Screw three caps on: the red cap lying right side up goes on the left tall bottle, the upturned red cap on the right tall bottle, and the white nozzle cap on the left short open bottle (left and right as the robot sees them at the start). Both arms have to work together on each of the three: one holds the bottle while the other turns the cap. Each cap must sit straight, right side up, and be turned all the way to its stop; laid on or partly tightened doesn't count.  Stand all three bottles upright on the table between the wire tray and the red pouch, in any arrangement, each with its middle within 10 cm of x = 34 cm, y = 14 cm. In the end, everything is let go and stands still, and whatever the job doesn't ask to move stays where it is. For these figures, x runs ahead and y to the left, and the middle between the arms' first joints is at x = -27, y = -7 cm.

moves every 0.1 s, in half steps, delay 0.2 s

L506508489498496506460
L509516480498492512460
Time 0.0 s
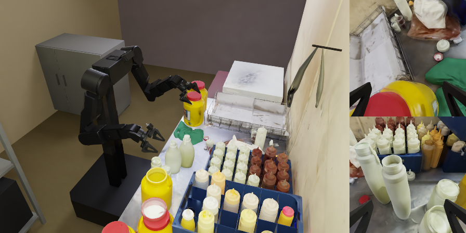C534 R485734527588536468465500406099e371743557 L541720631575561474441543432100e464735694

L523540451495482526473
L530554424491476537493
L536568400488474547500
L539576404490472547500
L538590414493474546500
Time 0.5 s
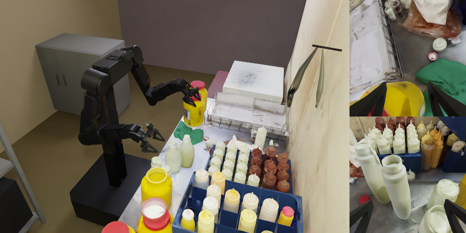C534 R485734527588536468465500406099e371743557 L546729622562576483446526420057e469737678

L530598424496478543500e531486415
L524612447496480537500e524486447
L527614465499486529500
L517616474499488527500
L511610468497490527500
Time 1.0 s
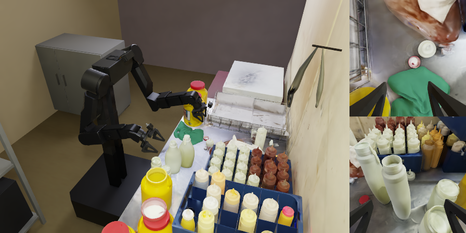C534 R485734527588536468465500406099e371743557 L554749608542590488458508409057e476736658

L512574477498492518500
L509548486499492515500
L504520489497496508500
L502504488e511494499
L501494490e509496503
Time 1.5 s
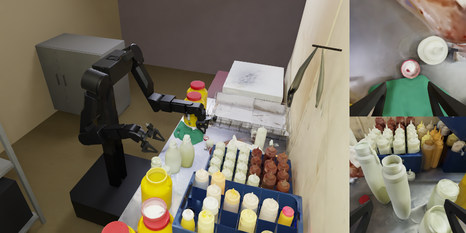C534 R485734527588536468465500406099e371743557 L557769605530595491464502407057e478734653

L504492495
L505494498
L504494499
L503496499
hold
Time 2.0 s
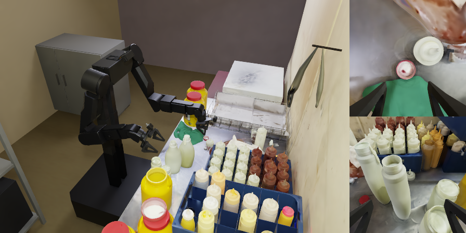C534 R485734527588536468465500406099e371743557 L557769603528595489465499406057e479734653

hold
hold
hold
hold
hold
hold
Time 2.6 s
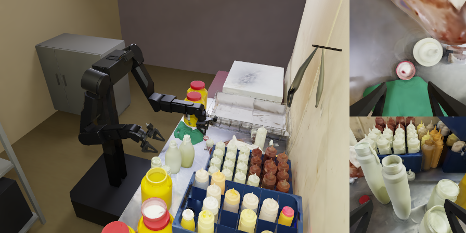C534 R485734527588536468465500406099e371743557 L557769602529595489464500407057e479734653

hold
L503510499502500505500
L506518500504500508500
L507536498506500515500
L507544498505500516500
L505544498506500515500
L501538498503500510500
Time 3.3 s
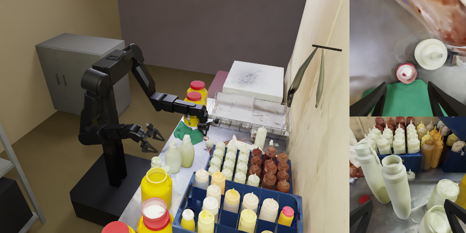C534 R485734527588536468465500406099e371743557 L559774602522597492465500407057e483731652

L495532496502500507500e515490501
L493528496500500506500e512492502
L501520503
L503516503
L500512500
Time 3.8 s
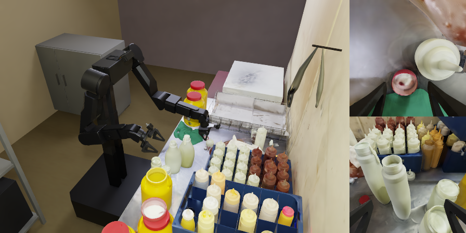C534 R485734527588536468465500406099e371743557 L559780602517598493464499407057e487728651

L497514501
L498514499
L496512499
L499506497e508494503
L499502496e508494503
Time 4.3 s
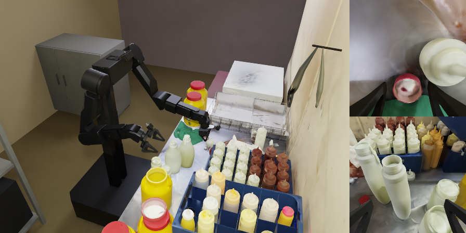C534 R485734527588536468465500406099e371743557 L559783602517598494465500406057e487728651

hold
hold
hold
hold
L500500500502500501460
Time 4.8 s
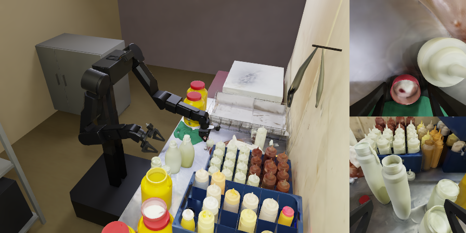C534 R485734527588536468465500406099e371743557 L559784602516598493464499407057e488727651

L499500502501500503460
L500500500500500500460
L500500500500500500464
L498500499500500500464
L498500499500500500464
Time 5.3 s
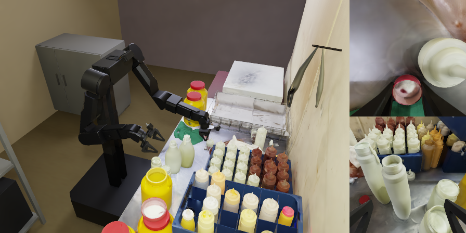C534 R485734527588536468465500406099e371743557 L559784602516598493464499407038e488727651

L498486499
L498474499
R500486500 L503440497496500499490
R500472500 L503416497
R500430500 L499392491482500502490
R504394499 L491382484468500506490
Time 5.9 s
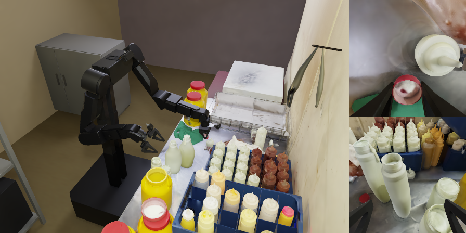C534 R485735527587538468465500406099e372743557 L558777602513599493464498407038e489727653

R516368503498492487500 L486372478454498512490e558454596
R519370506499484485500 L481372481445498517490e576434623
R533398520498464480500 L497376522471506505490
R548418533502448475500 L486358487451504513490
R552448535503440480500 L459364448440508520490
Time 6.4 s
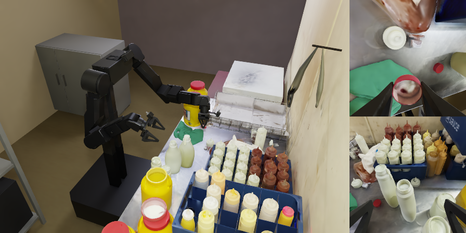C534 R488713531591536479476506403099e381743548 L553751598498592461470462413038e496721666

R562460534505436479500 L462374457441504518490
R567472533505434479500 L458384462435500524490
R570478537506432481500 L448390455429500529490e465538486
R572480535508434484500 L432406441423504533490e450552468
R575478534510434484500 L427410441426504530490
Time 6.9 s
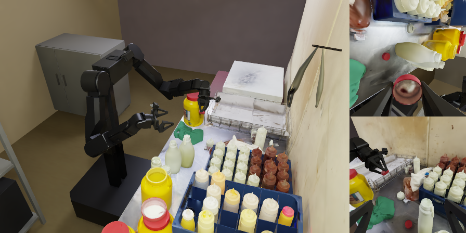C534 R500698546591511539538509408099e392735524 L545719589481557420481418446038e497719672

R573480533510438484500 L434408446428502532490
R573486529509442486500 L435408448430502531490
R557492518506458494500 L455432464448500522490e455532457
R549498510504476499500 L469454479464500513490e474516489
R524502504504488499500 L486490497490500503490
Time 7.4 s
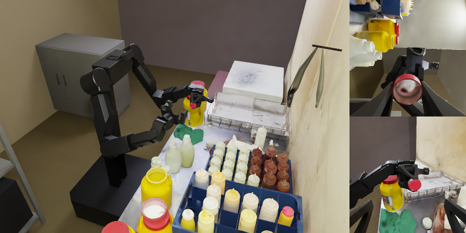C534 R513690557554494584584502446099e418723510 L529697575471494405507400504038e484731660

R514502503 L493498502
R506498500 L494500500
R501494503 L496500501
R501494503 L496500501
R501494503 L496500501
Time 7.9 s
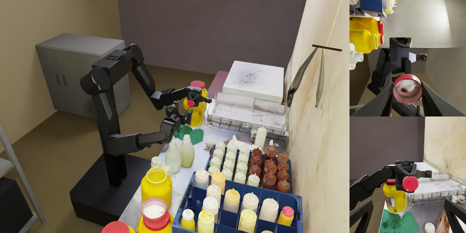C534 R517691558547492588588503453099e426719509 L527694574471484406510401514038e481733658

R502496501 L496500501
R502496501 L496498501
hold
hold
hold
hold
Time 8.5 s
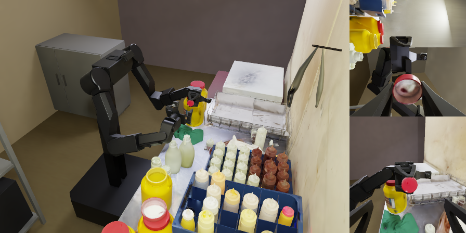C534 R517690558547492588588502453099e427719510 L526694574471483406510402514038e481733658

R506500508500500500460
R509502516500500500460
R519506536500500500473
R527510550497502501494
R528508554
R522504546
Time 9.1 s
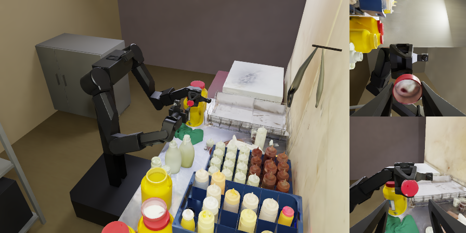C534 R520691563547491588588502453056e429720512 L526694574471483406510402514038e481733658

R518504534
R511504517
R510506514
R512508515
R511506518
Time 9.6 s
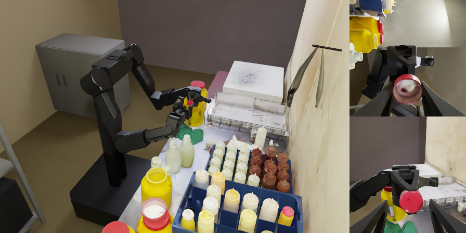C534 R524691572547491588588502453057e435723519 L526694574471483406510402514038e481733658

R509506516
R509506511
R506506506
R508504509
R509506510
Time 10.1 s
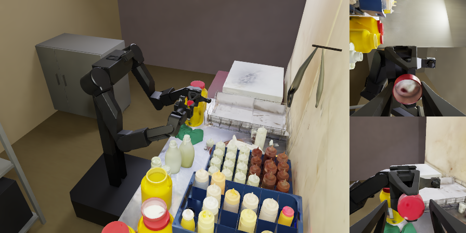C534 R526692575547491588588503453057e437724522 L526694574471483406510402514038e481733658

R508506509
R502506505
R502506501
R503506499
R501506498
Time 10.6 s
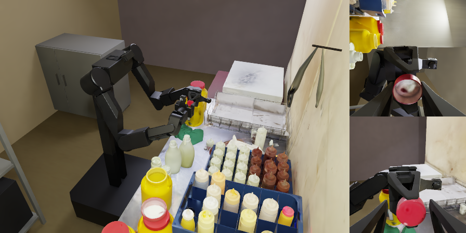C534 R527692577547491588588502453057e438724523 L526694574471483406510402514038e481733658

R501504498
hold
hold
R500502500498500499460
R500502500500500500460
R500500500500500500460
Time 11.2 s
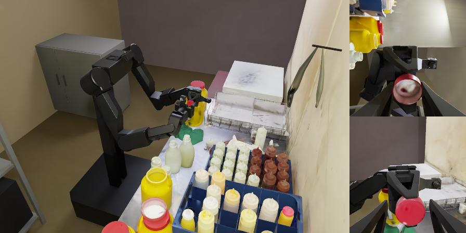C534 R528693577547492588588502453051e438724523 L526694574471483406510402514038e481733658

R498500499500500500463
R498500499500500500463
R498500499500498500463
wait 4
L500500500500500500530
L500500500500500500530
L500500500500500500527
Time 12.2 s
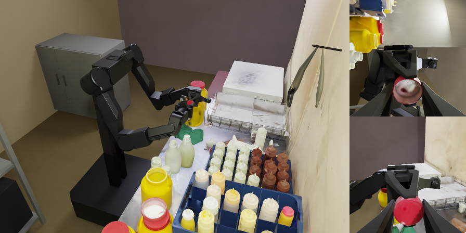C534 R528693577547492588588503453038e438724523 L526694574471483406510402514039e481733658

R503496497 L500500500500500500507
R503496497
R501498496
hold
R499500496 L502502505
R498498493 L503502510
R485498470499504504490 L514510534503500499500e517490550
R473498449494506506490 L526518560508498496500e522484577
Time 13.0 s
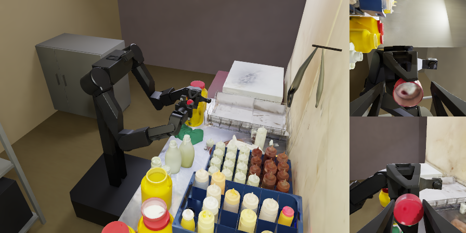C534 R527693577546491588589503454038e436722521 L526694574471483406510402514066e482732661

R459510429478512520490 L547556567534492486500
R455520428468518531490 L549564555546492482500
R445532439457522540490 L549578525562494475500e568432580
R443538449453526550490 L557578513572492468500e582414568
R438534458453524551490 L557586511580492464500
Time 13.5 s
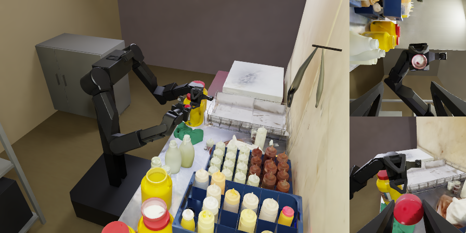C534 R522695559558521578578512439038e428716508 L534705585474511404499401489066e489725675

R440528458452524549490 L552582507577492467500
R448524455452522547490 L549586506574492468500
R454518450450524546490e504416444 L554584510574492468500
R453528440453524543490e496410444 L552596514569492473500e553430469
R445540426452520543490 L551604511563492475500e541446455
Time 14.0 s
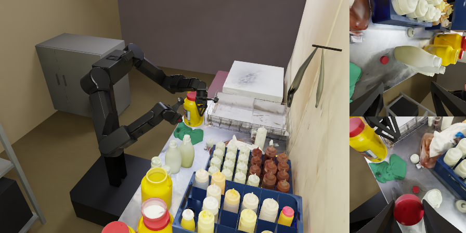C534 R510704547551571548554517418038e420706496 L545724586492570429477430433066e504709680

R449554428462520538490 L549624517559492476500
R456558432468516531490e480414459 L540630505551492481500
R472554446476510521490e488434473 L531628496548494485500
R489548464485506514490 L534618499546494484500
R504538489496504507490 L534584505534494488500
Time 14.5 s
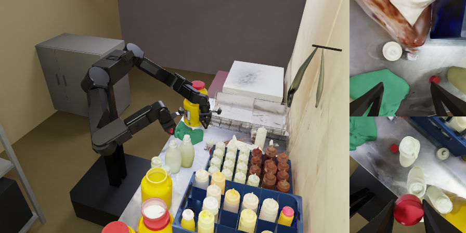C534 R499715530528595513536502407038e419687486 L556752590515595472471477407066e512700669

R509530499 L525558508523494493500
R506520502e511482498 L520524511513496494500
R501514503e508478494 L511506504507498498500
R497504497 L507496498
R499500489 L508494496
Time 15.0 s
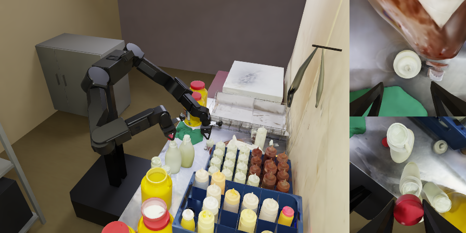C534 R499722529524597510535501406038e419683484 L561768590522597493473499404066e511701655

R500502494 L506494496
R500500494 L506494496
R499500496 L504494495
R499502496
hold
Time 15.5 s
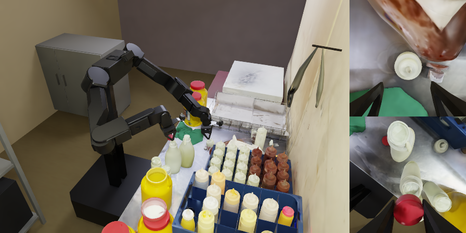C534 R499721529525597509534500406038e420681484 L561768590523597493473500404066e512701654

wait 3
R502504501 L502504501
R504506499 L504510499
R510512501e516476497 L507520498
R516518503e522470499 L510528497
R511516499 L510538497
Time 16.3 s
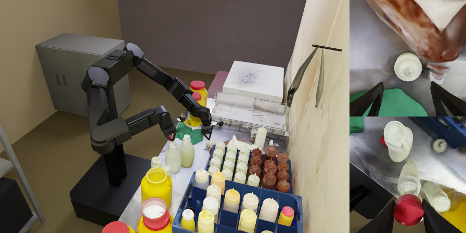C534 R500722528525596509533500406038e420681484 L562769590523597494473500404066e511701653

R509516499 L509542499
R505514504 L504532501499496504500
R502514505e513476498 L501528503497494503500
R499514508e513470498 L501526503497496503500
R497508501 L497528501497496503500
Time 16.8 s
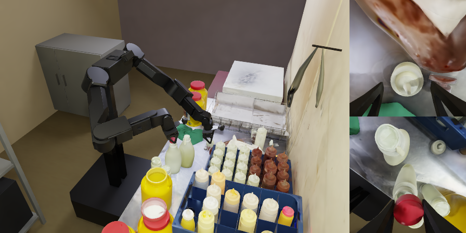C534 R503725527525596509533500405038e422677483 L565775589525597495471502404066e510701647

L496522501497496503500
R499506504 L491522501496496505500
R499508504e509484499 L491524501496496505500
R499510504e509480499 L489526501498496506500
R498506499 L489522501
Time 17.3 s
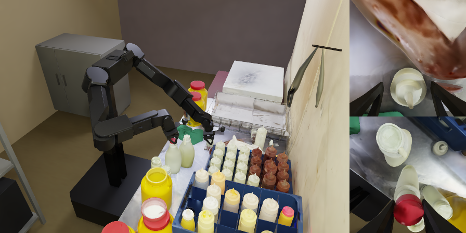C534 R503727528525596509533500406038e424674483 L566779589525597494472502404066e510702645

R497508501 L491520501
R497508501 L493518502
R497508501 L491516501
R497508501e506492500 L492512499
R497508501e506492500 L491508497495498502500
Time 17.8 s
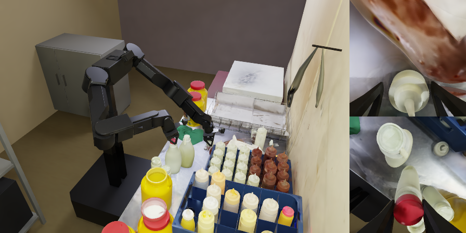C534 R503728528525596509534500406038e424671483 L566781589525597495472502404066e509702643

R496508501 L490508499
R496508501 L490508499496498505500
R497506501 L493508502
R498506499 L499504504
R497506501 L497504503
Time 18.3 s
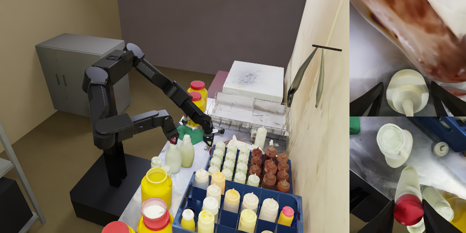C534 R503728528526596509534500406038e425670483 L566782588524597494473501404066e509702643

R498506499 L497504503
R498504499 L497504501
R498504499
R497504501
R497506501
R497506501499500502524 L500502500500500500460
R497504501499500502524 L500500500500500500460
R497504501499500502522 L501500503501500498460
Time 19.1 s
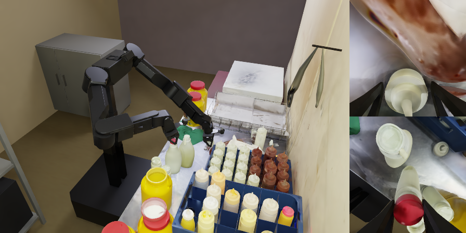C534 R503728528526596509534500406038e425670483 L565783588523597493473500404060e508703643

R501500504 L501500503501500498460
R501498504 L500500500500500500460
R501496503
R501498503
R501486504 L500488500
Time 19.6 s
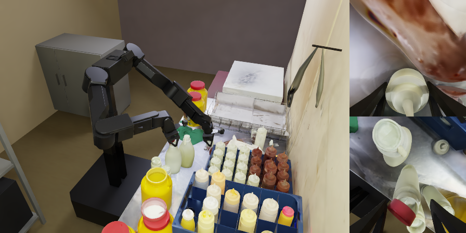C534 R503729528524597508533500406060e425670483 L565783588523597493473500404054e508703643

R499476502 L500476500
R492460499501502490500 L499446497
R486444497502506482500 L502420501499504496490
R451466488507516462500 L491398497498514493490
R427496486510524446500 L472388488498520493490
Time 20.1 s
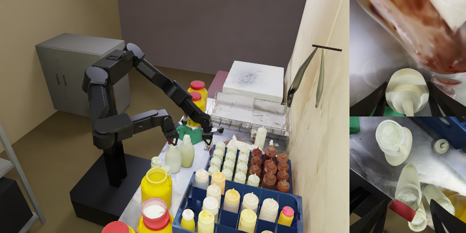C534 R501726528526596508531500405060e421670482 L562778588520598494475499403054e509702646

R381542485509526444500 L455376478497528490490
R371556494510526440500 L443376474496530492490
R370552498506528441500 L432382477496532492490
R373550495501530441500 L432386483498530493490
R386564501500524443500 L419404485498532493490
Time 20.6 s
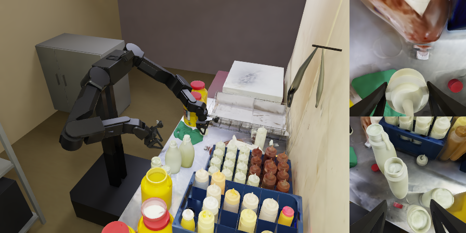C534 R485727520576565500503497400060e392671479 L551755587519598491461499408054e514697659

R392582499498522449500 L411420482499532491490
R428606494497518454500 L391446484499532496490e518456504
R458630494495512460500 L383458483499532496490e518454491
R484636492493506470500 L389460490502532494490
R490634486491504482500e495606553 L396466490499530496490
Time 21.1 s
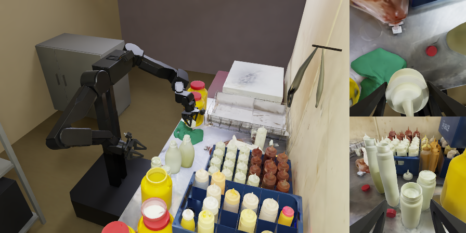C534 R463740519598513482482501402060e381683484 L529738583517597485442498418054e517689663

R495596484492504493500e493570540 L421476490499522496490
R493570485495506502500 L444480489499516496490e512460472
R496530492 L473484487499512496490e512462477
R498510495 L492484491500510494490
L499492496
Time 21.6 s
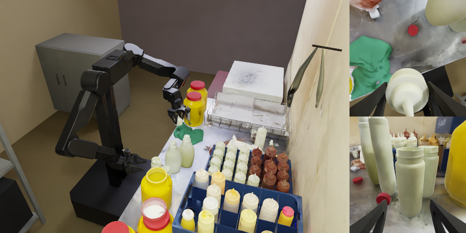C534 R461763518598501479479500402060e381703492 L510733583515597483431499428054e519684660

R501500504 L499494496
R501500504 L499494496
R501502504 L499494496
R499502504 L497496497
L497498497
hold
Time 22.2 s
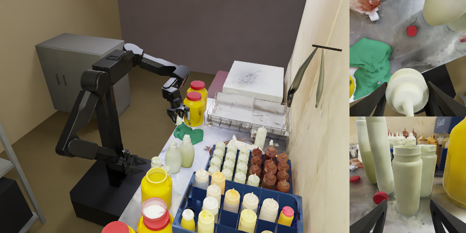C534 R461764517598501479479500402060e381704493 L509732582516597483429499429054e520681659

hold
hold
hold
hold
hold
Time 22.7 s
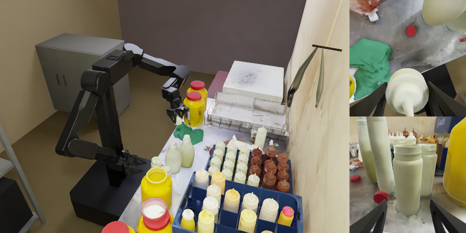C534 R461764517598501479479499402060e381704493 L509732582517597483429500430054e520681659

R511500498500500500524
R520500496500500500524
R543498491499500497514
R563492488
R573486483
R567486483
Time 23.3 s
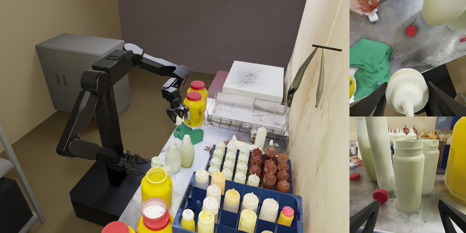C534 R465766517598503479479500402083e383705493 L509732582517597483429500430054e520681659

R558490486
R553490486
R542488489
R533488490
R523488495
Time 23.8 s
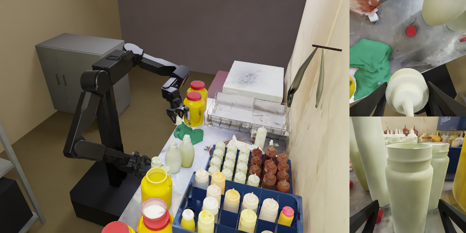C534 R476765515598502479479500402083e388707494 L509732582517597483429500430054e520681659

R518490498
R514490496
R514490496
R514488496
R514488496
R511492498
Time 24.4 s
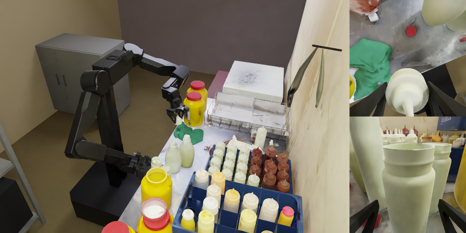C534 R477765514598501479479499402083e390708494 L509732582517597483429500430054e520681659

R504496499
hold
hold
hold
R502498501500500500460
R500500500502500501460
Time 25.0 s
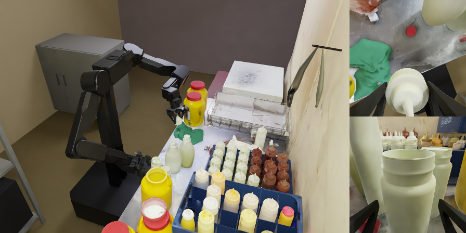C534 R479764514598500479479499402083e390707494 L509732582517597483429500430054e520681659

R499500502502498501460
R500500500500500500460
R498500499500500500460
R498500499500500500460
R498492499
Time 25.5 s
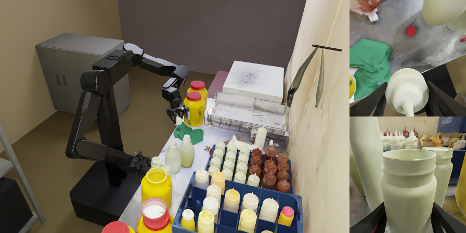C534 R479764514598500480480500402055e390707493 L509732582517597483429500430054e520681659

R496482499
R494460506
R487438508 Le507468492
R479428525503492497490 Le510462491
R471432541503490497490 L506494502
R485448569501488496490
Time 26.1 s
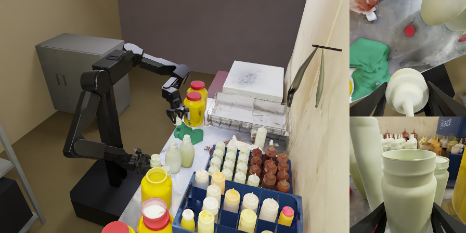C534 R478756515598502480480500402055e389704492 L509731582517597483428500430054e521679658

R500466593504486499490 L497506501
R531482612507486498490 Le504478493
R557484623506486496490e542572544 Le504474493
R577488621505486491490e556580553 L508492501
R575496608505490491490
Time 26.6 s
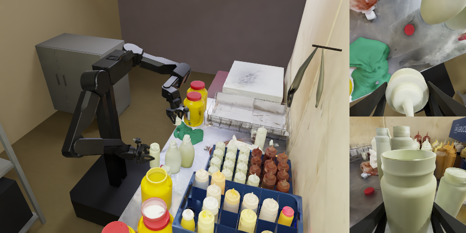C534 R480751535599504490490497400055e392707494 L509732582516597483429499430054e521676658

R573518597499490496490 L497504501
R571534594499492496490 L497504501
R571534594499494496490 L497502501
R572530599e565560583 Le502484494
R569514589e558550579 Le502484494
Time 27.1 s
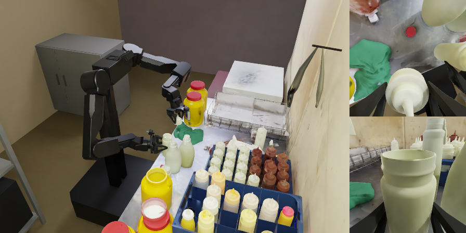C534 R495756557600502497497500400055e406722507 L509732582517597482428500430054e522674657

R564508579
R551506555 L501506498
R541506541 L503510497
R523512525 L509524492
R514516515 L512538489
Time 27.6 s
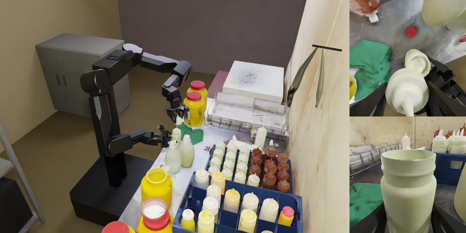C534 R509762577600502498498501400055e419732524 L509731581517597482428500430054e522673657

R508510507 L513550494503496503490
R505508504 L513550498504494501490
R503504503 L510538501
R502504501 L506528502
R502504501 L504516501
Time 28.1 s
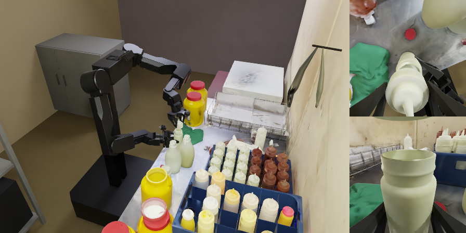C534 R511764579600500498498500400055e421734527 L511738579517597482428500430054e521677656

R502504501 L506512502
R502504501 L506510502
R500504500 L504510501
R499504502 L506510502
L504510501
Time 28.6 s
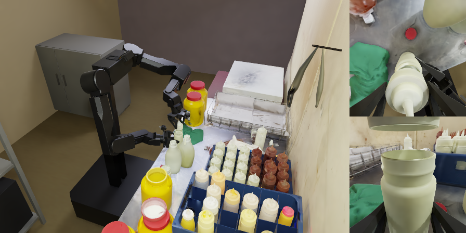C534 R512764579600499498498500400055e421734528 L511740579517597483428500430054e521678655

L502508505
L501504503
hold
hold
hold
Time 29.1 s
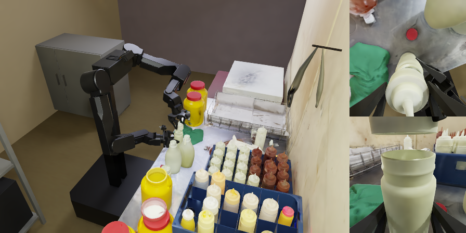C534 R512764579600499498498500400055e422734528 L512741579518597483429500430054e521679655

hold
L498504499
L496508499
L493510496
L491510495
L496504494
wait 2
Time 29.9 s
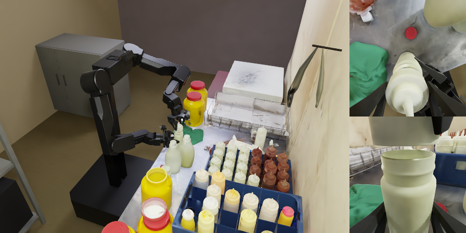C534 R512764579600499498498500400055e422734528 L511743579517597483429500430054e520680655

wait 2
L501502496
L502506494
L501514496
L498518499
L498520499
L500520500
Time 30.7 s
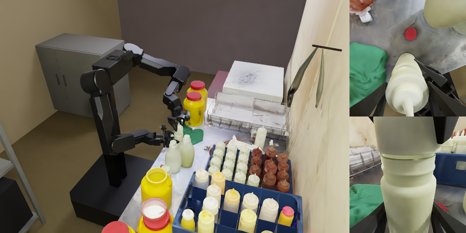C534 R512764579600499498498500400055e422734528 L511745578517597483429500429054e520681654

L500518500
L500516500
L500510500
L498510499500518500490
L498512499500536500490
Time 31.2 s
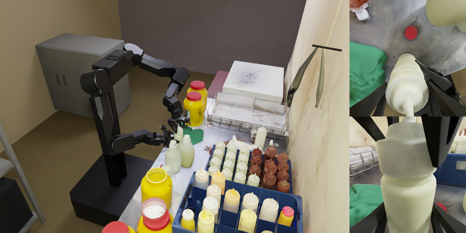C534 R512764579600499498498500400055e422734528 L511748578517597483429500429054e519683655

R499498504 L496514505500542500490
R498498506 L496516505502540501490
R498498506 L496516507502540501490
R498498506 L496514507503540499490e502494518
R498498506 L496512507503540499490e501494515
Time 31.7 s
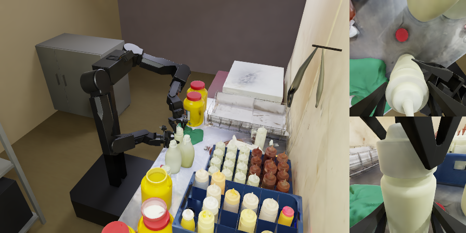C534 R512764578600500497497500400055e422734528 L511748577509597477409499458054e521679659

R496500505 L496510507502538501490
R498498506 L500506506502538501490
R498498506 L500504506502540501490
R499498504 L500504506500538500490
R498500506 L500504506501538498490
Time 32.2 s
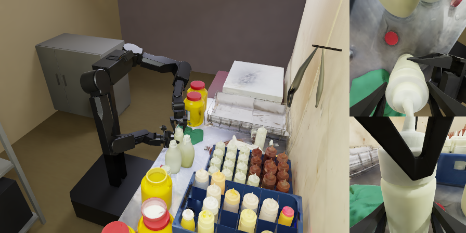C534 R512764578600499497497500400055e422734528 L510749577502597476400499490054e522675661

R499498504 L500504506501540498490
R498500506 L500504506501540498490e501490496
R499500504 L500504506503540499490e501494492
R497498503 L499502502502538501490
L500502500502538501490
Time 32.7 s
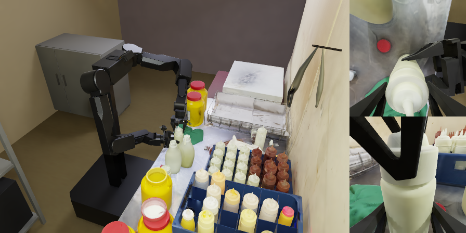C534 R512764579600499497497500400055e422734528 L510749578492597476405500530054e523670659

L501504503501540498490
L501504503501540496490
L499504502503540499490
L499504502503540499490
L500504500503540499490
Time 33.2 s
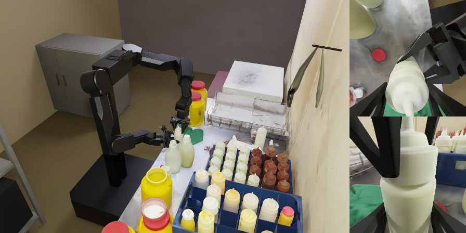C534 R512764579600500497497500400055e422734528 L510749578485597479420500560054e523667655

L500502500503540499490
L498502499503540499490e496506475
L498502499500540500490e496512480
L498504499499536502490
L499502497499536502490
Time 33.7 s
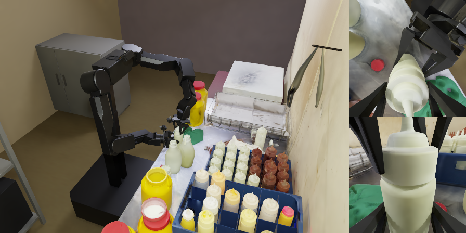C534 R512764579600500498498500400056e422734528 L509749579479597488452500588054e522665647

L499502497500538500490
L497502497499536502490
L497502497499536502490
L496502499500538500490
L495502502501542498490e491450457
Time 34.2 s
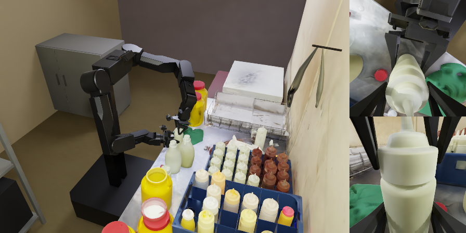C534 R512764579600500498498500400055e422734528 L509749579475597495481500598054e521665642

L500500500500500500490
R501500504 L500500500500500500490
L502500494494504506490
L503496497
L502496501
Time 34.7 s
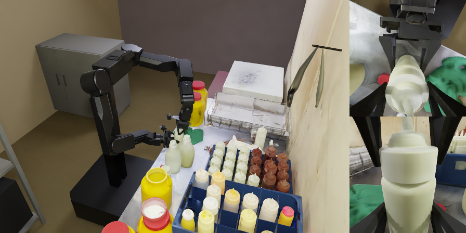C534 R512764579600499497497500400055e422734528 L510749579471596498495501600055e520661638

L501494503
L501494503
L499494502
L499494502498512499490
L499494502498522499490
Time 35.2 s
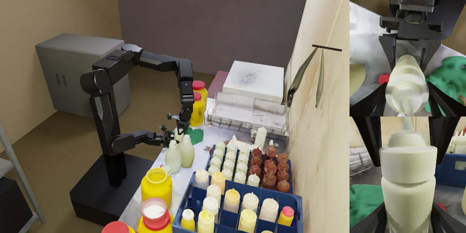C534 R512764579600499497497500400055e422734528 L510749579471596498495501600055e520661638

L500500500500500500490
L500500500500500500490
L503498497
L505496498
L503496499
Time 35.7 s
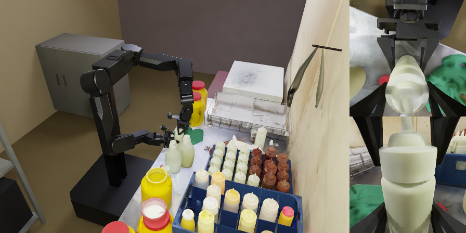C534 R512764579600499498498500400055e422734528 L510749579470595499499501600055e520660637

L503496499
R500500500500498500537 L503496499
R500500500500498500537 L504496499
R500500500500500500533
R501500496500502500513
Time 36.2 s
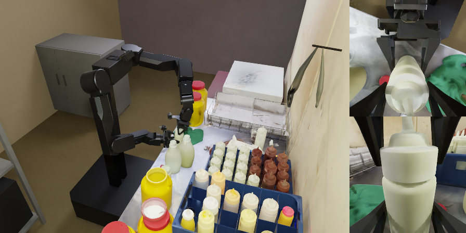C534 R512764580600500499499500400069e422734528 L510749579469595499500501600055e520660637

R501498496
R501498496
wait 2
R484500499 L500490500
R468500500 L500482500501500496490
R427502496 L503458503502500494490
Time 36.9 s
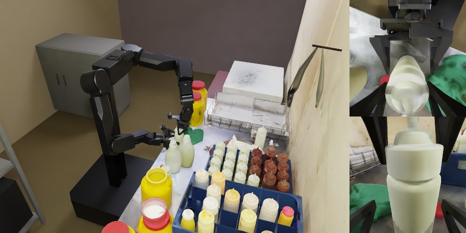C534 R512764580600500499499500400091e419734527 L510749578469595498500502600055e520659637

R394508495501500504500 L504434501500500494490
R383514473502502511500 L528416510496500494490
R393506453504504514500 L549416525496500494490e505418535
R411500419502510518500 L578428556498498493490e505414548
R419504403503512522500e407462439 L594438579502496494490
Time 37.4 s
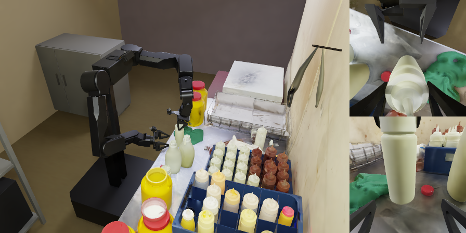C534 R493765575600503497497500400091e408733522 L512740580473596499501501600055e521653640

R432508390504518525500e409458444 L601460589504496495490
R438510386504522525500 L599474587
R452514393506522525500 L598484584
R462514396506522525500 L609488584501492496490e505498553
R472512423504518520500 L617492591501490496490e506512557
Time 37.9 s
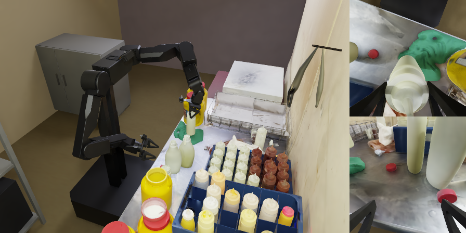C534 R476769550595525484483500401091e390724509 L531730597474596500504501600055e521638651

R480506449502512513500 L613496585496488499490
R487506481504506506500e482494498 L599506576499490497490
R491502495e484500503 L590514575503490499490
R492502497 L574524561503490499490e507548523
L561532550501490496490e509556524
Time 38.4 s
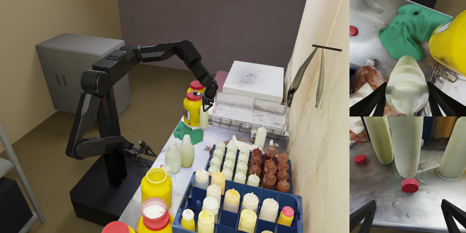C534 R472771535589537473471500404091e385718503 L556731616474596499504502600055e522642660

L536540525493488502490
L528540518497492501490
L533532514499494497490
L534530512499496496490
L523530501e501540492
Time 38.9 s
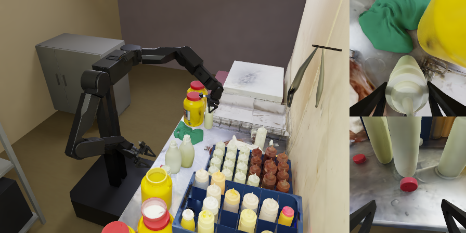C534 R471771535589537473471500404091e384718503 L564741626474596500501500600055e524652662

L515530499e500538494
L508522488494494500490
L508516488496496499490
L510504484
L505504485
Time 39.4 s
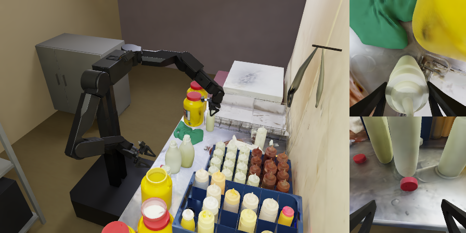C534 R471771535589537473471500404091e384718503 L567749629475597501501499600055e524660661

L503502486
L502500488
L500500487
L500502487
L500502487
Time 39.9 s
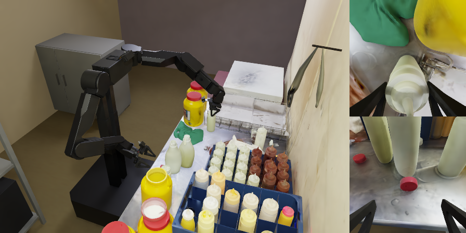C534 R471771535589537473471500404091e384718503 L568749629476597500501500600055e524660660

L499502489
L499502491
L498502495
L497502497
L497500497
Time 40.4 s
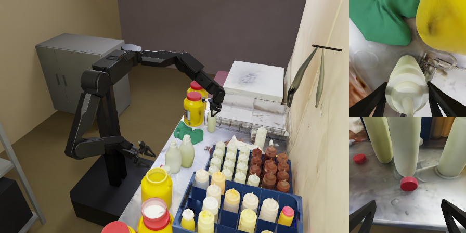C534 R471771535589537473471500404091e384718503 L569749628476597500500500600055e524660660

L497502497
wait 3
R504504499500500500467 L498500499499500502520
R510508497500500500467 L498500499499500502520
R522516491499502502480 L500502500500500500518
R534524486 L502498505
R548524485 L506482508
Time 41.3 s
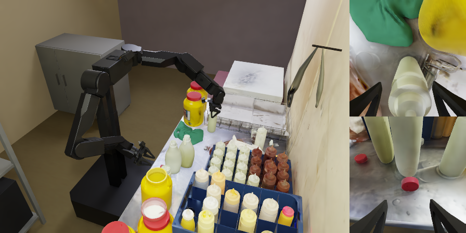C534 R471772535589538474472500404057e384718503 L568750626475597499500501600072e524661659

R556522483 L506470508
R551520481 L502444505501498498500
R546518482 L504418506501494496500
R541512486 L497418497500478494500
R538508488 L486434485501462490500
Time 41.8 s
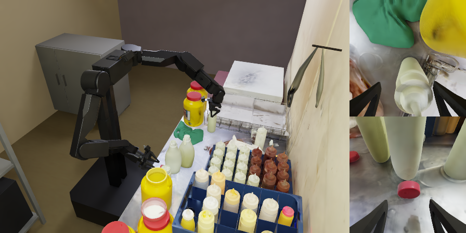C534 R479778533589538474472500404057e389720505 L567745625475597499499500600073e524658660

R531506489 L469460462502448488500
R526504492 L459476448503438486500
R521500494 L457482441502436488500
R518498498 L450490436501434490500
R517496499 L452490429499434491500
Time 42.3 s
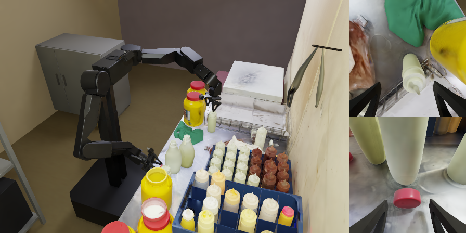C534 R483780531588538473471499404057e392721505 L563732619490599497452498588073e524652665

R515496499 L476478452516424484500
R513496500 L486470474517424489500e501440492
R505500498 L490478509530434493500e501442492
L496488530527464496500e500462500
L500502532514496496500
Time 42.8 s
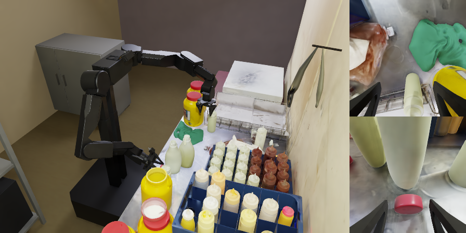C534 R485780531588538473471500404057e393722506 L553730601497599490418504558073e524658666

L505504523
L504504520
L504504520
L504504520
L505502516
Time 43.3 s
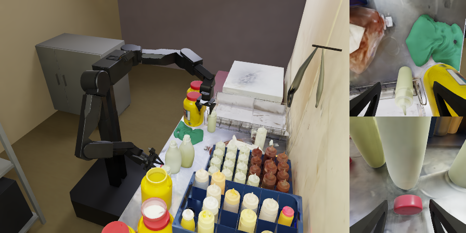C534 R485780531588538473471500404057e393722506 L553729603499600498414501551073e524654665

L502500507
L501500503
hold
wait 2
R500498500500500500460
R499500502500500500460
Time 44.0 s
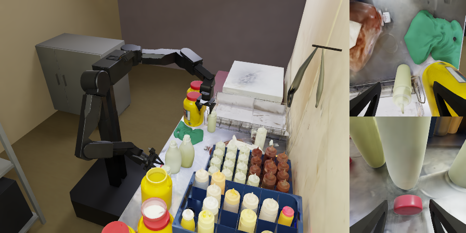C534 R485780531588538473471500404057e393722506 L553730605500600499414500550073e524653665

R500498500500500500460
R500498500500500500464
R500498500500500500464
R499498502500500500464
R497492501
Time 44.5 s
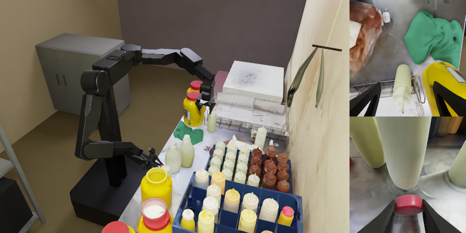C534 R485780531588538473471500404037e394722505 L553730605500600499414500550073e524653665

R495486502501500503490
R495472515504498514490
R496460530506496521490
R511450561509488535490
R518458589515482549490
R535456607517480555490
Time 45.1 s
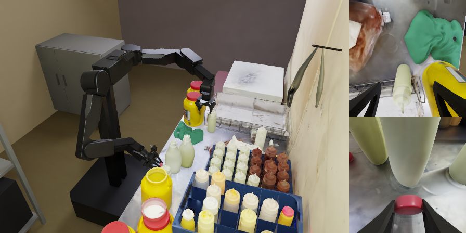C534 R483777535577558475470498405037e402718504 L553730605500600499414500550073e524653665

R541466609516482558490
R548482612515480560490e655474534
R546496594513484566490e647468546
R546512569506490568490
R554516559503490566490
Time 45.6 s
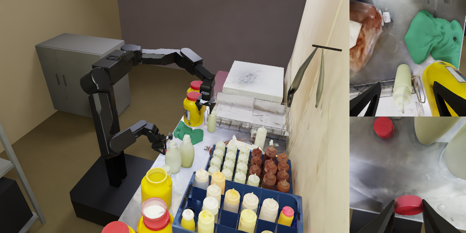C534 R490772558538592494484500401037e431711506 L553730605500600499414500550073e524653665

R553520550502492562490
R546528539500496557490
R531540515498500537490
R521546501495504521490e543484547
R501544490495504513490e524488523
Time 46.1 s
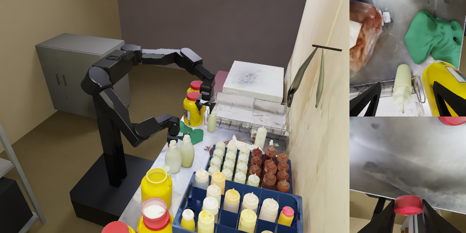C534 R501775577481598503495502400037e460703522 L553730605500600499414500550073e524653665

R508534477491500501490
R503520491
R496516499
R493514502e508494507
R493512502e507492504
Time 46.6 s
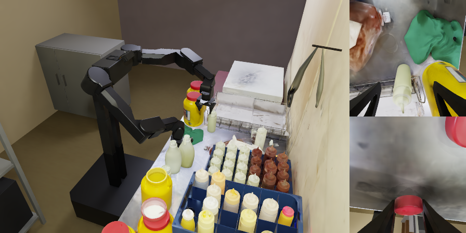C534 R502781575476597502493501400037e464702527 L553730605500600499414500550073e524653665

R496506494
R504500495
R504500495
R503502497
hold
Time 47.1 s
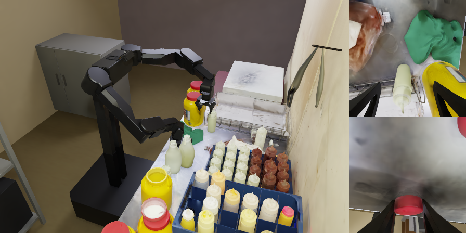C534 R500783576475597503493501400037e465701528 L553730605500600499414500550073e524653665

hold
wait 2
R498502499500500500539
R498500499500500500539
R498500499500500500535
R498500499500500500514
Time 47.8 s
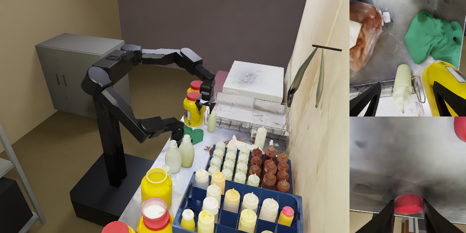C534 R501783576475597502494501400050e465701528 L553730605500600499414500550073e524653665

hold
hold
hold
R499490497499500497500
R501480498498500493500
R496456499501498479500
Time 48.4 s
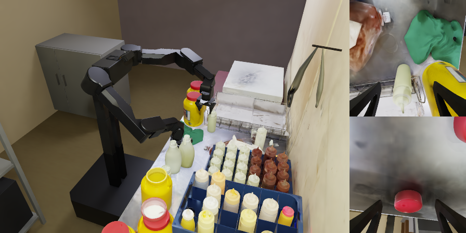C534 R501783575476597502493500400074e464701526 L553730605500600499414500550073e524653665

R493438489499498466500
R472428476501496448500
R462424476504492434500
R435428474505488430500
R417446478505488430500
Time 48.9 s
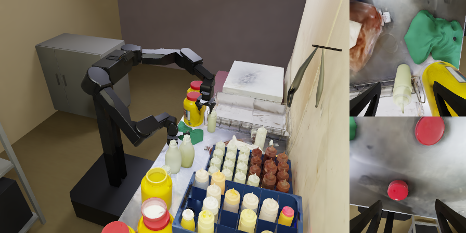C534 R502768568518598496493497400074e454700515 L553730605500600499414500550073e524653665

R410452471506488432500
R416454456506490434500
R422462427503494436500
R431466405505496436500
R436472383502498439500
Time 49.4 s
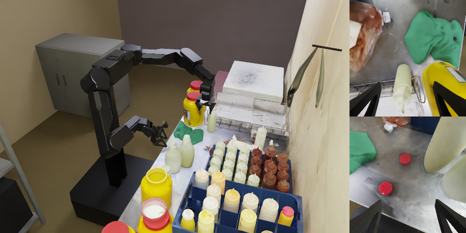C534 R489752557578562502502500400074e421702496 L553730605500600499414500550073e524653665

R441478370501502441500
R467492379499504447500e398460482
R487508390497504454500e437486498
R511514425496506467500
R518522447497508484500
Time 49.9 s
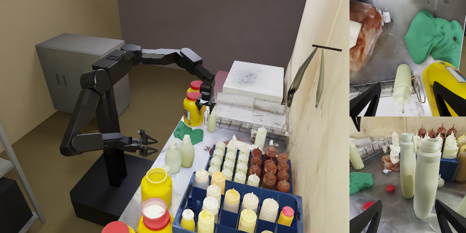C534 R480742535599512508508502400074e390694486 L553730605500600499414500550073e524653665

R512516479500504494500
R505512491
R500506494
R499504496
R499504496
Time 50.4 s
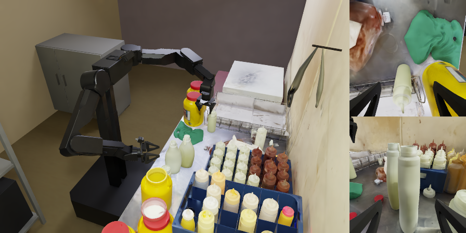C534 R482744527600500506506499400074e389695487 L553730605500600499414500550073e524653665

R499504496
R499504496
R499504497
R497504501
R497504501
R497504501
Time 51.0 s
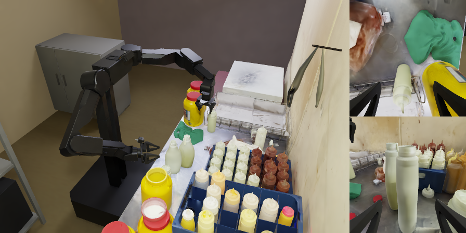C534 R483744526600500506506499400074e389695487 L553730605500600499414500550073e524653665

hold
hold
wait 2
R508500501 L485506495500490500486
R516500503 L472512488500480500486
R537498504 L430528476499464502492
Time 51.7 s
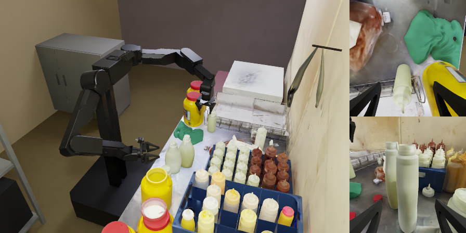C534 R482744527600500506506499400074e389696487 L553730604500600499412501548070e524654666

R552494503 L401538462499448504500
R566484499 L364554458501448509500
R568482498 L355556448499444508500
R561484495 L354548444497444508500
R554486495 L355540436496444507500
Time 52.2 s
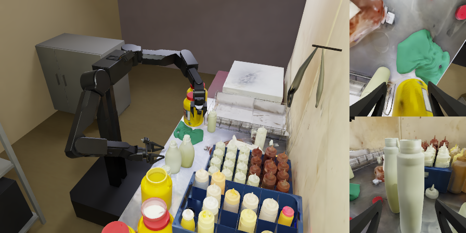C534 R490746529600502506506500400074e393700489 L540737599503600500400503498058e523660669

R546486495 L353538424494444506500e493562422
R544486496 L349538423494446506500e487566407
R534486495 L372550435496456505500
R528486493 L386572444497466508500
R517486493 L423586453497480508500
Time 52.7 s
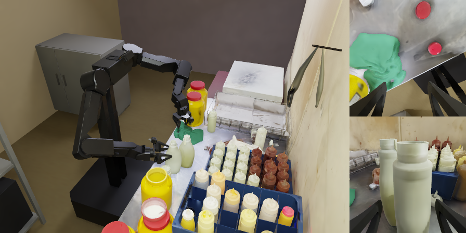C534 R500746529600502506506500400074e399703490 L513747587503600500420503440058e521675658

R515484494e500502500 L454586450497494503500
R512484496e497502501 L488566466498494499500
R508486496 L493550477
L495522484
L493508485
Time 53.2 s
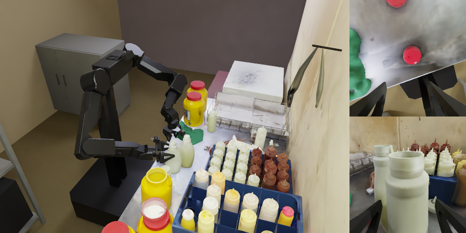C534 R503744528600500505505500400074e400703491 L500766580500600500429500430058e515692646

L491498484
L491498484
L491498484
L491498484
L492500487
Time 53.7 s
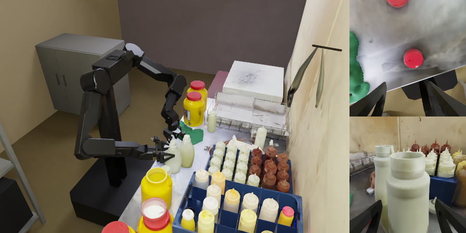C534 R503744528600500505505499400074e400703491 L500768580500600501429500429058e514694646

L496500492
hold
hold
hold
hold
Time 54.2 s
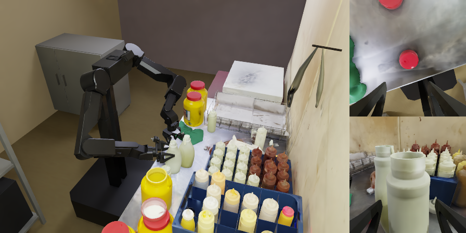C534 R503744528600500505505499400074e400703491 L499768578500600500429500430058e513695644

L501506498
L501512496
L503530492
L506540489
L507544492
L508540496
L507532498
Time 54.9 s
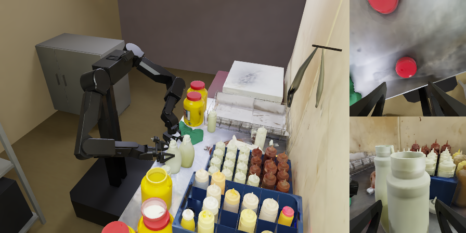C534 R503744528600500505505499400074e400703491 L499774576500600499428499430058e512697643

L504520499
L502514501
L502514501
L499518502
L499518502
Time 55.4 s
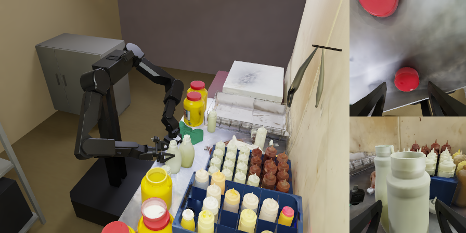C534 R503744528600500505505499400074e400703491 L501780575500600499429499430058e509700642

L500512500
L500510500
L500512500
L499510502
L499506504
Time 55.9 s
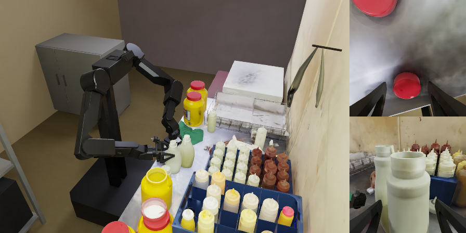C534 R503744528600500505505499400074e400703491 L501783575500600499429499430058e508702641

hold
hold
hold
R500500500502500501460 L500500500500500500460
R500500500502500501460 L500500500500500500460
R500500500502500501460 L499500502502500501460
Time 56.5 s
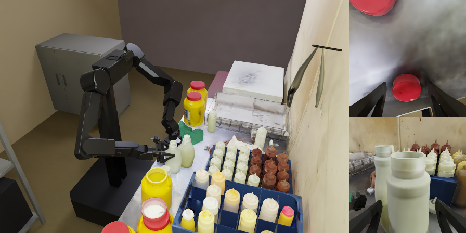C534 R503744528600500506506499400060e400703491 L500784575500600499429499430044e508702641

R500500500500500500460 L499500502502500501464
R500500500500500500460 L500500500500500500464
R500500500502500501460 L502500501500500500464
R500500500500500500460
L502488501
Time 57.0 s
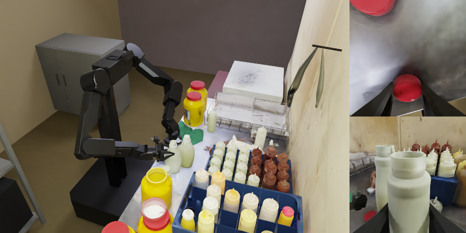C534 R503744528600500506506499400043e400703491 L501784575500600499429499430038e508702641

L502476501
L500446500
L501416498
R500492500 L504388501
R500486500 L510380514
R488476504 L514372520
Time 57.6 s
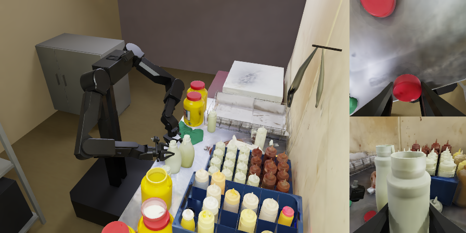C534 R503744528600500506506499400043e400703491 L500773574500600501429500430038e511696641

R472464507 L513366517
R453464539501502496490 L511364517
R448464567503504492490 L511366518
R456466610505500491490 L513368519
R468468637507500492490 L516368520
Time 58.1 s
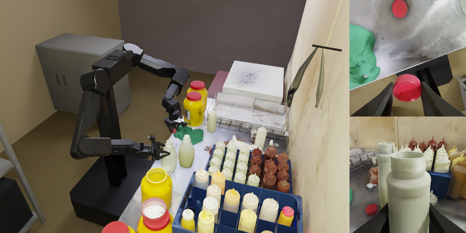C534 R494743530600504500500497400043e397705492 L502740578499600501429500430038e520674645

R506468644509498492490e532590568 L524384517e514390528
R532468634509498492490e550588576 L533402515e507396528
R564468611508502490490 L537436510498500493490
R582470600502498488490 L525470515
R593470587499498489490 L511496512
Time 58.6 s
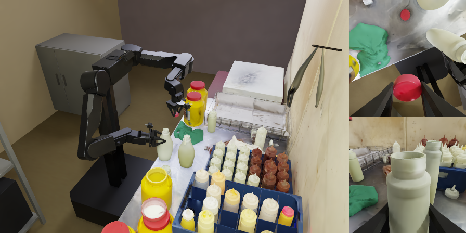C534 R492744558600506498498500400043e401720504 L507716579500600499428499430038e523654648

R587474574498500489490 L509498511e499470508
R565482556498500489490e559524556 L509504510e499468504
R553488543499500491490e541520546 L523502506502498494490
R538496517498502493490 L519520500
R527504507 L517538499
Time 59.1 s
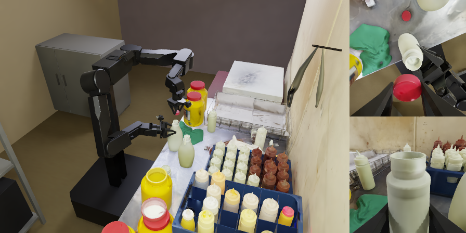C534 R509744578600503499499501400043e418730520 L508714579500600499428499431038e522649649

R519504500 L514546503
R514506496 L508550503e501516492
R510506495 L504536501e499504491
R508506494 L501522504
R508504494 L501510503
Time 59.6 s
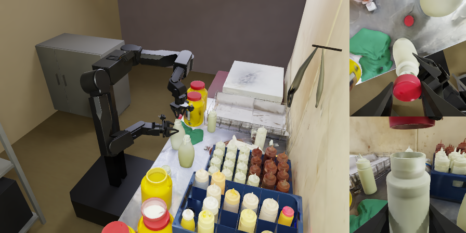C534 R511744580600499499499501400043e420732524 L511722579499600499429499430038e523651648

R509504492 L499506504
R509502492 L499506504
R506504494 L499506504
R506504494 L499506504
R506504496 L499506504
R506504496 L499504504
R504504495 L497504501
R504504495
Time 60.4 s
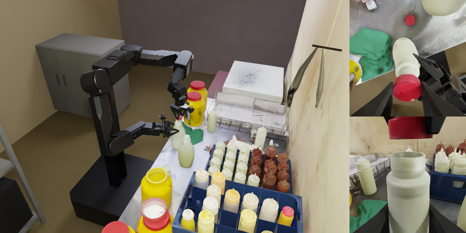C534 R511744580600499499499501400043e420732524 L511723579500600499429500430038e522651648

R504504495
R504504495
R504504495
R504504495
R504504495 L497500501
R504504495 L497502503
R502504494 L492502506
R504504495 L491504508
R504504495 L492502506
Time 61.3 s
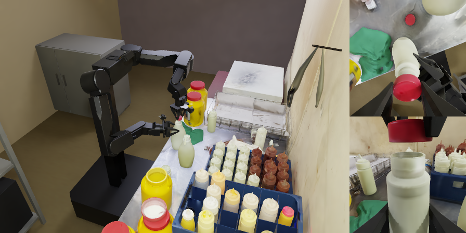C534 R512744580600499499499501400043e420732524 L511724579500600499429500429038e522651648

R504504495 L494500504
R502504494 L499500504
R502504494 L499500504
R504504495 L499498504
R504504495 L499500504
R502504494
R502504494
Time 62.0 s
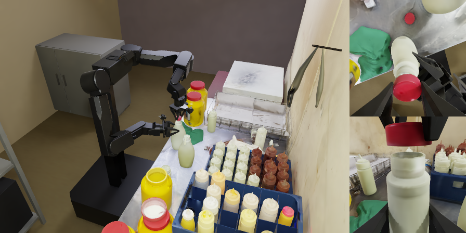C534 R512744580600499499499501400043e420732524 L510724579500600499429500430038e522652648

R502504494
R504504495 L501498503
R503504497
R502504494 L503500503
R502504494 L507498504
R502504494 L507498504
R504504495 L507498504
R503504497 L507498504
R502504494 L507498504
R502504494 L507498504
R502504494 L506500502
R504504495
R503504497
R502504494
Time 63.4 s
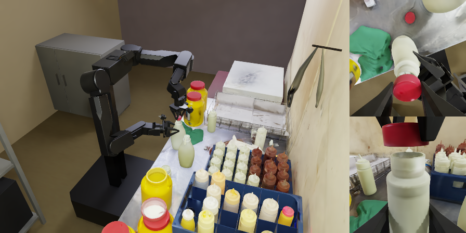C534 R512744580600499499499501400043e420732524 L510724580500600500428499430038e523652648

R502504494 L504504499
R502504494 L504510499
R503504497 L504514499
R503504497 L504518499
R502504494 L503520499
R502504494 L503518499
R502504494 L503518499500516500490
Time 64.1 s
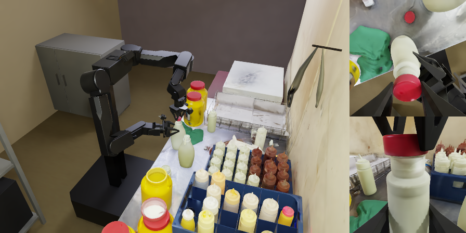C534 R512744580600499499499501400043e420732524 L510726580500600499428499430038e523652648

R503504497 L500516500500534500490
R503504497 L499514502503538499490
R502504494 L499514502503538499490
R502504494 L499512502503548499490
R502504494 L501512503503558499490
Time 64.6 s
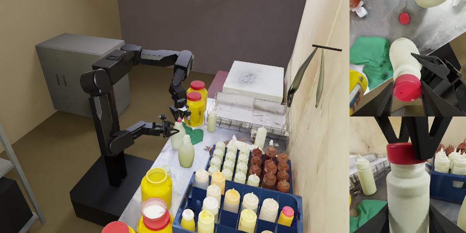C534 R512744580600499499499501400043e420732524 L510728580499600499412499452038e523650649

R501504496 L501510503503560499490
R503504497 L501510503503558499490
R501504496 L501510503503558499490
R501504496 L501510503503558499490
R501504496 L502510501501550498490
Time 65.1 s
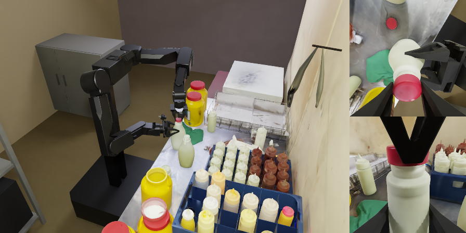C534 R512744580600499499499501400043e420732524 L510728580499600499400499506038e522646650

R501504496 L500510500503540499490
R501504496 L501510503503548499490
R501504496 L502510501503558499490
R501504496 L502510501503560497490
R501504496 L502510501503560497490
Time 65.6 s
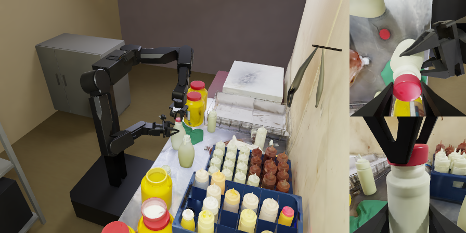C534 R512744580600499499499501400043e420732524 L510728580498600497411500546038e522644649

R501504496 L502510501505558498490e499512478
R501504496 L503508499503560497490e498518480
R503504492 L498506493500550500490
R500502494 L495500490499540502490
R501502492 L499500491498548499490
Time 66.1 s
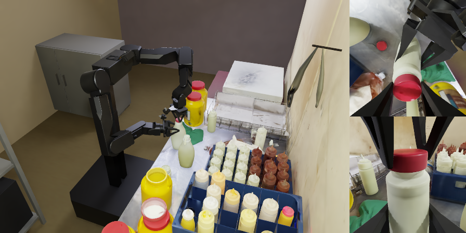C534 R512744581600499500500501400043e421732524 L510729581499600500452500588038e522646645

R501502492 L499500491498556499490
R501502492 L495502490499550502490
R501502492 L495500490499540504490
R501502492 L495500490497536503490
R501502492 L493500489497538503490e499520497
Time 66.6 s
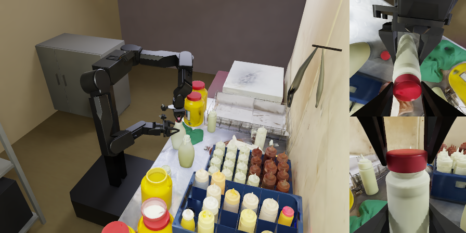C534 R512744581600499500500501400043e421732524 L510729582500600501493499600038e522651644

R499502491 L491500490497540501490e496460486
R498502495 L487502500501544498490
L491504508503544497490
L494504506504544495490
L494502504504554495490e478420465
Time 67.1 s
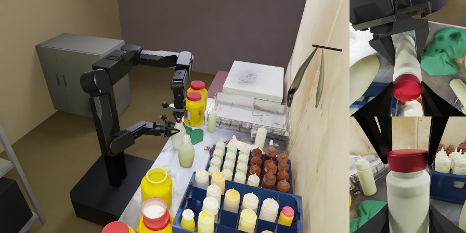C534 R513744580600499499499501400043e421732524 L510729580497600498526502597038e521649643

L494504504504564495490e477430467
L494504504504566495490
L492504504503564497490
L495504502503564497490
L493504502503564497490e501498504
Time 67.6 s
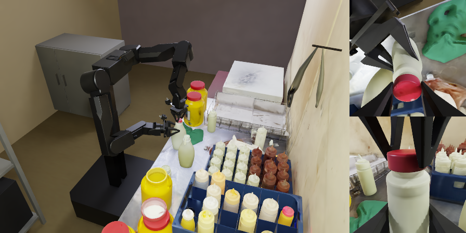C534 R513744580600499499499501400043e421732524 L510729581498600499569502572038e518633639

L495504502503554499490e507514515
L500500500500500500490
L500500500500500500490
L496500494500512500490
L499500497500506500490
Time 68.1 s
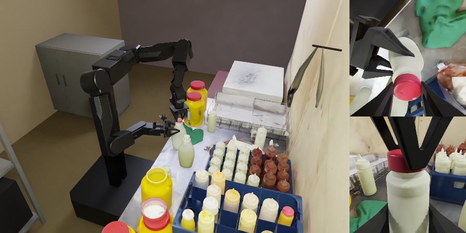C534 R513744580600499499499501400043e421732524 L511729581501600500590500544038e517631639

hold
L498502499500512500490
L498502499500522500490
L500500500500500500490
L500500500500500500490
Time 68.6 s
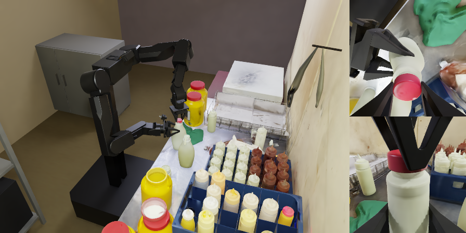C534 R512744580600499498498500400043e421732524 L510729580500600499593500537038e517631639

L499498497
hold
hold
hold
R502498501502500501540
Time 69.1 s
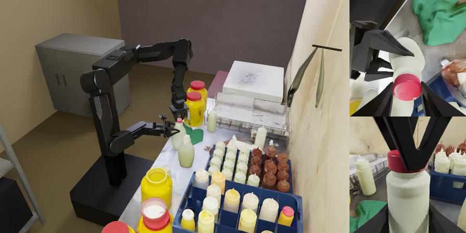C534 R512744580600499499499500400043e421732524 L510729580500600499593501536038e517631640

R502498501502500501540
R500498500500500500539
R501496503501500498519
R501496503
hold
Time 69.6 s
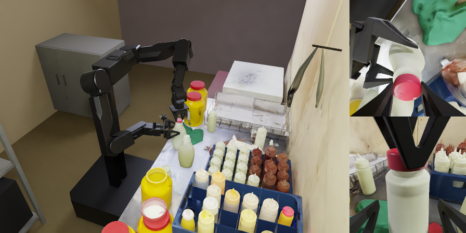C534 R512744580600500499499500400083e421732524 L510729580500600499594501535037e517631640

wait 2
R487498502 L501490498
R470500500 L501480498
R440502496 L503460499e505496527
R415502494501500503500 L509438499500496500490e505486535
R429502467501504503500 L535434497493482502490
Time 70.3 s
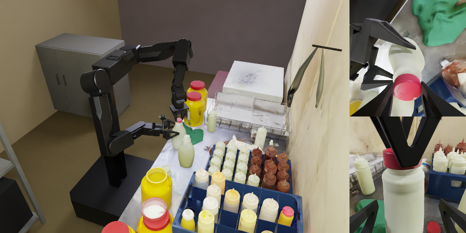C534 R508744579600499498498500400085e418731522 L510728582500600503594499534037e518631641

R452496441502508501500 L560442504494474498490
R487494407501514498500 L602458516495460496490
R510492385501518498500e453480463 L631468519493448496490e512516557
R519494384498518499500e460480467 L643476526493442496490e515526554
R515500389500520500500 L640484524491442497490
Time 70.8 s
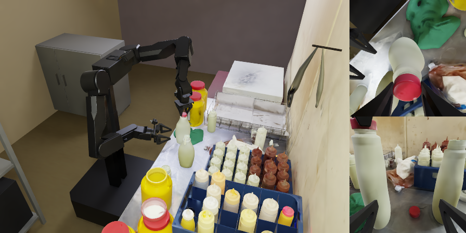C534 R499745565600500491491501400085e407729516 L521720586499600504587499550037e519630648

R508506420497514501500 L631486526494444498490
R504504444497510501500 L631480524494444498490
R500504475 L638480530492444497490
R500500487 L638482535492444497490
R498502495 L629484544492446497490
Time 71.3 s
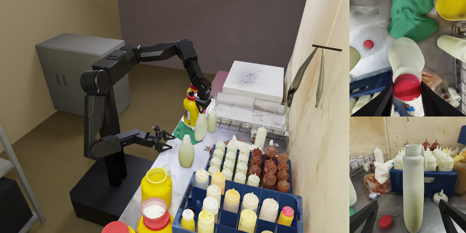C534 R502744546598500480480501402085e402726510 L551721594498600503556498583037e521636653

R499502496 L622486550493450496490
R499502496 L601492545495462496490
R498502495 L584498537495470496490
R497502497 L562506523495484496490
L549510517497492497490
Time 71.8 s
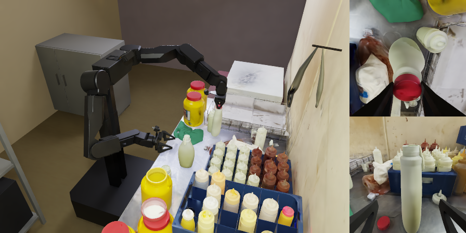C534 R503744545598500480480501402085e402725510 L577722609498600502522498598037e522643652

L535510510
L530510506
L519508500
L514506496
L508504494
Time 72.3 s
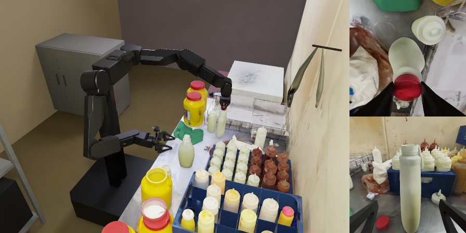C534 R502744545598500479479501402085e401725510 L585728613498600500517500599037e522650648

L504506493
L504502493
L503502492
L503502492
L501502492
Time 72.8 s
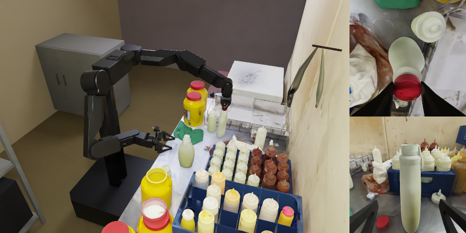C534 R502744545598500479479501402085e401725510 L586729614499600500516500599037e522651647

L501502492
L500502494
L499502496
hold
L499502497
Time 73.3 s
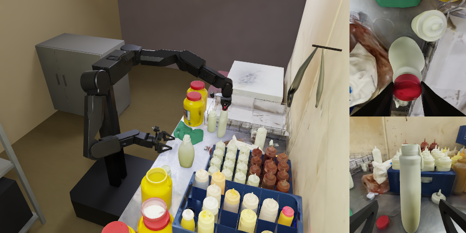C534 R502744545598500479479501402085e401725510 L587729613500600500516500599038e522652646

hold
L499502497
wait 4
R510498497500500500489 L499502497499500502522
R516498495500500500489 L499502497499500502522
R536498489500500500494 L498502499500500500520
R554498485 L499496502
R567488478 L501478504
R569486483 L499468502
R561492489 L491448497498486499500
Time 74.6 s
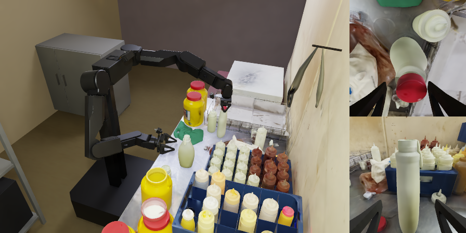C534 R507746543598502480480500402073e404725509 L586730612499600500516500599058e522652646

R556492490 L484436497499470497500
R549490493 L457446479496452501500
R546490495e530504512 L437464468497438501500
R537490498e521504512 L421480458497434503500
R528490497 L421482452497430501500
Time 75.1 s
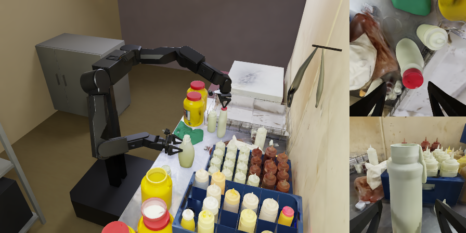C534 R518746540598502480480500402073e411725510 L581720610500600501485499599058e522645648

R519486500 L424484451495432502500
R516484501 L418494442492436506500
R516484503 L452484467498450499500
R516484503 L478478497503448499500
R516484503 L494478517509460499500e494454504
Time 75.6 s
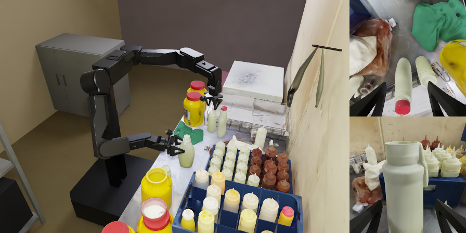C534 R520747539598502479479500402073e413725511 L562718598498600497437501578058e522646650

R511488504 L519480544515474493500e496462507
R504496501 L526490541509490492500
L509502524
L501502515
L502502513
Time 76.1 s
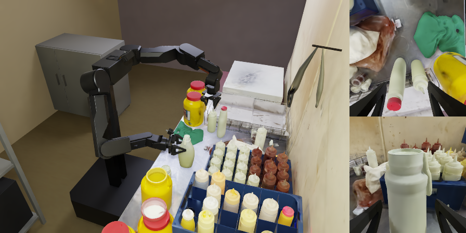C534 R522745539598501479479500402073e414725512 L560715597500600498423501564058e522641650

L501502515
L504502514
L503502510
hold
hold
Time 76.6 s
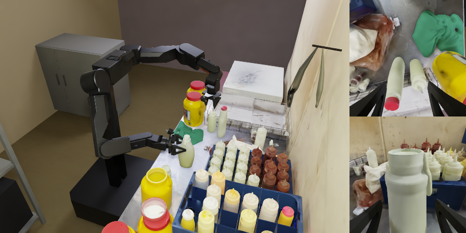C534 R522745539598501479479500402073e414725512 L560715598500600499423501564058e522641651

hold
R500498500499500497460
R500498500499500497460
R500502500500500500460
R499502502500500500460
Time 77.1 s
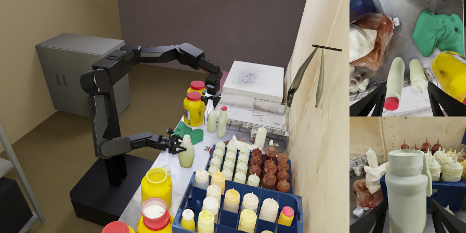C534 R522745539598500480480500402043e414725512 L560715598500600499423500564058e522641651

R500502500500500500461
R499502502500500500461
R500502500500500500461
R499496502 L489508490500490500500
R500488500 L481518483500478500500
R496476494 L457542477506460500500
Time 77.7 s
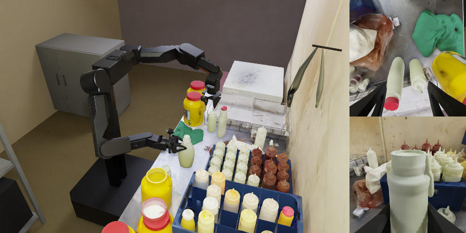C534 R522745540598500480480500402040e414725511 L560716598499600498421501562058e522641651

R491468484 L440554460504440501500
R483464471 L420572462508438503500
R477464456 L408576454502432505500e509556510
R480468459500500494490 L400584453504432508500e509574499
R482474473 L389584437494430511500
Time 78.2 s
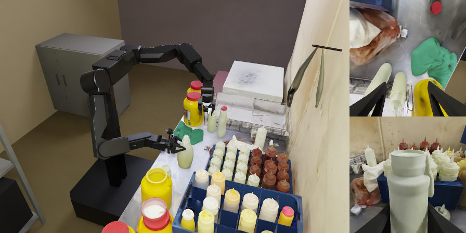C534 R520743536598503480480499402040e412723509 L552726587504600499401504512058e522642649

R490480492504498495490 L401570432498430506500
R495478502504498495490 L395564418496434505500
R497476503502500494490 L402570416494446504500
R497476503502500494490 L409586431496456507500e475602437
R499478504502498494490 L442594446497470508500e471604448
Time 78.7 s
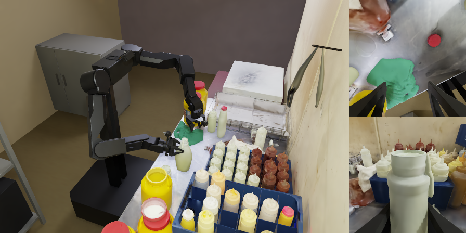C534 R518743531598503479479499402040e409720505 L534745576503600501417503444058e521659642

R499478504502498494490 L467600453496486505500
R498484499 L493574470500490500500
R498492499 L500548481
L503520486
L505504491
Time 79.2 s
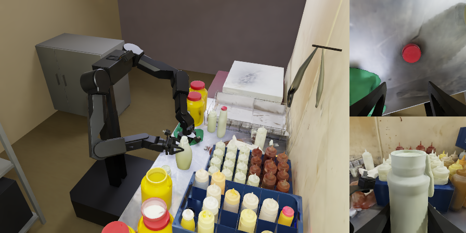C534 R518740531598501480480500402040e409720505 L522768566499600501428500430058e515679630

L500500494
L498498493
L498498493
L498498493
L498500493
L498500495
hold
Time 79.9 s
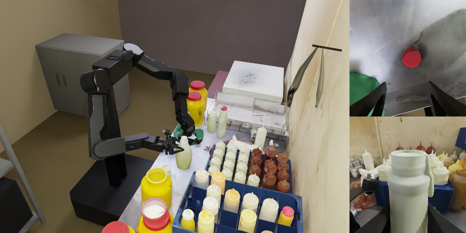C534 R518740531598501480480500402040e408720505 L523768565500600501429500430058e514680629

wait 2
L499506497
L500512494
L502528488
L505538485
L506544489
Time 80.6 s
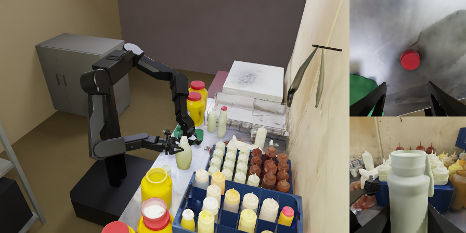C534 R518740531598501480480500402040e408720505 L523771563499600500428500430058e512682627

L508540496
L511532499
L508520503
L505518504e493518502
L503518503e495518502
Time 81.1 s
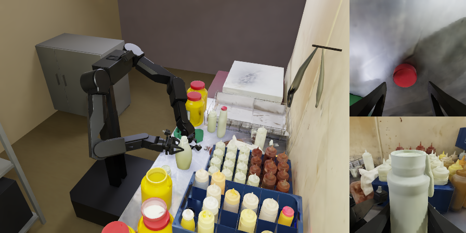C534 R518740531598501480480500402040e408720505 L523778561499600500429499430058e509687623

L494520500
L499514497
L501508496
L501510498
L500512500
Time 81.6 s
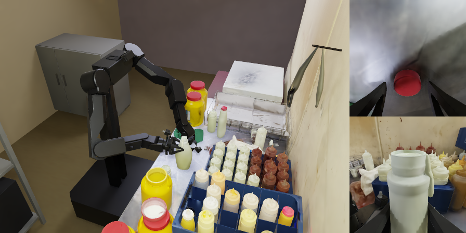C534 R518740531598501480480500402040e408720505 L524782561500600501428501430058e507690622

L499508497
hold
hold
hold
L501498498498500499460
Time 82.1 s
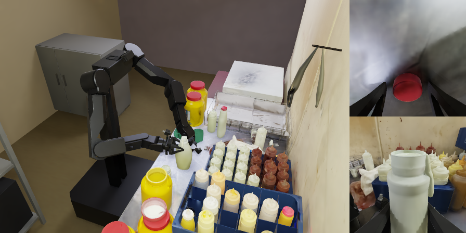C534 R518740531598501480480500402040e408720505 L524784561500600501429500430058e506691621

L503498499498500499460
L500498500499502502460
L500498500499500502465
L504498501498498499465
L502498501498500499465
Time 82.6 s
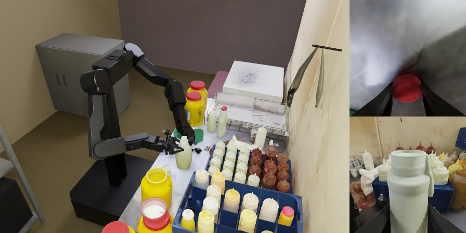C534 R518740531598501480480500402040e408720505 L523784561500600500428500430037e506691621

L501488503
L498474499
L499446502
L510416508
L513392513
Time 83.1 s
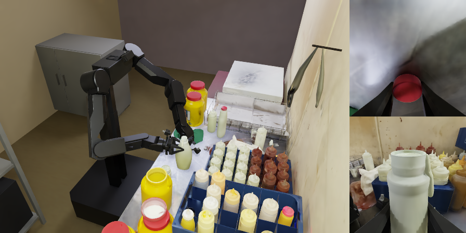C534 R518740531598501480480500402040e408720505 L522782560499600500428500431037e507690622

L503382516
L494376519e539442558
L488372521e536440557
L488372521
L494368523
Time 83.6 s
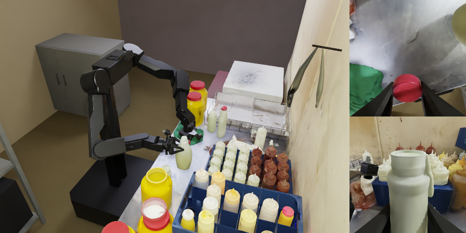C534 R518740531598501480480500402040e408720505 L523756564500600501429501429037e516675632

L494368523
L492374529
R498500506 L473396542
R497500514 L459412552
R493500551500492500490 L439444562e507438549
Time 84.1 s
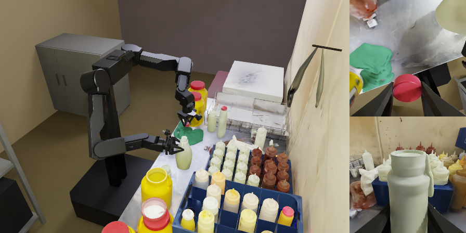C534 R518740531598501480480500402040e409720505 L521726570500600500429500430037e521658642

R491502583500488500490 L432460563e504448544
R486502620502482501490 L455476552502506494490
R486502645504480499490 L469494536
R486498647503480499490e519544557 L485502520
R485500643503480499490 L495502513e498480506
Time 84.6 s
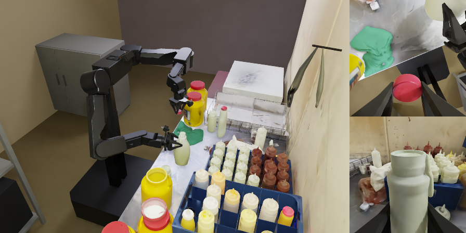C534 R515740544599501485485498401040e410723509 L509713581501600498428499430037e522646650

R485504624504484499490 L502504511e499476504
R486508609502488501490 L513500513
R491510583502494501490 L510504508
R494516568 L508514507
R496526543 L513526500
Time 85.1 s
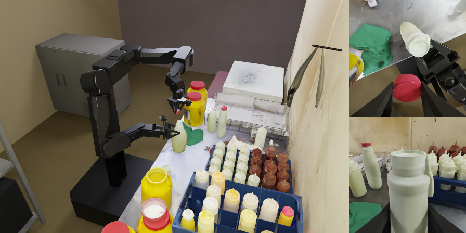C534 R512740572600501497497499400040e414731520 L507713581500600498428499431037e522645650

R497532527 L516538495
R499526516 L516550497
R499520515 L511550499
R499512515 L504536499
R499510515 L503526499
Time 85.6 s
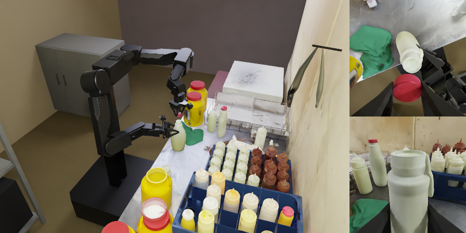C534 R511744577600500497497499400040e415734525 L510720581500600499428499430037e523648650

R499508515 L501514496
R500510513 L501510498
R501508511 L501508498
R500506506 L501508498
R498506506 L501508498
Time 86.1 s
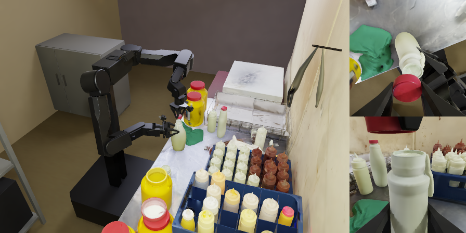C534 R512744578600500497497500400040e415734526 L510723581499600499429499430037e523650650

R499506504 L501508498
R499506502 L499504497
R499506502
R499504502
hold
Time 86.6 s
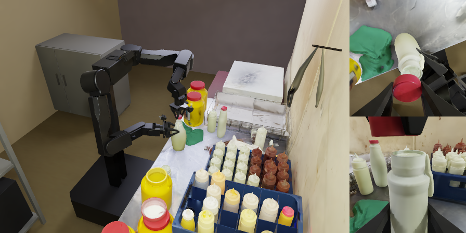C534 R512744578600500497497500400040e415734526 L510723581500600499428499430037e523650649

hold
L499502497
L499504496
L499504491
L499506489
L501506490
L501504492
hold
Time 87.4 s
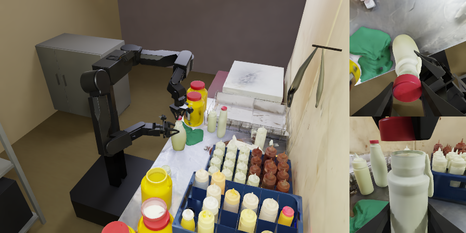C534 R512744578600500497497500400040e415734526 L510724579500600499428499430037e522651647

hold
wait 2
L499506502
L501510503
L501516503
L503516503
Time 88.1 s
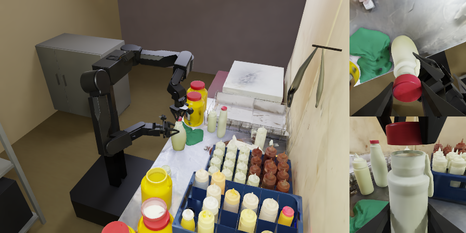C534 R512744579600500497497500400040e415734526 L510725578500600499428499430037e522652646

L504516501
L501516503
L500514500500516500490
L500508500500534500490
L501508503500540500490
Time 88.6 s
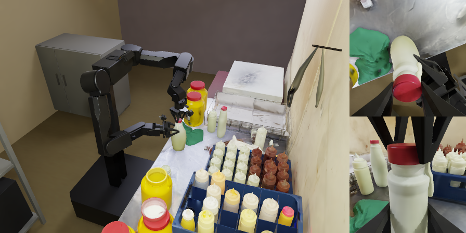C534 R512744579600500497497500400040e415734526 L510729579499600499427499432037e522654646

L501508503500540500490
L501506503500548500490
L501504503500556500490
L501502503501560498490
L501502503501560498490
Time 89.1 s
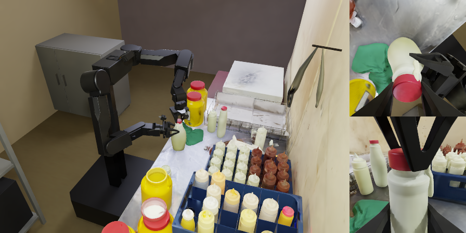C534 R512744578600500497497500400040e415734526 L510730578499600500406499467037e522650648

L501502503500558500490
L503502503498558499490
L504502501498558499490
L503502503500558500490
L504502501500558500490
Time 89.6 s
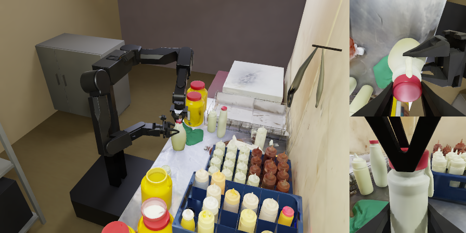C534 R512744578600499497497500400040e415734526 L510730578499600499404500528037e522645647

L502502501501558498490e499506489
L502502501501558498490e499510489
L499502497499558502490
L501502498499558502490
L499502496500558500490
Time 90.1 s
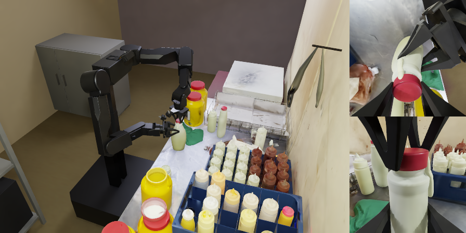C534 R512744579600500498498500400040e416735526 L510730579500600499430500572037e521645645

L499502497500548500490
L497502497499538502490
L500500500500500500490
L500500500500500500490
L504500506500510500490
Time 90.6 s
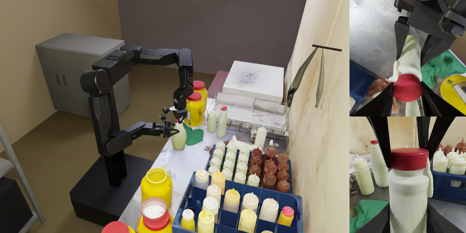C534 R512744579600500497497500400040e416735527 L511730579499600500464500593037e521646643

hold
hold
L501500503500510500490
L501500503500518500490
L500500500500500500490
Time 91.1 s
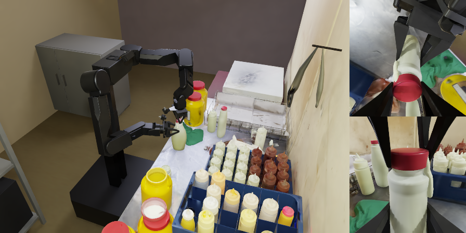C534 R512744579600500498498500400040e416735526 L511730579499600500468500595037e521646642

L500500500500500500490
hold
L500498500
hold
hold
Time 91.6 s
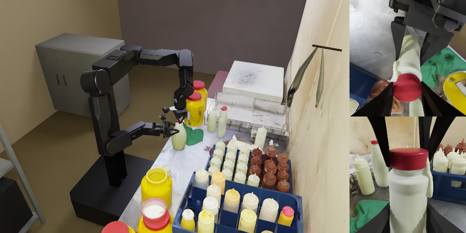C534 R512744579600500498498500400040e416735527 L511730579499600500472500596037e521647643

R500498500501500498540
R500498500501500498540
R501500498500500500540
R501502498500500500521
R501500498500500500506
hold
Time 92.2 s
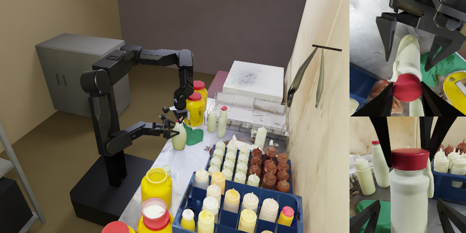C534 R512744580600499498498500400081e416735527 L511730579499600500472500596037e521647643

hold
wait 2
R482500498 L500490500
R465500498 L500482500
R422500499500500500500 L504458499
R394494502500502500500 L508436501498498499490
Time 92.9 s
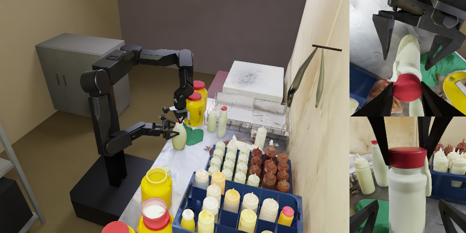C534 R511745579600500498498500400084e414735526 L511730580499600500472500596037e521646643

R389484483502508501500 L535414502498484495490
R402470464504514499500 L558408505496474492490
R437464462503516497500e433496492 L590420520498458493490
R460470469503512499500e452498498 L619430530498440493490
R485482482503508499500 L638448535498430493490
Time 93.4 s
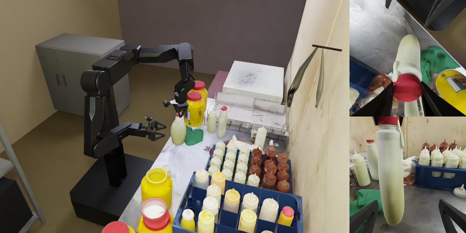C534 R487742571599500488488498401084e398734522 L514716581496600501459497591037e519635644

R497484497 L643458534499426491490
R498492499 L640472535498422493490
R498492499 L638478536499424491490e511518531
R498492499 L627486535497432490490e516536535
R498494499 L608496524491440497490
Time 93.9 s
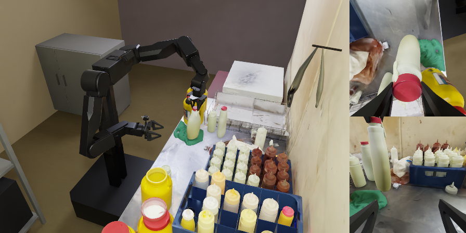C534 R485741569599500485485500401084e393734522 L542711589499600504415497552037e519631648

R499498502 L570510511492464499490
L558510505493480496490
L546518501495490496490e506536494
L539524497498496495490e506542489
L534524488492496497490
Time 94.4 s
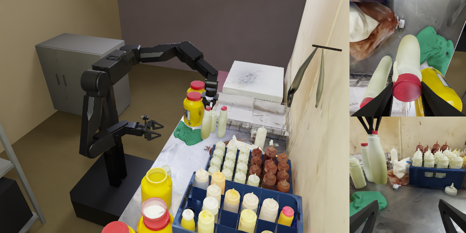C534 R485740569599500485485500401084e393734522 L558718595498600502403498526037e521639650

L532516486492498497490
L530506485493498496490
L529504489496496494490
L520500490495498496490
L515500488495498496490
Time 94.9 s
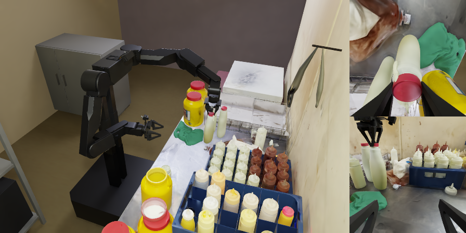C534 R485740569599500485485500401084e393734522 L563729596498600502403497525037e522649647

L508502488
L508502490
L506502489
L503502491
L501502492
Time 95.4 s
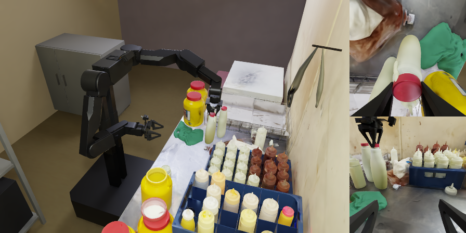C534 R485740569599500485485500401084e393734522 L565730596499600501403499525037e522650646

L503502492
L501502492
L503502492
L501502492
L501502492
L501502492498498499522
L501502492498500499522
L501502492498500499520
L501498492
L503492492
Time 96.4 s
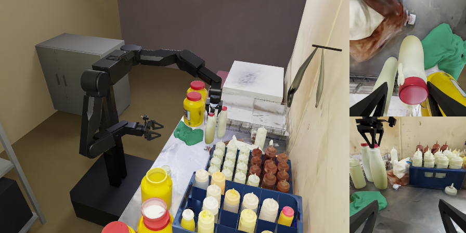C534 R485740569599500485485500401084e393734522 L565730596499600500403499524056e522650646

L504492495
L503494497
L503496499
hold
L500486500
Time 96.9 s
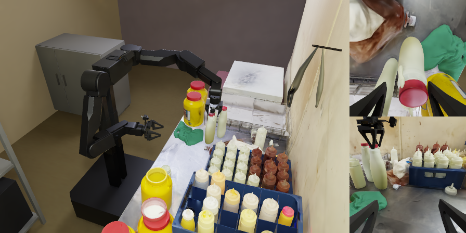C534 R485740569599500485485500401084e393734522 L565730595499600500403499524057e522649646

L500472500
L485442501498492499500
L470422507498482499500
L431420523497472501500
L408430534499458502500
L377442532500460506500
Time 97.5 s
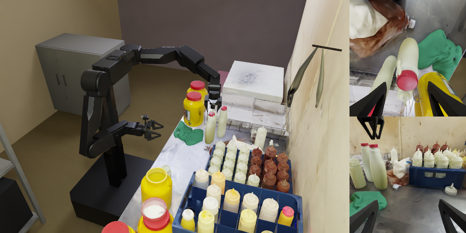C534 R485740569599500485485500401084e393734522 L562717594503600499400503506057e522642653

L365444524500458506500
L390456517498472506500
L421470515499490504500
L464490513501494503500e491478514
L483498513e495484509
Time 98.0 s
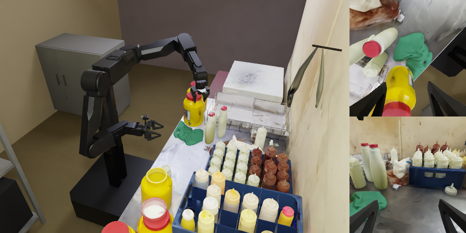C534 R485740569599500485485500401084e393734522 L541706598501600499403501475057e520630669

L499500516
L497506514
L495508513
L495506513
L496504511
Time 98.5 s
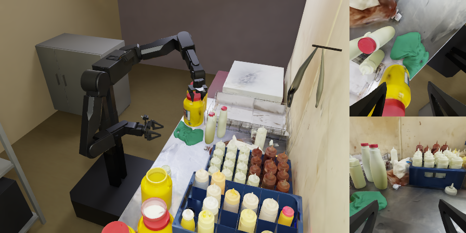C534 R485740569599500485485500401084e393734522 L539704598501600499404501473057e519628670

L501502509
L502500505
hold
hold
hold
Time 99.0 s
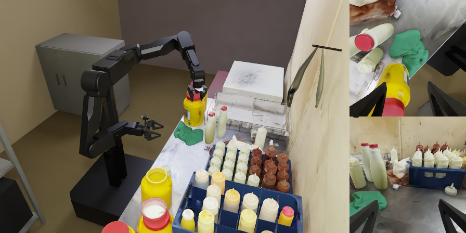C534 R485740569599500485485500401084e393734522 L538705600500600500404500473057e519628671

hold
hold
hold
hold
hold
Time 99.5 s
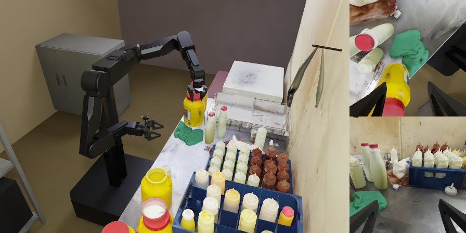C534 R485740569599500485485500401084e393734522 L538705600500600500404500473057e519628671

hold
hold
hold
hold
hold
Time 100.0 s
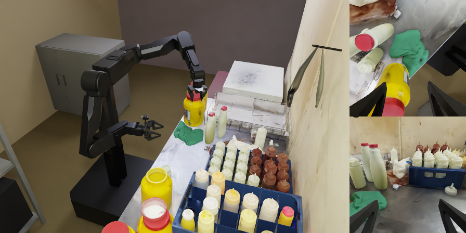C534 R485740569599500485485500401084e393734522 L538705600500600500404500473057e519628671

done
